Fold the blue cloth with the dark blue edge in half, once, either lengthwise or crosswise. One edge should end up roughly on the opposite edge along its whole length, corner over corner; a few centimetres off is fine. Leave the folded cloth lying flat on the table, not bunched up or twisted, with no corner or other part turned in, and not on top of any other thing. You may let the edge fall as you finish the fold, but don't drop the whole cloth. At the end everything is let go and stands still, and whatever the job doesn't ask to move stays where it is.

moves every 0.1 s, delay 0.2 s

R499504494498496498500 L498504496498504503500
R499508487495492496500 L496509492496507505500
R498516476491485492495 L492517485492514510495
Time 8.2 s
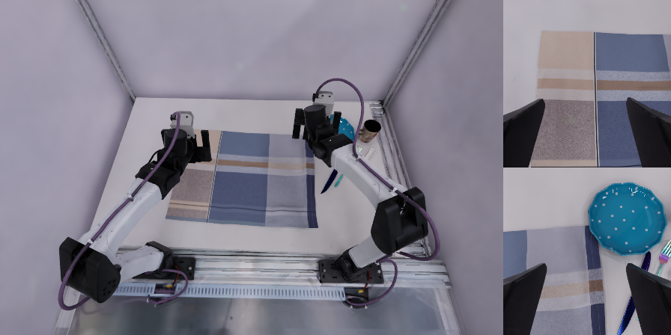C559 R552688402512551585599501486088 L452687385509546589600493493087

R497517466488480490495 L488522480490519513495
R497516457486474488492 L486525473488525517492
R495516453485470487495 L487528469487529519495
R494521450483467485492 L488532466485533521492
R494526448481466484495 L487535464484534521495
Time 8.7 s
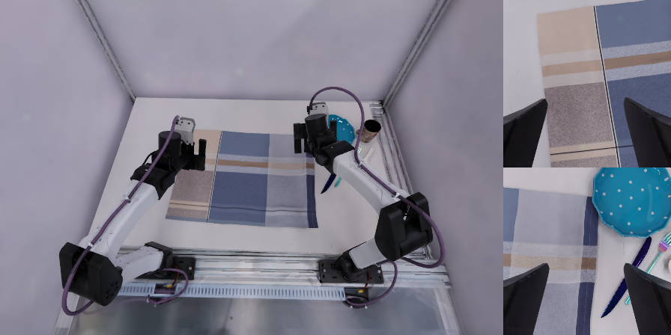C559 R552696392503562578600491504081 L448694380516557581598503478080

R494529447480465483492 L487535463483535521492
R494529445480465483495 L487536463483536521495
R492529444480464484492 L487537463482536521493
R493528443480464484495 L486538463482536521500
R494528443480464485492 L485539462481536521493
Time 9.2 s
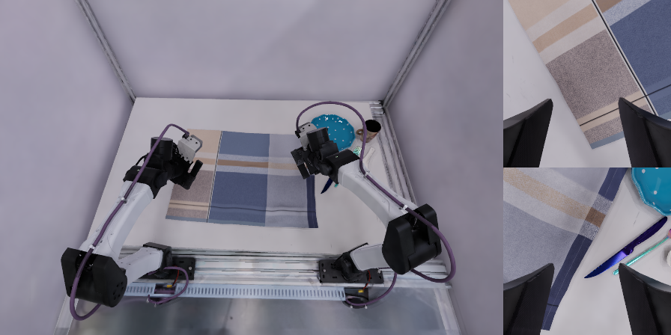C559 R552707376491580559589480542070 L442705368526575561581518444069

R495528443480464485495 L484538461482535521495
R496528443480464485493 L483537461481535521492
R496528443480464485500 L482536461481534521495
R497528443479465485492 L480535462481534522492
R499530443478465484495 L479535462482534522495
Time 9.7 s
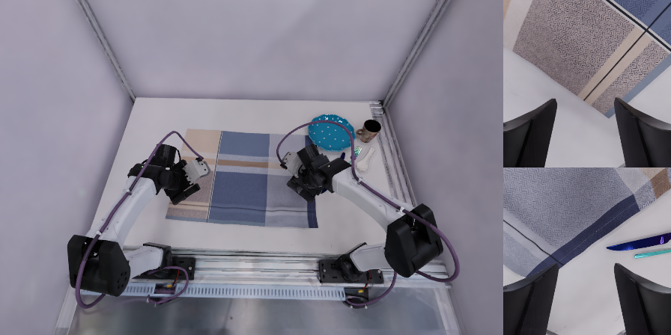C559 R549718358488594532561481577060 L436718356523592533548519414059

R501530447479468485493 L480532464483533521493
R502529449479470485500 L481529466484531520500
R503522458483476488495 L483522473486525517500
R502517466486480491500 L485517478488520514500
R503510477490487494500 L489509485492513509500
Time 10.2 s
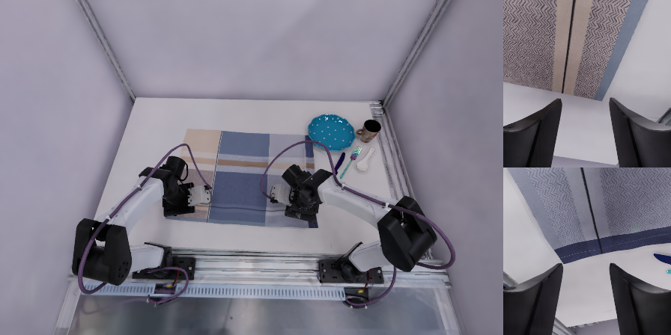C559 R547728341498600507525494597051 L429731345508599509511508401050

R504505484493492496500 L492504489495509506500
R503502489495495498500 L495501491496506504500
R503501491495497498500 L496500492496504503500
R503501491495497498500 L497500492496503502500
R503501491495497498500 L497500492496502502500
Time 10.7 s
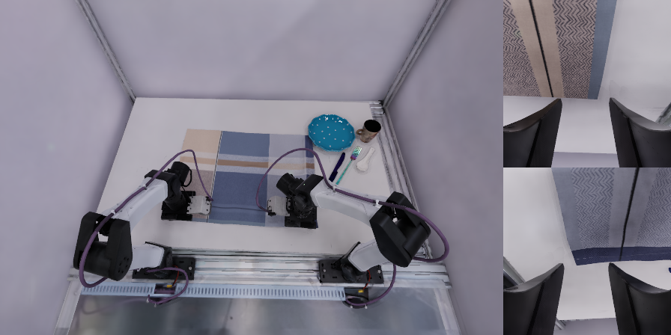C559 R546731336503600500513499599049 L427734343501600504498504400050

R502501492496497499500 L497500492496502502500
R501500494497498499500 L498500494497501501500
R501500497 L499500496
L500500498
hold
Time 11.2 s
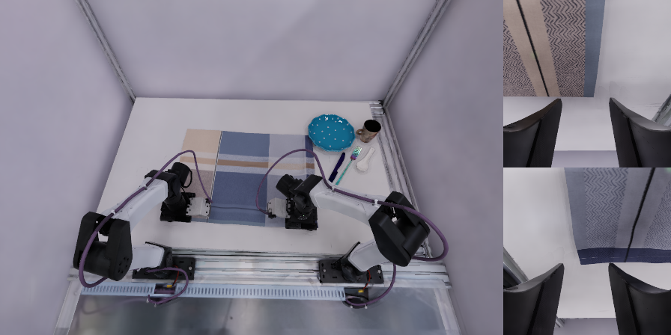C559 R547732335504600497511503599049 L426733341499600501496501400050

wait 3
R499503500 L500503500
R499508499 L500508499
R499512498501501501500 L500513498
R500515497 L500516499
R498514499 L501514502502500500500
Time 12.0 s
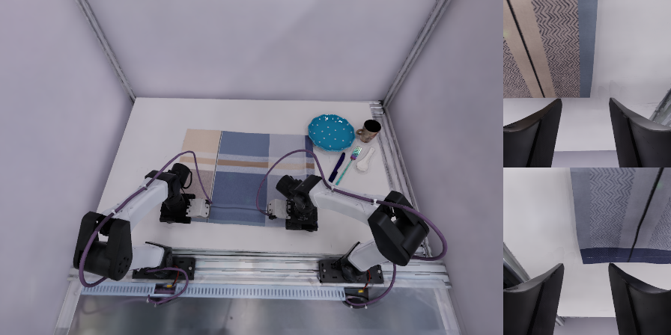C559 R547732334505600495510504599049 L425734340498600499495499400050

R496512501503502502500 L502511506503500499500
R495511502503502502500 L502509507504500499500
R496510502503502502500 L502509507504500499500
R497510503502502501500 L501510506503500499500
R497510503502503501500 L501510505
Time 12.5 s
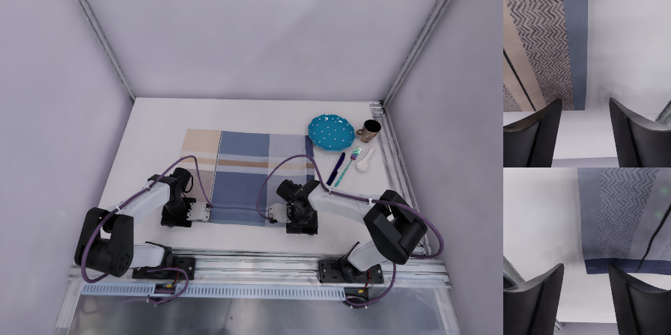C559 R548737332505600495509504599049 L425739339498600498495498400050

R497512503502503501500 L501511504
R497512502502503501500 L501511504
R497513502502502501500 L501511504
R497512502502502501460 L501510504502500499460
R497511502502502502460 L501508504502500499460
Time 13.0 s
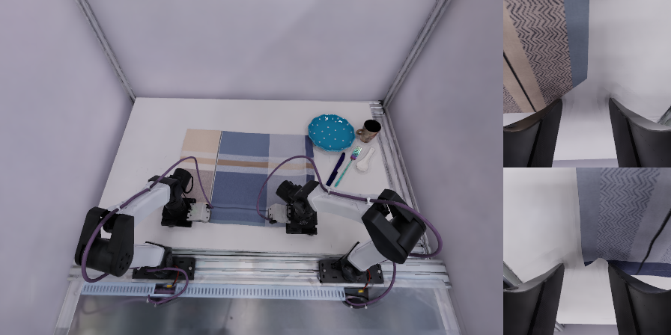C559 R548737333505600496510504599048 L425740339498600499495499400049

R497511499500502502463 L501508501501500499462
R498511498499502502491 L502509500500500499488
R498511497499502502493 L503508501501500498492
R498511497499502502493 L502508501501500498492
R498511497499502502493 L502508501501500498492
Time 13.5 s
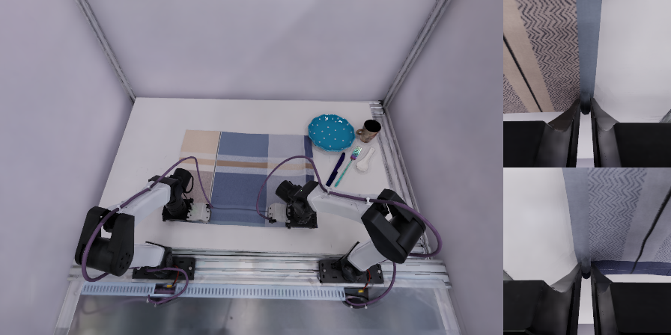C559 R548737334506600498510501600009 L425740339497600500495499400008

R498511497499502502493 L502508501
R498510497499502502493 L503507501
R498509497499502502493 L503506501
R498508497499502502493 L503506501
R500500500500500500493 L500500500500500500492
hold
R500499500 L500499500
hold
hold
R498500501
R498500501
R498500501
R498500501
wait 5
R500489501499501501493 L501489502
R500479501 L501479502501500499492
R499460505499502502493 L501460505
R499445509500502503493 L501446508503500498492
R498432517504502503493 L500435516506500498492
R498427522507500502493 L498432519507500498492
R498428530511499501493 L497434524508501498492
R501431536514498500493 L496437529510501498492
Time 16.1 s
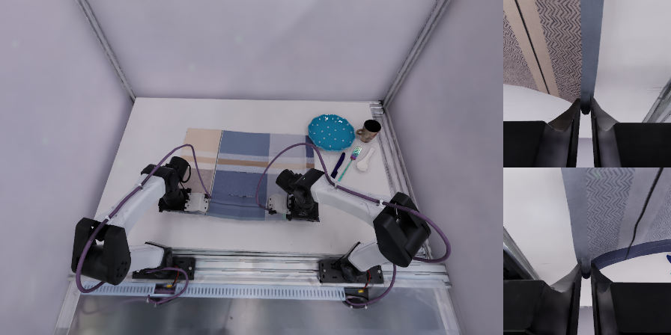C559 R547723337506600497513502599009 L426724344498600505495505400008

R505436544515498498493 L495442535511501498492
R507441549515497496493 L495447542511501499492
R507448557515497495493 L495454551511501499492
R506455561514497495493 L496458557511502499492
R505463567514497495493 L496466564511502499492
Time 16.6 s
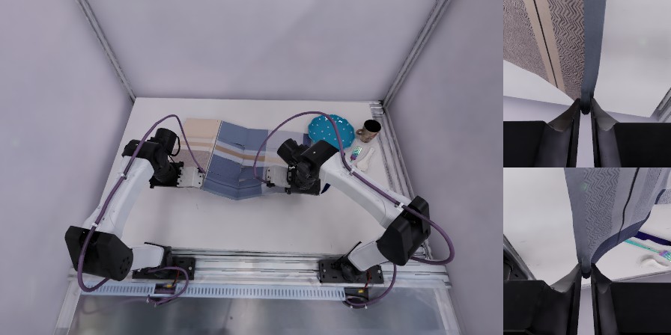C559 R544698351503599514514486598009 L425700358500598520496520402008

R504468572514497496493 L497471568512502499492
R503476575513496497493 L498480572511502498492
R503482577513496497493 L499485576512502498492
R503495578513496498493 L500497580514501498492
R501506578514496498493 L501507580515501497492
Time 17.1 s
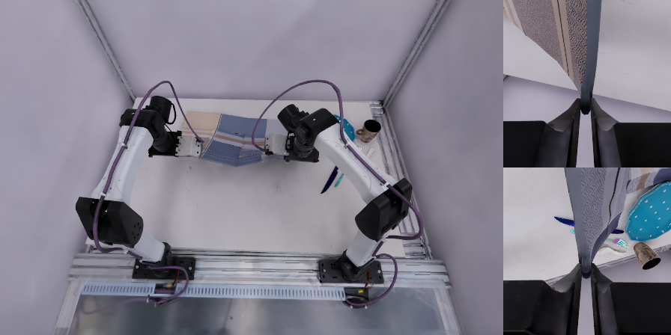C559 R544687375507596526514473595009 L423689381499595530495530405008

R500518577512497499493 L501519578513501497492
R498522578512497500493 L501523578512501497492
R498529577510498501493 L502528577511501497492
R499533574510498501493 L502533573510501496492
R499535569509498502493 L502538568509501496492
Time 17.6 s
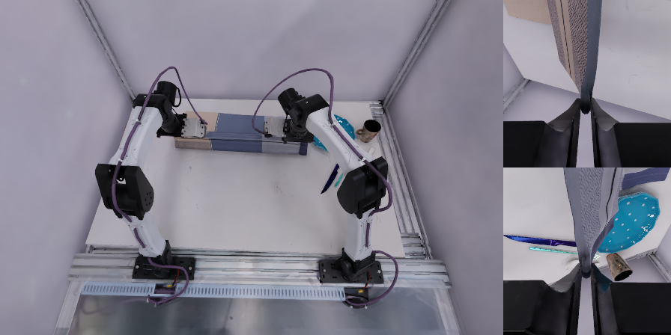C559 R545696399509595531511468594009 L423698406499593536495536407009

R498537566509498502493 L501540565508501496492
R498535560509498503493 L501538560508501497492
R498534555509498503493 L502536555508501497492
R499530548508498503493 L503532548508501497492
R499527546509499503493 L503529545509500496492
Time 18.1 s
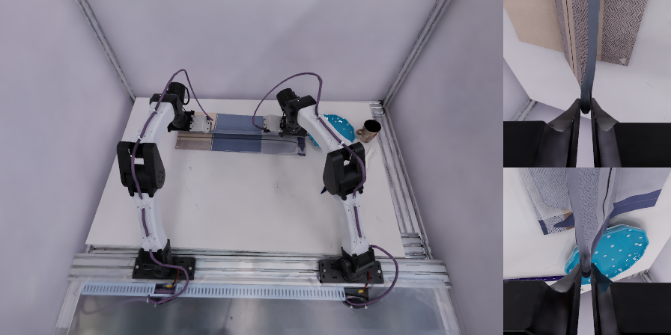C559 R546716419510594532510467594009 L423718426499593536494536407009

R499522540508499503493 L503524539509500496492
R499518534508499503493 L502520534508500496492
R500512528508499503493 L502515528507500496492
R500508525508499503493 L502512525507500496492
R500501522508499503525 L501505520507500497524
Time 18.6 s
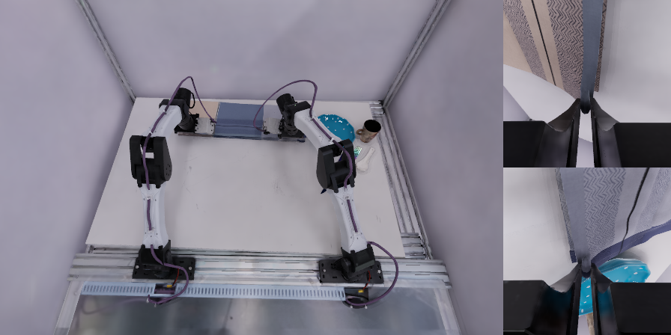C559 R547731429510594532510467594009 L424733436499593537494537407008

R499499518506499502525 L501500517507500497524
R500497515505499502522 L502496515507500497522
R502495513505499501500 L501495513506500497500
R503493512505499501500 L500496512505500497500
R503492512505499500500 L500497510505500498500
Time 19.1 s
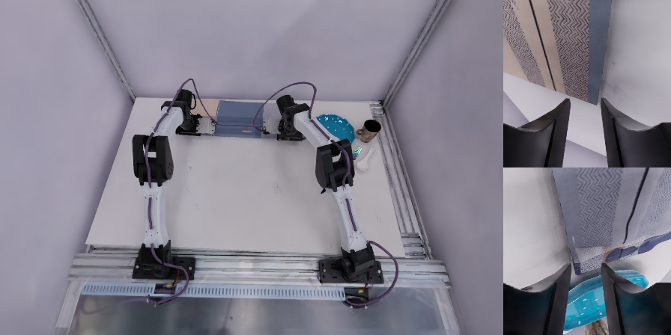C559 R546734432508594534511465593033 L424736439500592539495539408031

R503493510504500500500 L499497510504500498500
R503482505503500500500 L498485505503500499500
R503470501 L497474499
R502454490 L496456489
R502441478 L496441478
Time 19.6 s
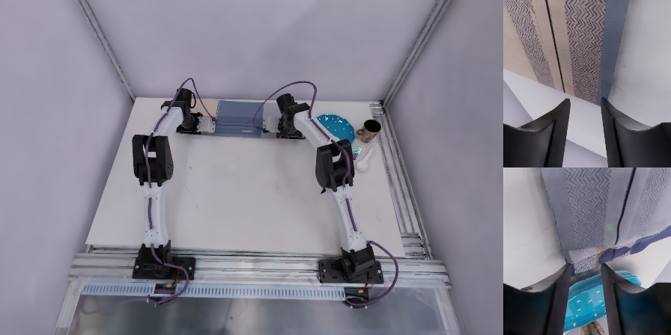C559 R545732434507592538509462592033 L425734441502590543495543410032

R501433463 L495430464
R501422455 L494419456
R498428452 L494428453
R496444451 L494448452
R498470463 L495475463497500500500
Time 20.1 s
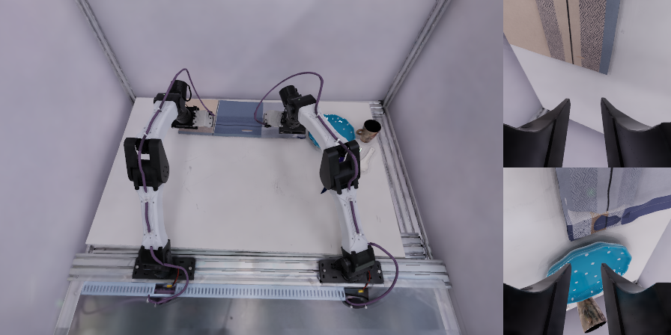C559 R546716428506592539509461592033 L424717435503590544495545411032

R501490474497503498500 L496494474495500500500
R504498484497504498500 L497500483496499501500
R505499486498504498500 L497499487497499501500
R504498487498504498500 L497498488
R503497488498503498500 L497496489
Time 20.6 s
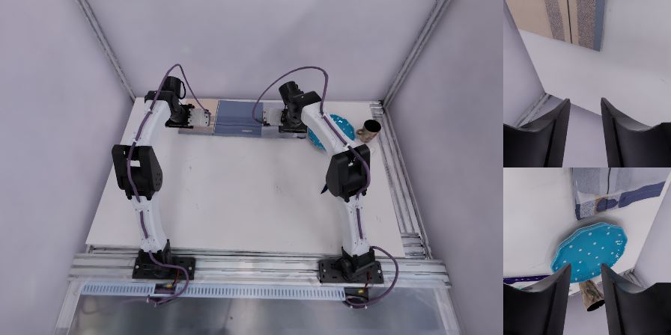C559 R544706421505592540508460591033 L424708427503589545495545411032

R502493491 L497495490
R500491493 L497493493
R500491496 L497492496
R500494498 L498495499
R501498500 L498500500
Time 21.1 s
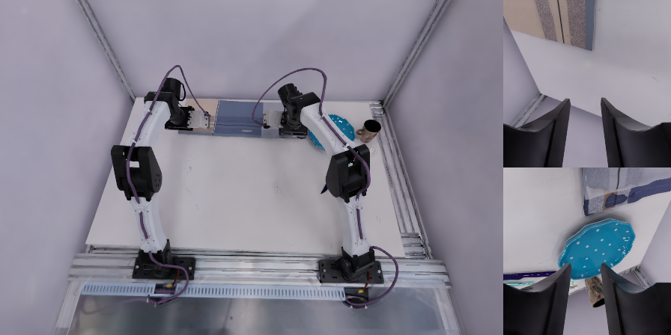C559 R545706418507592538509462592033 L424708425503590543495543410032

R500502500 L498503500
R500503501 L499503500
R500503501 L499503501
R500503501 L500502501
R500503501 L500502501
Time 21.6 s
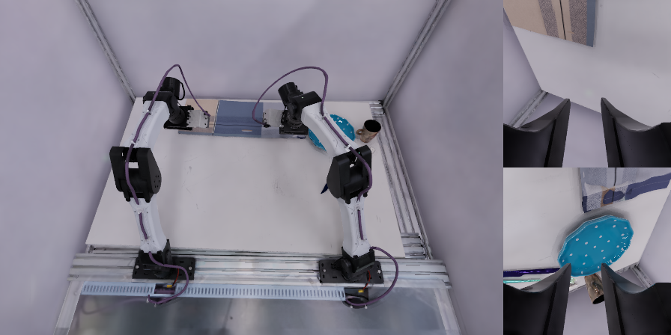C559 R545704417507592539510461591033 L423707424502590544495544410032

R500503501 L500502501
R500503501 L500502501
R500503501 L500502501
R500502501 L500502501
R500502501 L500502501
R500502501 L500502501
R500502501 L500502501
R500502501 L500502501
R500502501 L501502501
R500511506 L502510507
R499519512 L503519512499500500500
R498533521498499501490 L505533521498500500490
R497546529497499501490 L506544528497499500490
R497552535497498501486 L508545534498499499486
R498549539499498501493 L509541536501499499493
R497542539501498502489 L510536537502499499489
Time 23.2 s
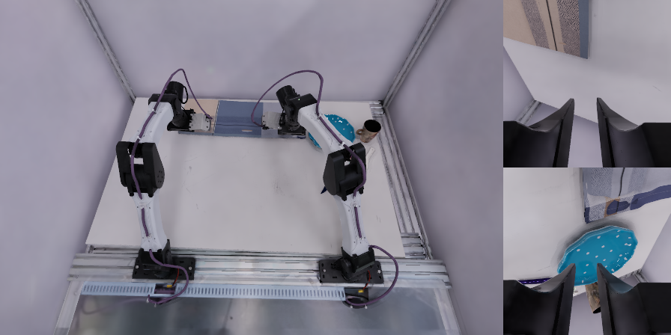C559 R544714421508593535509464593022 L423718428501592539495539408022

R495539539501498503493 L511534536502499499493
R495533533501498503494 L511528533502499499494
R496528526500498502500 L510524526
R500519512498498501500 L508513516
R501509505498498501500 L508502511
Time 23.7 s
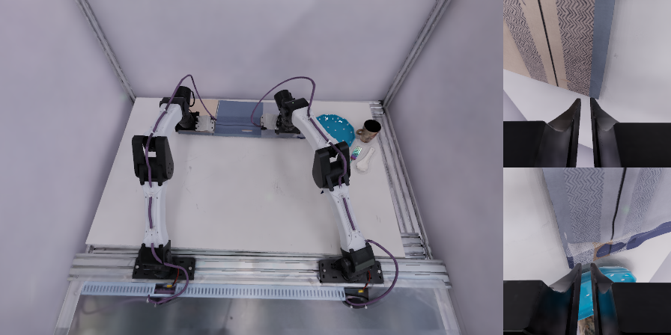C559 R543731435507593535510464593009 L424735439501593537497537407008

R502503500 L507496508
L507495507
L507496506
L507497506
L507497505
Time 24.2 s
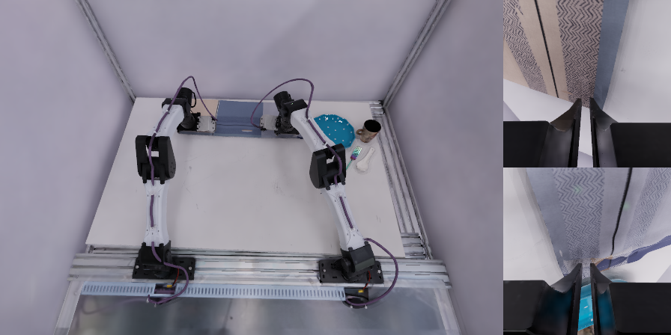C559 R543734436507594534509465593008 L424737441501593536498536407007

L506499503
L505502501
R499503499 L502502500
R499504499
R499504499
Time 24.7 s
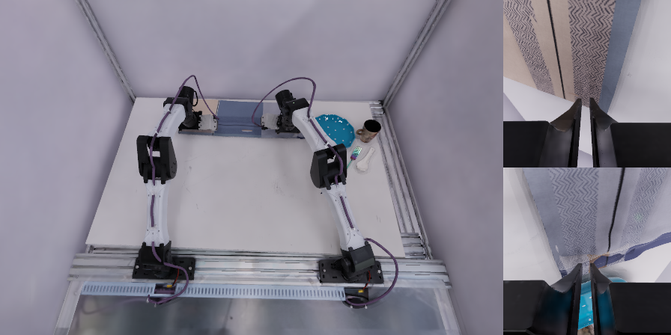C559 R544733437506594534508465593008 L426737442502592538497538408007

R499503499
R499502499
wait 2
R500503500 L499501500
R500506500 L499505500
R500509501 L499508501
R500510502 L499511501
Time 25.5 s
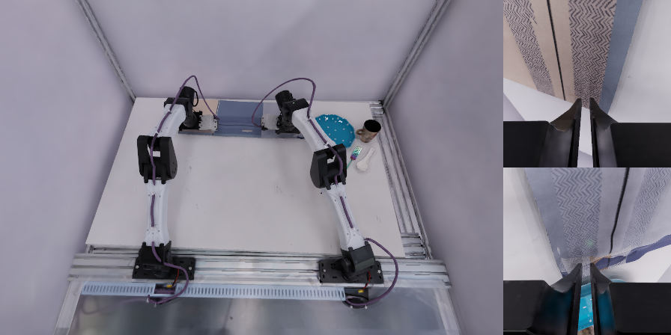C559 R544734437506594534508466594008 L426737442502592538497538408007

R500508503 L500514500
R500510503 L500517499
R500511502 L500518498
R500511501 L500519498
R500512500 L500518497497500501500
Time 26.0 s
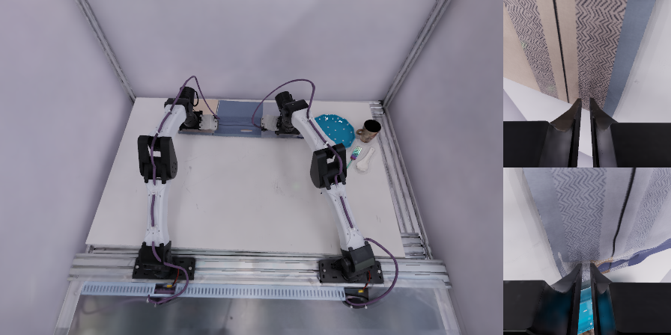C559 R544736437505594534508466593008 L427738444502592540497540409007

R500512499 L500517497497500501500
R500512498 L499516496497500501500
R500511497 L499516496497500500500
R500511497 L499516496496500500500
R500510496 L500517495496500500500
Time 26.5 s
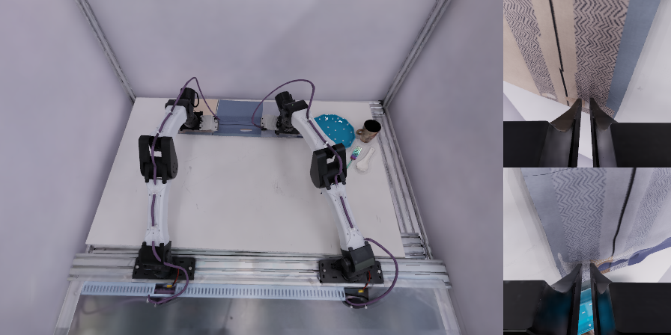C559 R543736438506593536509464593008 L426739445501591541497541409007

R500500500500500500500 L500500500500500500500
hold
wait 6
R499500490 L500501489
R499500480 L499502480
R499500465 L498502465
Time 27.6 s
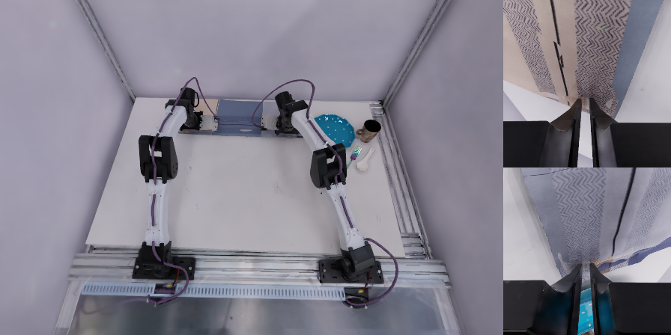C559 R543736438506593536509464593008 L426739445501591542497542409007

R498499454 L498502453
R497500462 L498503461497500500500
R495500461 L498503460
R495501460 L499504460
R496500462499503501500 L499503463
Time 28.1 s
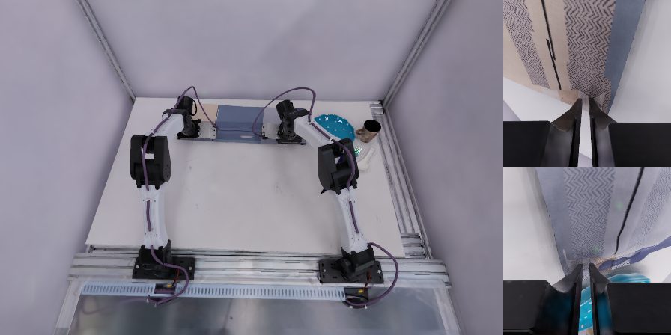C559 R544735428506593537506463593007 L425739435501590543498543410006

R495500455497503501500 L499503456496500500500
R495501455498503501500 L499505457497500500500
R496500460498503501500 L500505461497500500500
R495500454497503501500 L500505456496500500500
R496500453498503501500 L500505455496500500500
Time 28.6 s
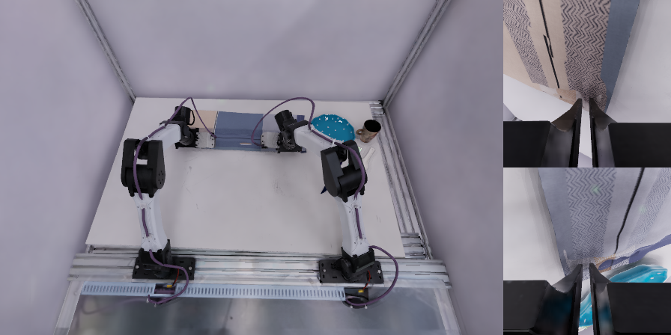C559 R543735416506592538506461592007 L424739423501589545498545411006

R497500459498503502500 L501505459496500500500
R497500454498503502500 L501505454495500499500
R496501455498503502500 L501506454496500499500
R498501460498503502500 L501506459496500499500
R497501455497503501500 L501506454495500499500
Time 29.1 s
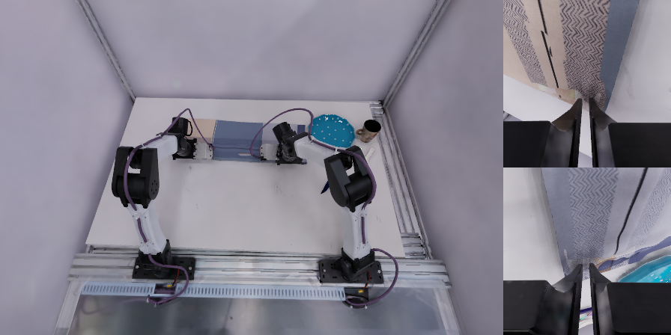C559 R542735403506592538506462592007 L423739411500589545498545411006

R497501454498503501500 L501506454496500499500
R498501459498503501500 L502506458496500499500
R498501454498503501500 L501507453495500500500
R498501454498503501500 L501507453496500500500
R500501459498504501500 L502507459496500499500
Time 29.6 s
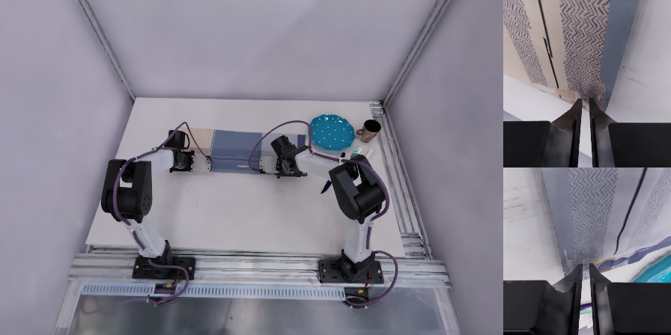C559 R541735389506592538505462592007 L422739397500589545498545411006

R499502455498503501500 L501507453495500499500
R499501456498504502500 L501509456495500499500
R500502459498504501500 L502509458495500499500
R500502460498503501500 L501509459495500499500
R501502466498504501500 L502509464495500499500
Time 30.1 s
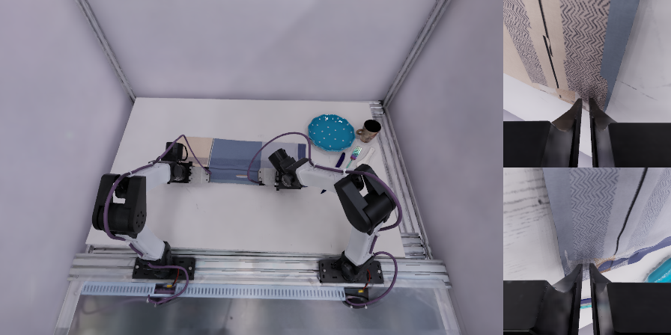C559 R540735376506592538505461592007 L422739385500589546498546411006

R502502467498504501500 L502509464495501499500
R502502470498504501500 L502510467494501499500
R502502474498503501500 L502510471494500499500
R503502476498503501500 L502510474494500499500
R503502478498503501500 L502511475494500499500
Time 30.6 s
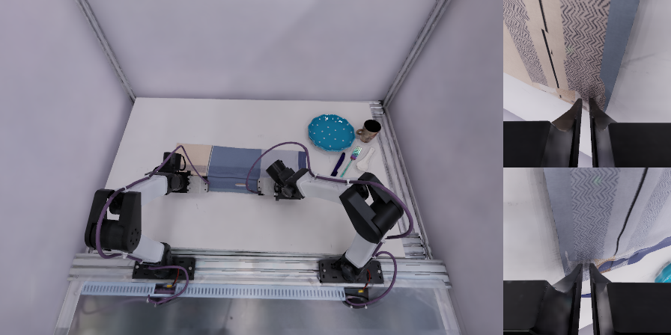C559 R539735368506592539506461592007 L421739376500589546498546411006

R502503479498503501500 L502511475494501499500
R502503479497503501500 L502512475494500499500
R503503479497503501500 L502512474494500499500
R503503481497502501500 L502512476493500499500
R503503483497502501500 L502512478493501499500
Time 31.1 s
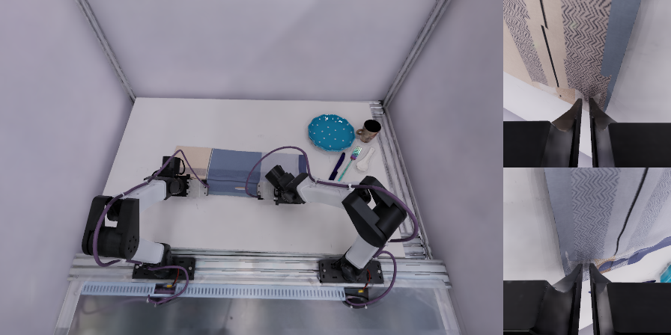C559 R539735364506592539506460592007 L421739373500588547498547412006

R503503485497502500500 L502513481493501499500
R503504487497502500500 L503513482493501499500
R503504487497502500500 L503513482493501499500
R500500500500500500500 L500500500500500500500
R500500500
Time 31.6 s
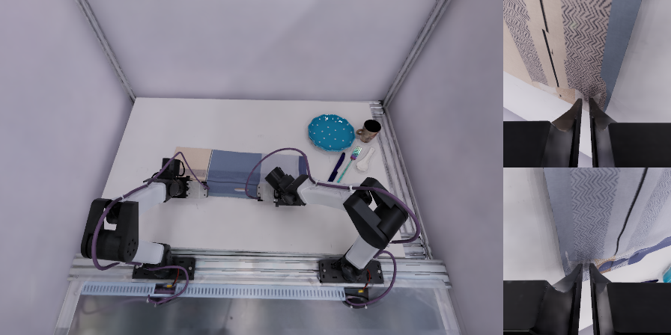C559 R539736362506592539507460592007 L421739372500588547498547412006

hold
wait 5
R500494502498501500500 L500495500496502500500
R500488503496503500500 L501489501493503500500
R500480510492505500506 L501481508486505500507
R499473518489506500506 L502476515482507500507
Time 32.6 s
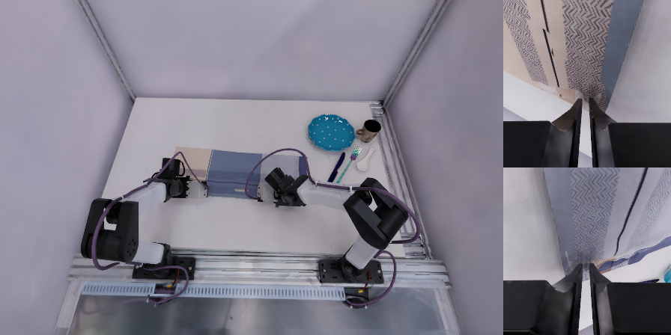C559 R539735362506592538507461592007 L421739372500588547498547412006

R503475537487506500517 L503479529479506501518
R508482548485504500513 L503487536478505501513
R513491554483501499520 L505496541478504501519
R514495556483498499511 L505500544479503501511
R512498556483495499515 L505503544479502501515
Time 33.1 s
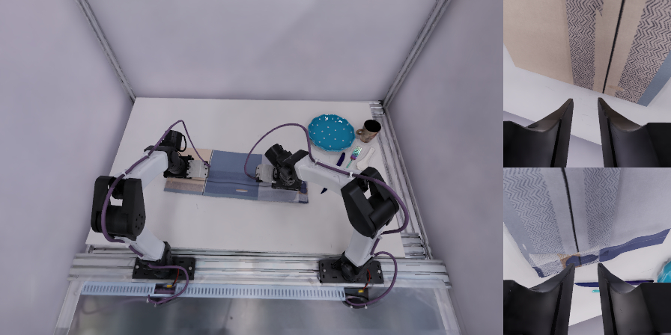C559 R538728374505597525516474595026 L423730387501595533494533406026

R510500555483494500508 L505504545479502501508
R510505552484494500510 L505509541480502501510
R511509547483495500505 L504513535479502501505
R511510534485495499505 L503513522481502500505
R510508524487496499500 L502512512482502500500
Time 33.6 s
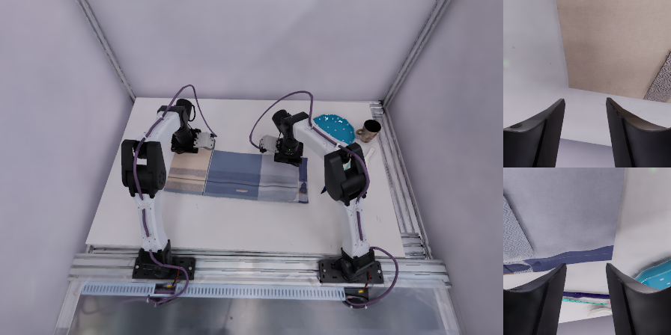C559 R541729400504600508517491598045 L426731413499599516493516402045

R509504506489496498500 L500507494485502500500
R508498497492496498500 L499502486488502500500
R507497493494497498500 L499499481490502499500
R505496495497497499500 L499497486493502499500
R503496500 L499497491496502499500
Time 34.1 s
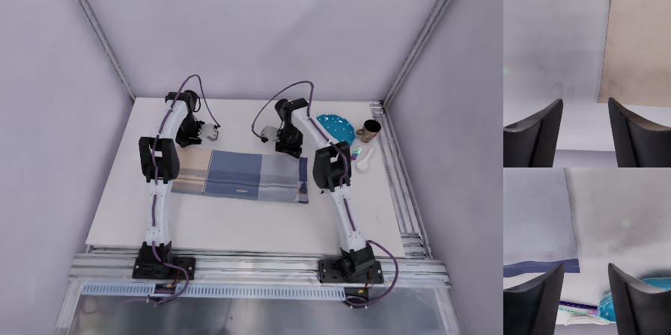C559 R543733409503600497515502599048 L427735421498600504493504400048

R503497502 L500499493496502499500
R503497502 L500500494497502499500
R502497503 L500500496
R502498503
R501498503
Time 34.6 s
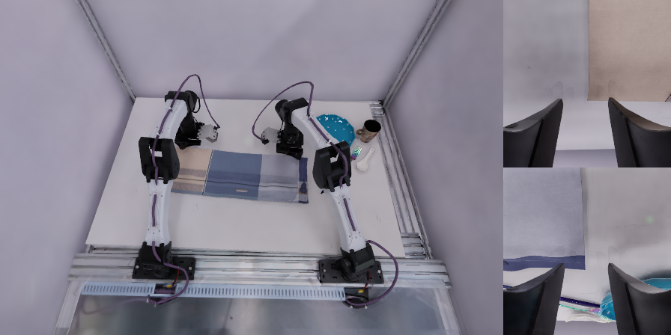C559 R543733408504600495513505599048 L427734419498600500492500400048

R502500501
R501501501
L498500501
hold
hold
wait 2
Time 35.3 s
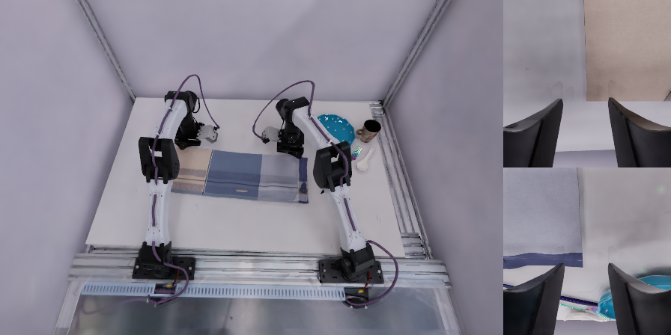C559 R544732409503600495513504599048 L427734418499600500491499400048

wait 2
R500504497500501500500 L500504499
R500509495 L500508498
R500511493 L500510498
R498507495501502500500 L500511498
R496499499504502501500 L500508500
R496502498504503501500 L500508500503500500500
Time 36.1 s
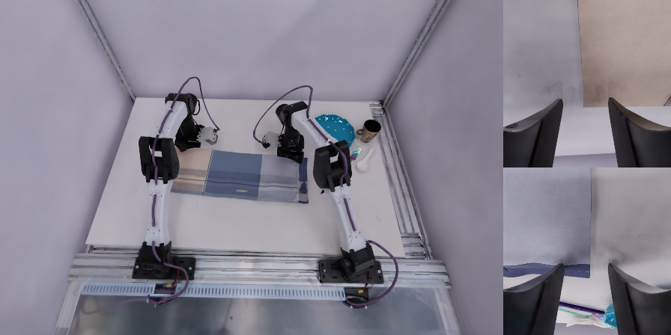C559 R545737406505599491513508599048 L426737417498600498491498400048

R497503498504503501500 L500506500503500500500
R498504499503503501500 L500504501503500500500
R498504499 L500505501
R498505498 L500506499
R498506498 L500507499
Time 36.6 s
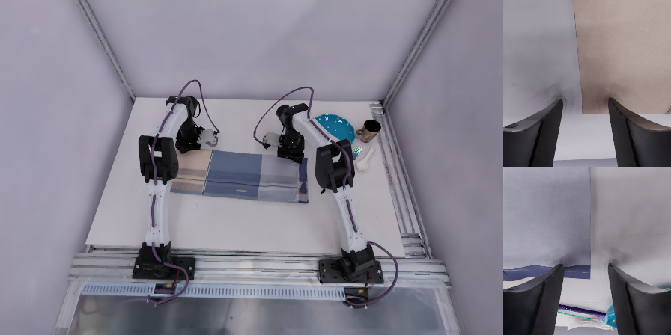C559 R545737406504600494514505599048 L426740417499600499491498400048

R498507498 L500508499
R498508498 L500508499
R498508498500502500460 L500508499501500500460
R498508498500502500460 L500508499500500500460
R498508498500501500463 L500509499500500500463
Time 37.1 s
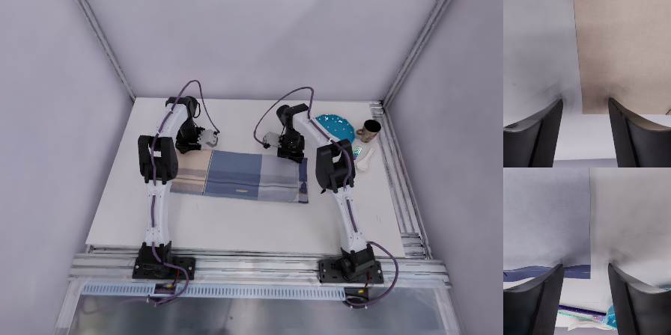C559 R545737406504600495514504599043 L426740417499600499491499400043

R498508497499501500492 L500509497499500500491
R498507496498501500493 L500508496499500500492
R498507496498501500493 L500508495498500500492
R498507496499501500493 L500508495498500500492
R498507496 L500508496
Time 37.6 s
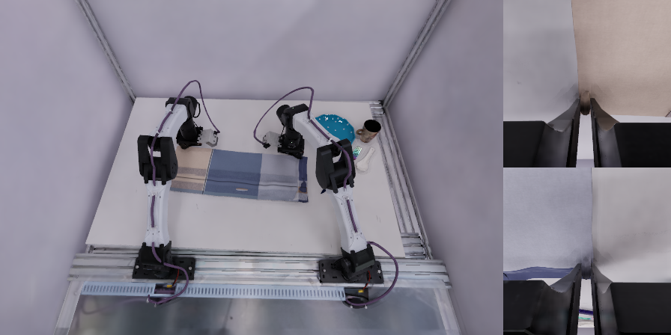C559 R545737407504600496514503599009 L426740418499600502491502400009

R498508496 L500508495
R498508496 L500508495
R498507496 L500508496
R500500500500500500493 L500500500500500500492
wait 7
R499490499 L500491499
R500481498 L500481498
R499464496503500500493 L500464496502500500492
R498448494505500500493 L500447494504500499492
R498435489511500499493 L499433490510500499492
R497419486518500499493 L498417487517500498492
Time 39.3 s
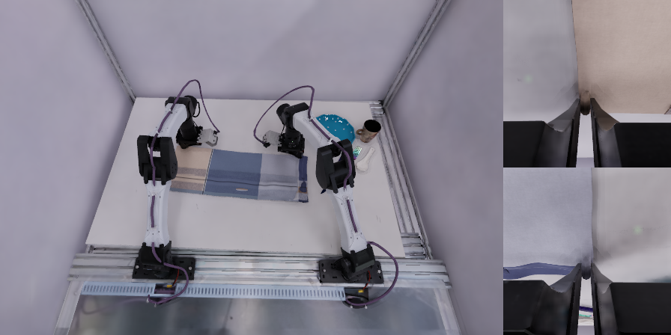C559 R545736407504600496514503599009 L426739418499600501491501400009

R496412484525501498493 L498410485525500498492
R496415484529501498493 L498413487529500497492
R497424486531501497493 L498421491532500497492
R497431488531502497493 L499428493532500497492
R497432488532502497493 L499430493532501497492
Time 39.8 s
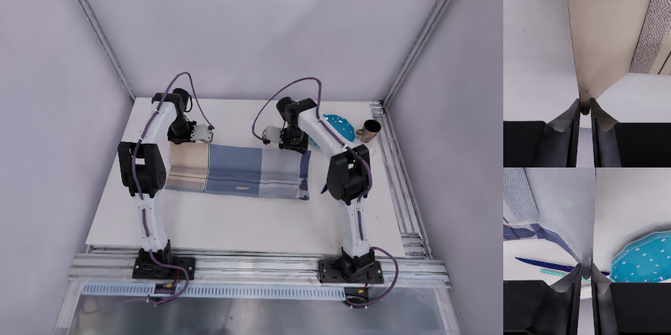C559 R544713398506599512512487598009 L425716409501599516491516402009

R497430487532503498493 L499427492533501497492
R497427487533503498493 L499423493534501497492
R498425489533503499493 L499421494534500496492
R499424491533503499493 L500420496534500496492
R501425491532503499493 L501421497533500496492
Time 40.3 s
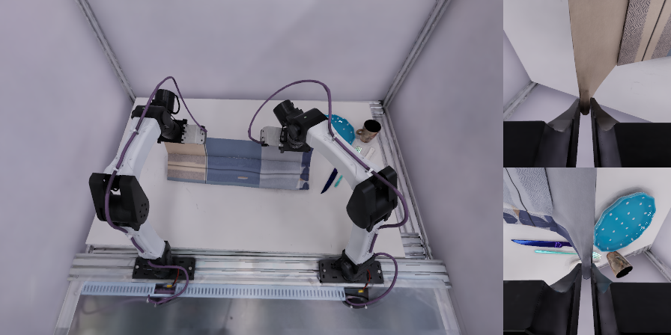C559 R542691390509590542510457590009 L424695401504589546492546411009

R503424493532504498493 L501421498533500496492
R503423494532504499493 L501420499533501496492
R503425497531504499493 L502423501531501496492
R504426499530504499493 L502425502530501496492
R505433501527503499493 L502435504526501496492
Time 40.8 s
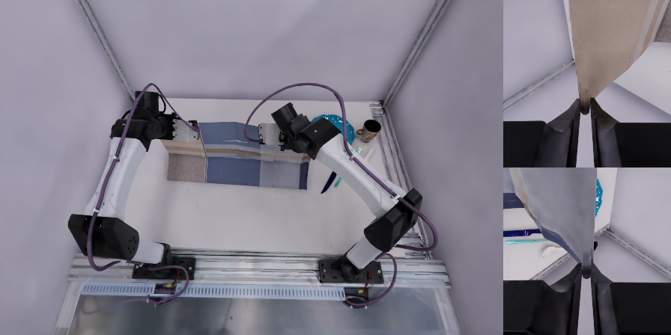C559 R540669385511572568507431572009 L423672397506569572494572431009

R505438501524503500493 L502441504523500497492
R506450501519503500493 L501452504519500497492
R506459500515503501493 L500460504516500498492
R505467500512502501493 L501464503514500498492
R505470499510502502493 L500467502512499498492
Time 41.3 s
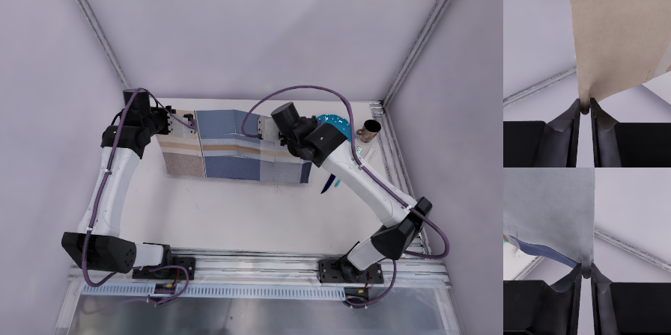C559 R540656384513557581505418557009 L424660398509556582495583444009

R505471498510502502493 L500468501512499498492
R505472498509502502493 L500469501512499499492
R504474498508502502493 L500470501511499499492
R504481498506501502493 L500476501508499499492
R502491499503501501493 L500486501505499499492
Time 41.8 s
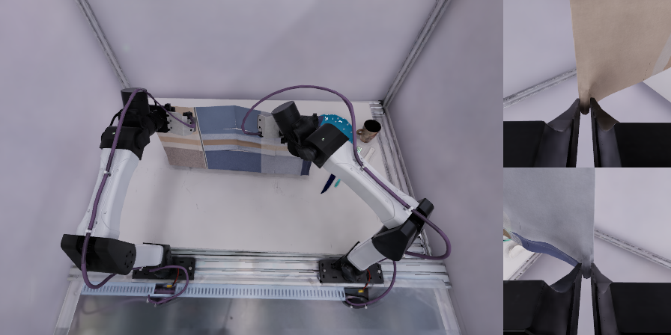C559 R540652384514553584505415552009 L424656398509551585496586449009

L500495502
R498504501 L500502500
R498505501 L500504500
R498505501 L500505500
R498506501 L500505500
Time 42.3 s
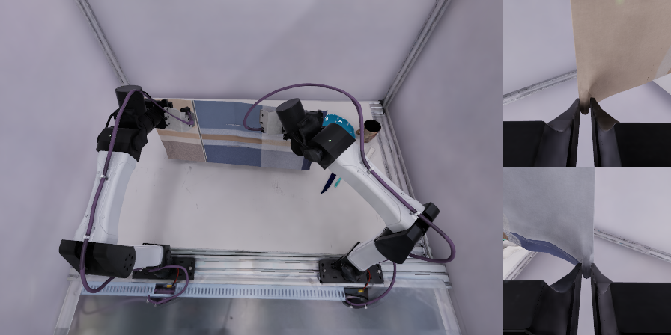C559 R541647384515548586507412548009 L424651399509545589497589455009

R498506501 L500504500
R498505501 L500504500
R498505501 L500504500
R498505501 L499504500
R498505501 L499504500
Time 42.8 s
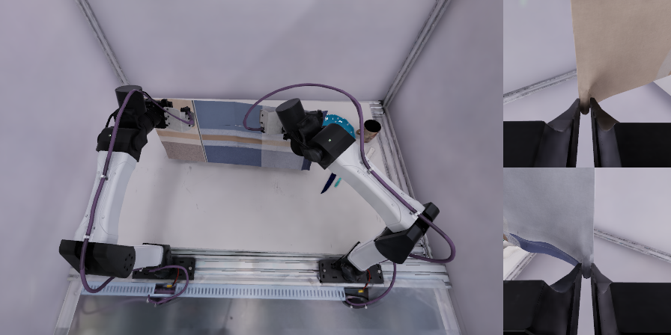C559 R541647384515548586507412548009 L424651399509545589497589455009

R498505501 L500504500
R499504501 L501504500
R499503500 L501504500
R499502500 L500504500
R500502500 L500504500
L500504500
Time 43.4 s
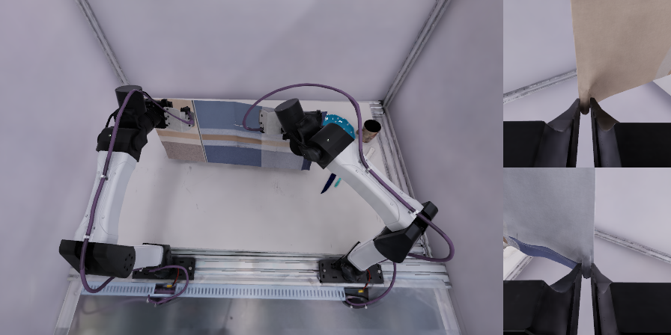C559 R541648384515549586507413548009 L424651399509545589497589455009

R500493495 L499495495
R500485490500499501493 L498487491
R500473482 L496475483
R501463475502500501493 L496461477502501500492
R502460469 L495457470
R504462466503502500493 L494461464
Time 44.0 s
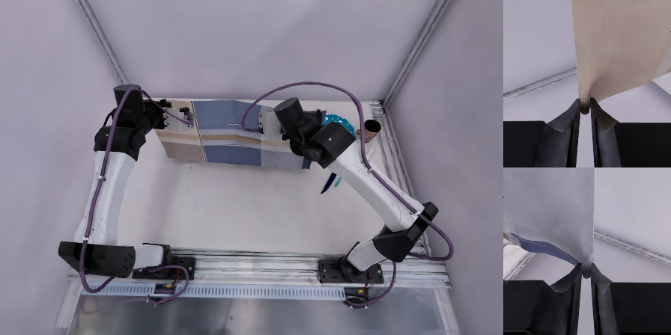C559 R540644381513549586506413549009 L424648396509546588497589454009

R505468463503503499493 L494465459501501500492
R506472462503504499493 L495467455502502500492
R508477466503505499493 L496474459
R510482471502506498493 L497479464502502500492
R513490482502506498493 L499486477
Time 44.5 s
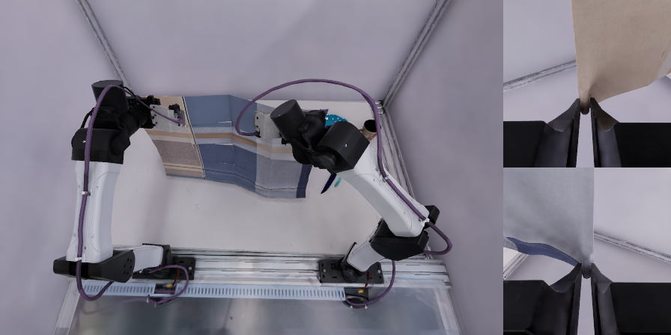C559 R536630369508547588505412546009 L421635385508544589498590456009

R513494490502506497493 L500492487
R513496496502506498493 L501494493
R512495497502505498493 L501493496
R509495498502504499493 L501492496502502501492
R508494499503503499493 L501491496502502501492
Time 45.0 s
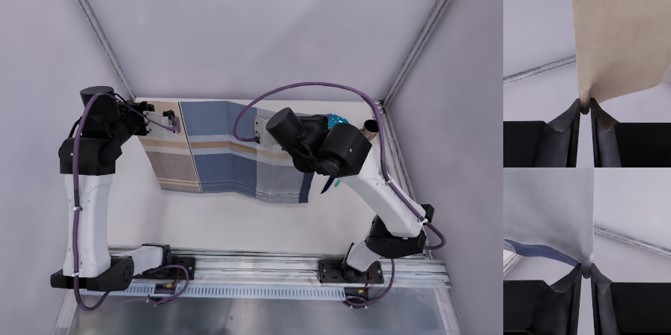C559 R537628363511547588505412546009 L421633379508544589498590456009

R507494499503503500493 L501491497502502501492
R505495499502502500493 L500493498
R503496499 L500497499
R502497499
hold
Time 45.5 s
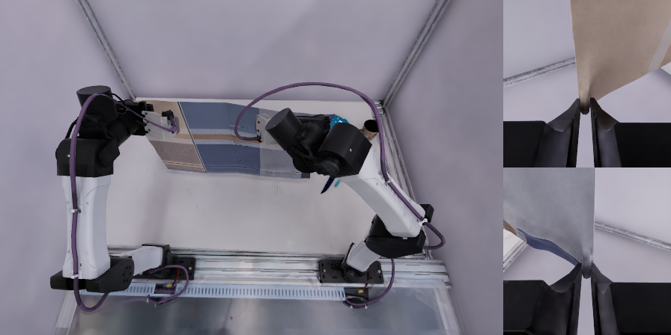C559 R538627363514545588506411545009 L421631378510543590497590457009

hold
hold
hold
hold
hold
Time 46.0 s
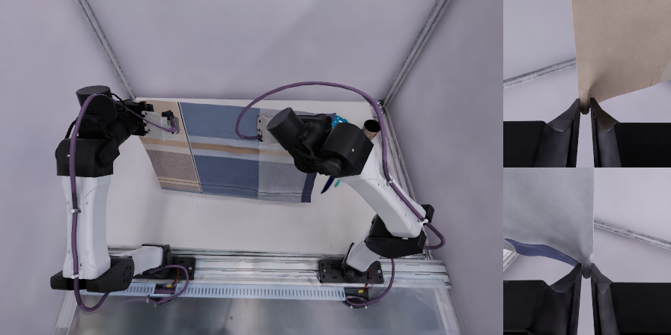C559 R539627363514545588506410544009 L421631378510543590497590457009

hold
hold
hold
hold
hold
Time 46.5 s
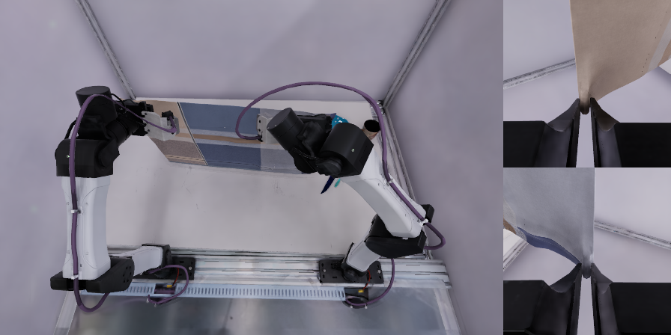C559 R539627363514545588506410544009 L421630378510543590497590457009

hold
hold
hold
hold
hold
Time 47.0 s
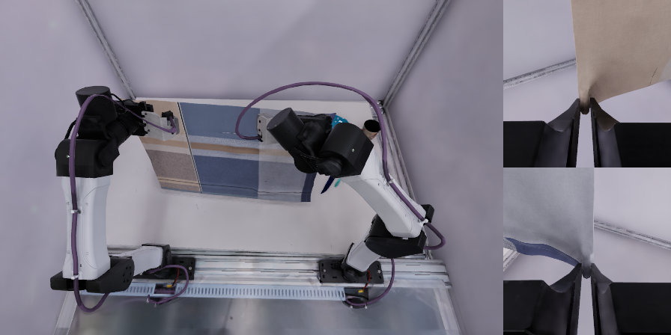C559 R539627363514545588506410544009 L421630378510543590497590457009

hold
hold
hold
hold
hold
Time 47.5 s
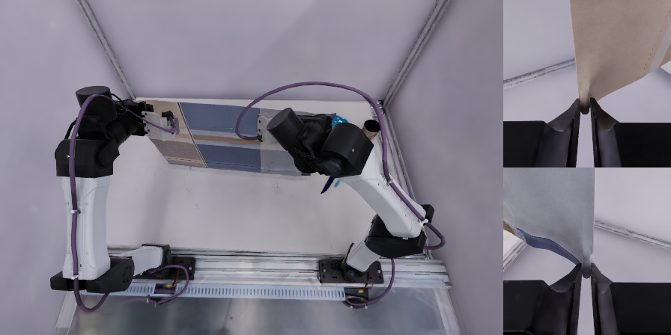C559 R539627363514545588506411544009 L421630378510543590497590457009

hold
hold
hold
hold
hold
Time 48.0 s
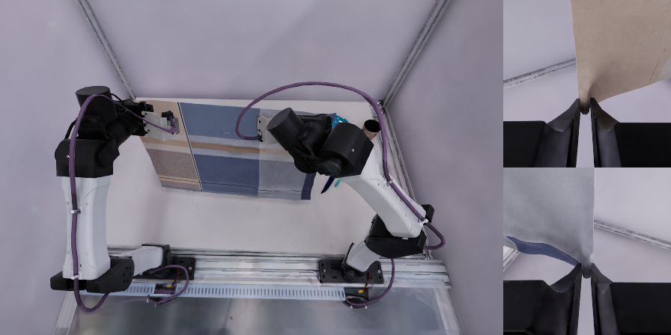C559 R539627363514545588506411544009 L421630378510543590497590457009

hold
hold
hold
hold
hold
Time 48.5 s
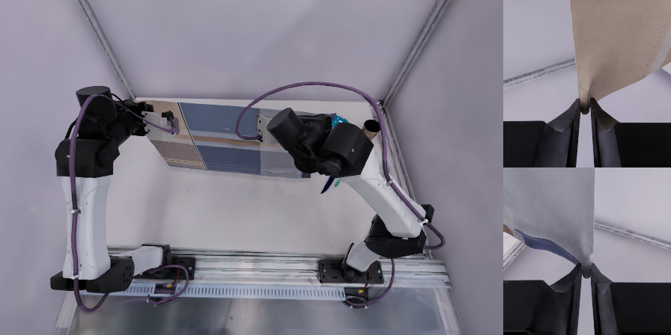C559 R539627363514545588506411544009 L421631378510543590497590457009

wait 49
R497503509 L496501508501500499492
R494505517 L493503517502499499492
R492512530 L492509530
R494519540 L495516540
R497526545498500498493 L499523546499501501492
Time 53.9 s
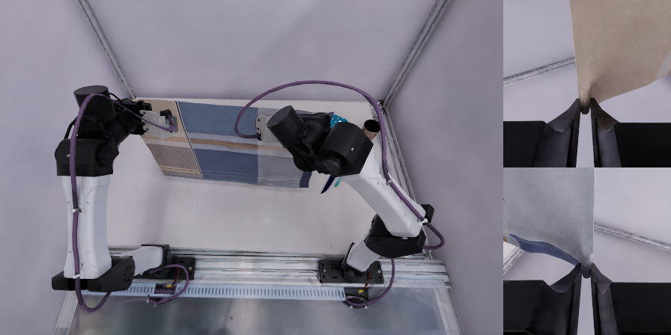C559 R538627365513545589507411544009 L420631379509542590498591458009

R500528544498499499493 L502525546499501502492
R501528541498498499493 L503524544500501502492
R501530539498497500493 L503525542500500502492
R502530537498497500493 L504526541
R503530537498497500493 L505528541501501502492
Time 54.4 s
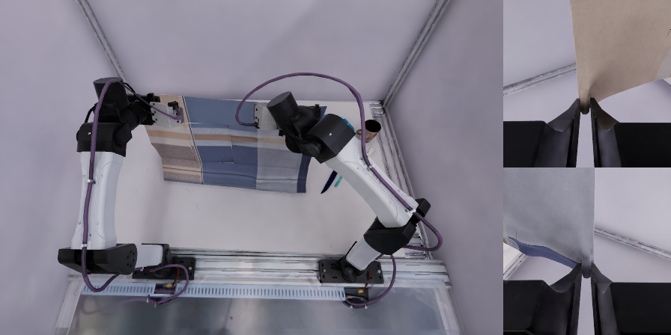C559 R538639381515548586507413548009 L420642395510546588499589453009

R504531537 L505528540501500502492
R503534538498498500493 L504528541501500502492
R502537540 L504529541500500502492
R502538541497499500493 L503531541499499502492
R502540540497499500493 L504532539499499502492
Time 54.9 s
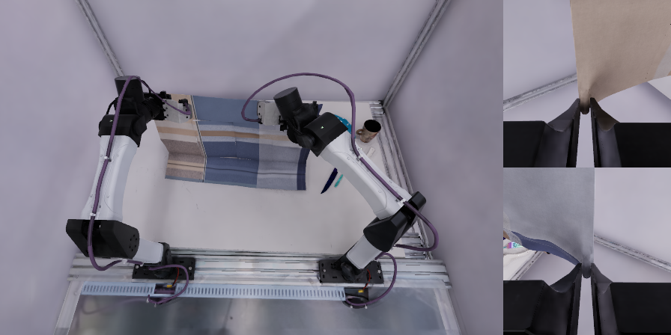C559 R540651394514552585507414551009 L421656409511549586498587451009

R503539539497499500493 L505532538499499503492
R504541537496499500493 L504534537498499503492
R504541536496499500493 L504535536497499502492
R504543532496499500493 L503537533498499502492
R504544529 L504534529
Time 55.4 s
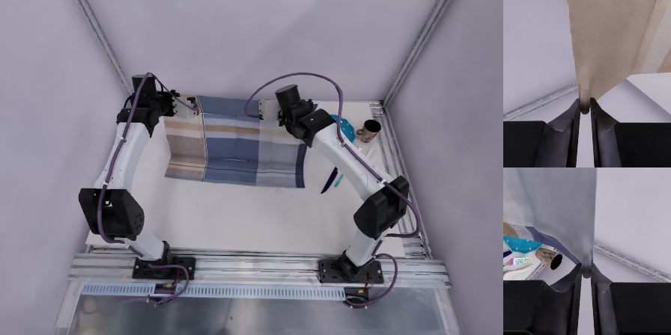C559 R541665408513556582508417555009 L422670423510553584497585447009

R503537521 L503525522
R503530516 L503521516
R503518510 L503513510
R503511507 L503506507
R503507504 L503502504
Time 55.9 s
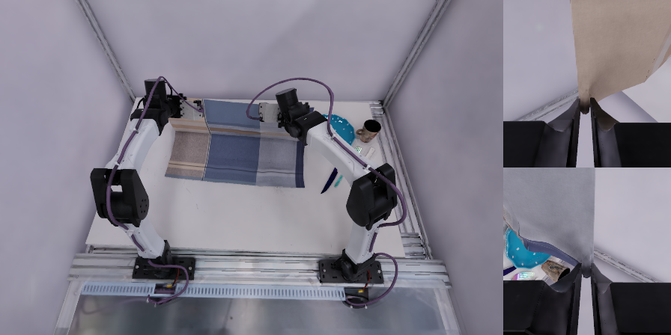C559 R542679417513559580508419558009 L423682431509555583497583445009

R503507503 L503502503
R503508502 L504504502
R504509501 L504505501
R504509501 L503505501
R503507500 L501505501
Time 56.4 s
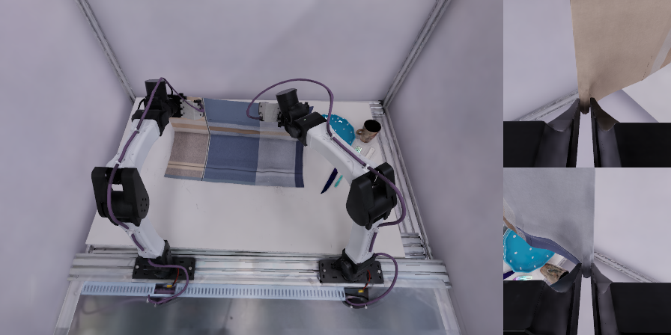C559 R542679418512557581508418557009 L423682432509553584497585447009

R502504500 L500503500
hold
hold
hold
hold
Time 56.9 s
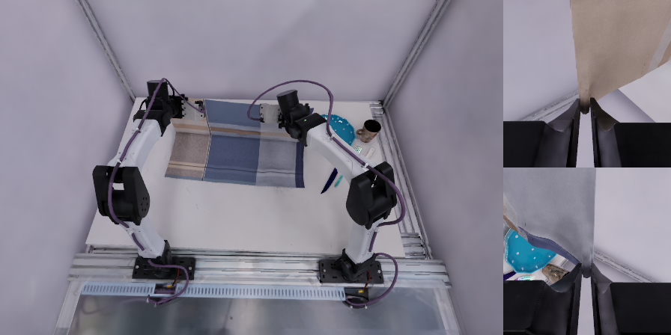C559 R542681418512558580508419558009 L424684433509554584496584446009

R500501490 L499499491499501501492
R499502481499501499493 L498500481
R497505467498501499493 L497503468497501501492
R496498457499502500493 L494498458498501501492
R496496450500502501493 L493495454
R497500449501503502493 L493500454501501500492
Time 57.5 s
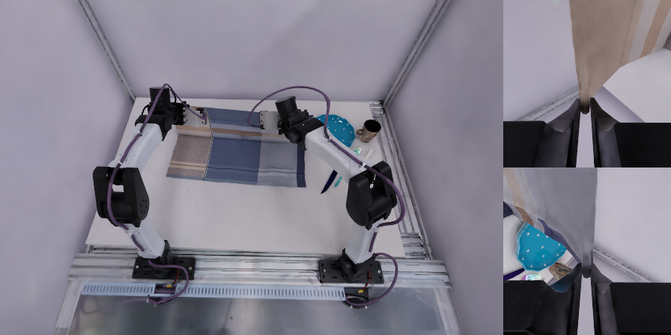C559 R542688414513562577506422562009 L424690427509559580496581441009

R498513451499503502493 L493512456499501500492
R498521453498503503493 L493520461498501500492
R498524458499504503493 L493526463498501500492
R498525460499504503493 L494527464498501500492
R498524462501504504493 L494526467
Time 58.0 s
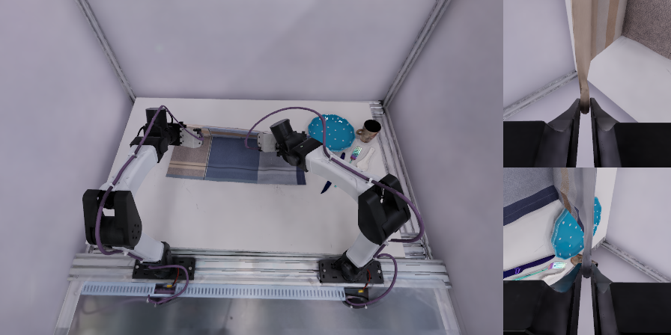C559 R540696397513566574504425567009 L422698409507563577495577437009

R498524463501504504493 L494525469501501500492
R498523466502504504493 L494525472501501500492
R497522469502505504493 L494524475501501500492
R498521472502505504493 L494522478501501499492
R498522473501505504493 L494523479501501499492
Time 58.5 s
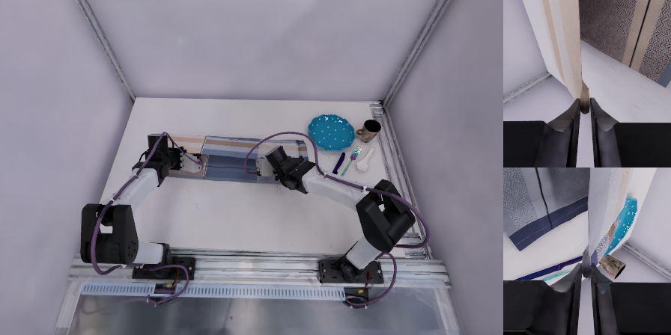C559 R539712382513571569504430571009 L420714394506569572494573431009

R499520476501504504493 L495519482
R500518479501504503493 L495516486502501500492
R500517481501504502493 L495513489
R500517483501504501493 L495511491503501500492
R501517485501503500493 L495511492
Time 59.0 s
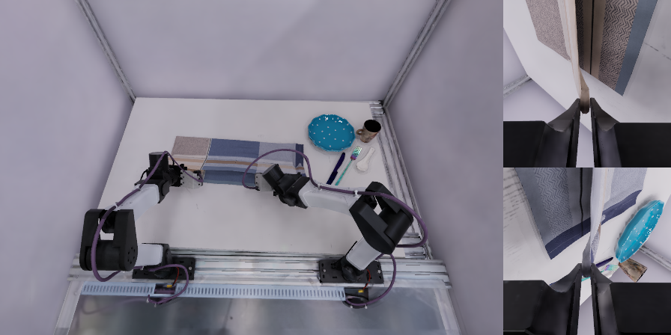C559 R538723373511573567507432573009 L419727385507572570495570429009

R502518486501503499493 L496510493502501500492
R503511490501503499493 L497504498
R503504494502503499493 L497499501
R503499496502503499493 L497497502
R504499496501503498493 L498498501
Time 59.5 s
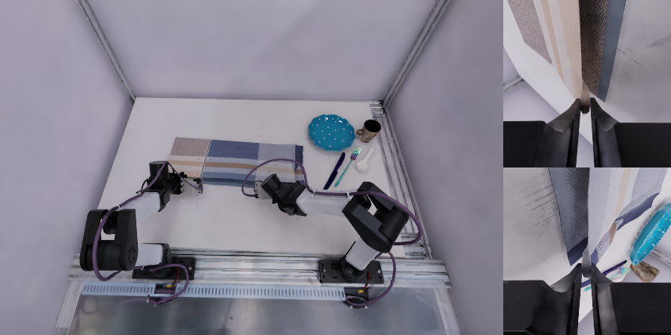C559 R537729369510574567509432573009 L418732381507571570495570429009

R504499495501502498493 L498499500
R504499495501502497493 L498499500
R504500495500502497493
R505500496500502498493
R505501497
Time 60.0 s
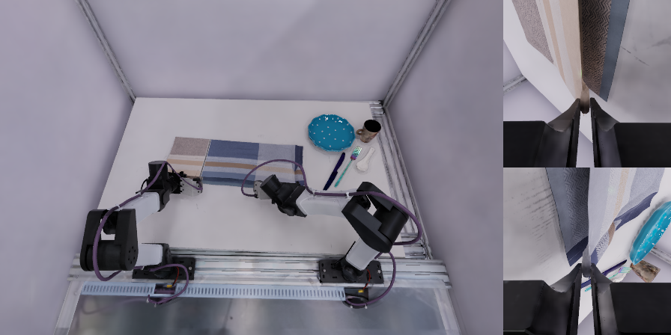C559 R537729369510572568510431572009 L418732382507570571494571430009

R505500498
R504500499
R503500499
R503500500 L498500499
R502500500 L498500499
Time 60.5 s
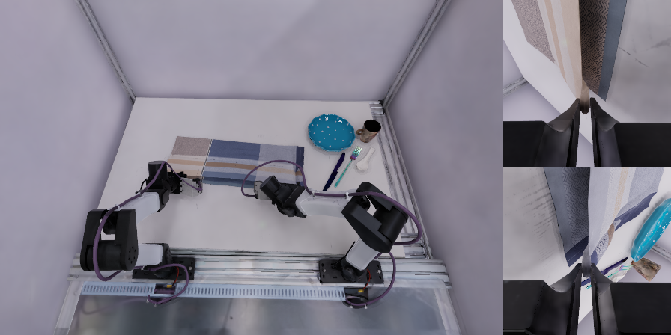C559 R537729368512572568510431572009 L418732382509570571494571430009

R502500500 L498500499
L498500499
L498500499
L498500499
L498499500
L498500500
L498500500
L498499500
L498499500
L498499500
L498500500
R500503499 L498503500
R500506498 L499506499
R499508498 L499509498
R499511498 L499511498
R499509500500500500525 L499508500501500501524
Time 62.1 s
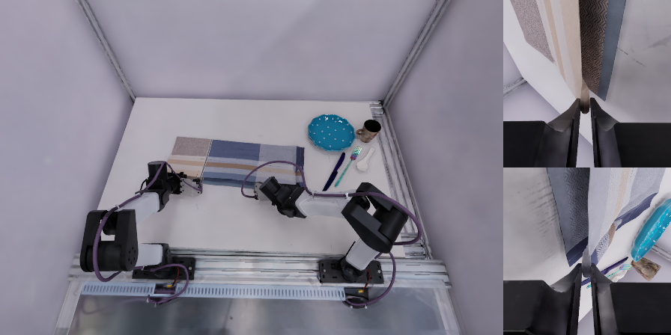C559 R537730367512573568509431572009 L418732381509570570494571430009

R499507500500501500525 L500506502501500501524
R499504501500501501522 L500503503501500501522
R492501503501500504500 L507504502500503498500
R488500505501499507500 L512506501500505497500
R487501505501499507500 L514506501500506496500
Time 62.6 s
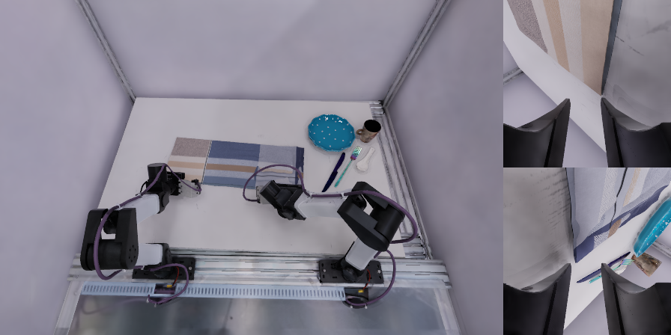C559 R540732366518572567505431572032 L415733380502570571494571430032

R486501505501499508500 L514506501499506496500
R486490499500499507500 L512493495499505496500
R487479492500499506500 L509479490500504497500
R488460483499499505500 L505460481500503498500
R487441476499499505500 L503445474
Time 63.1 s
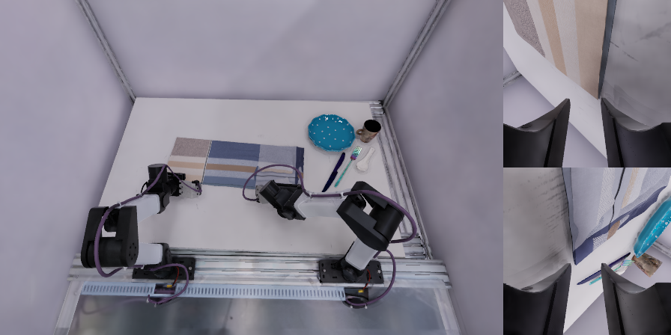C559 R540732366517572567507431572032 L416734380504570571494571430032

R488429471497499505500 L502440469494502499500
R494428468494500503500 L501442465489501500500
R503442468491500500500 L500456464484500500500
R508455468488500497500 L499471463482500501500
R510474475489500497500 L499490469483500501500
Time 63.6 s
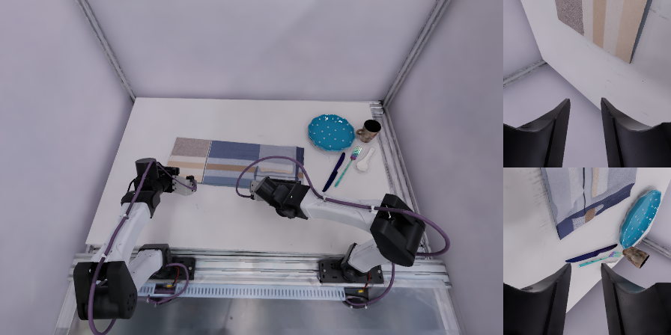C559 R533711359510573568511431572032 L416710374506566575493575434032

R508486481492500497500 L499499476487500501500
R506493487495500499500 L499502483492500501500
R503493491497499500500 L499499489495499501500
R499492494 L499495494
R498492495 L499493496
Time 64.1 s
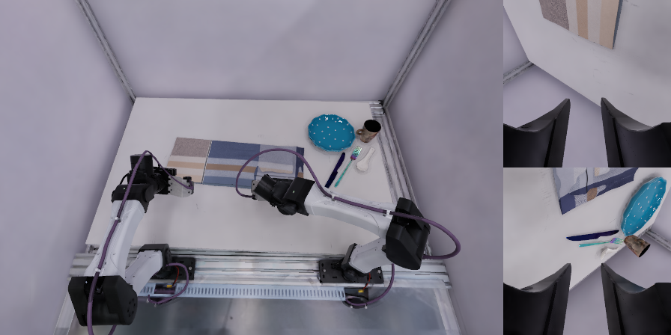C559 R536704354514578561510437577032 L416706367506576565493565424032

R497492496 L498492498
R497492498 L499493499
R498495499 L499496500
hold
hold
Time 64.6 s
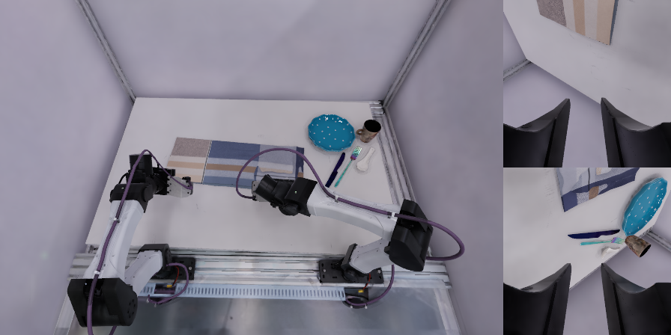C559 R535702353512579561510438578032 L416705366505577564493564423032

hold
hold
hold
hold
hold
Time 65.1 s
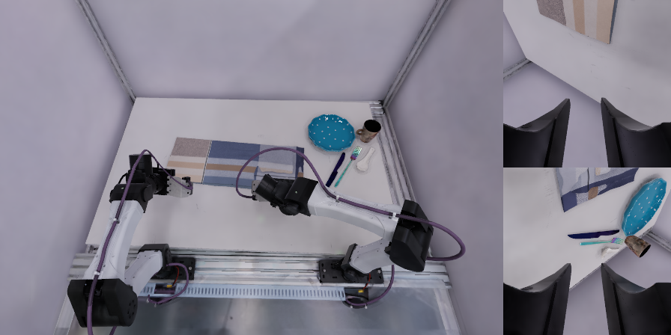C559 R535702352512579560510438578032 L416705365505577564493564423032

hold
hold
hold
hold
hold
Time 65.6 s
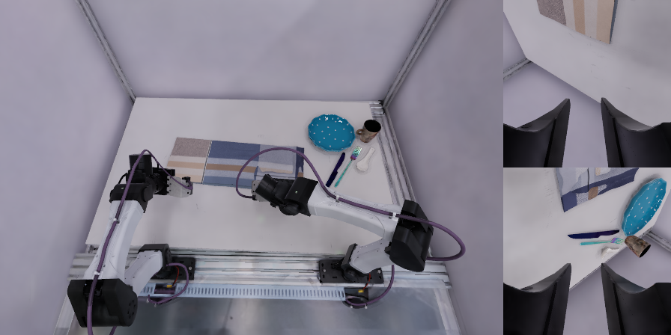C559 R535702352512579560510438578032 L416705365505577564493564423032

hold
hold
hold
hold
hold
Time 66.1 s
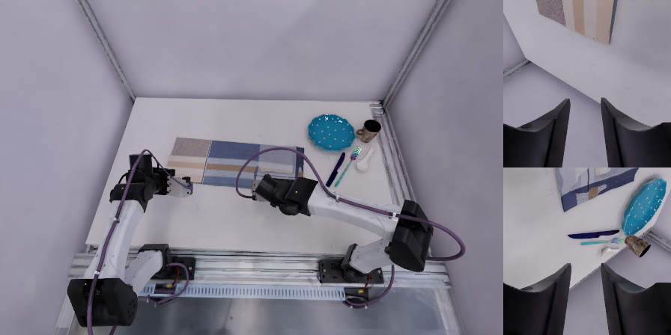C559 R535702352512579560510438578032 L416705365505577563493564423032

done
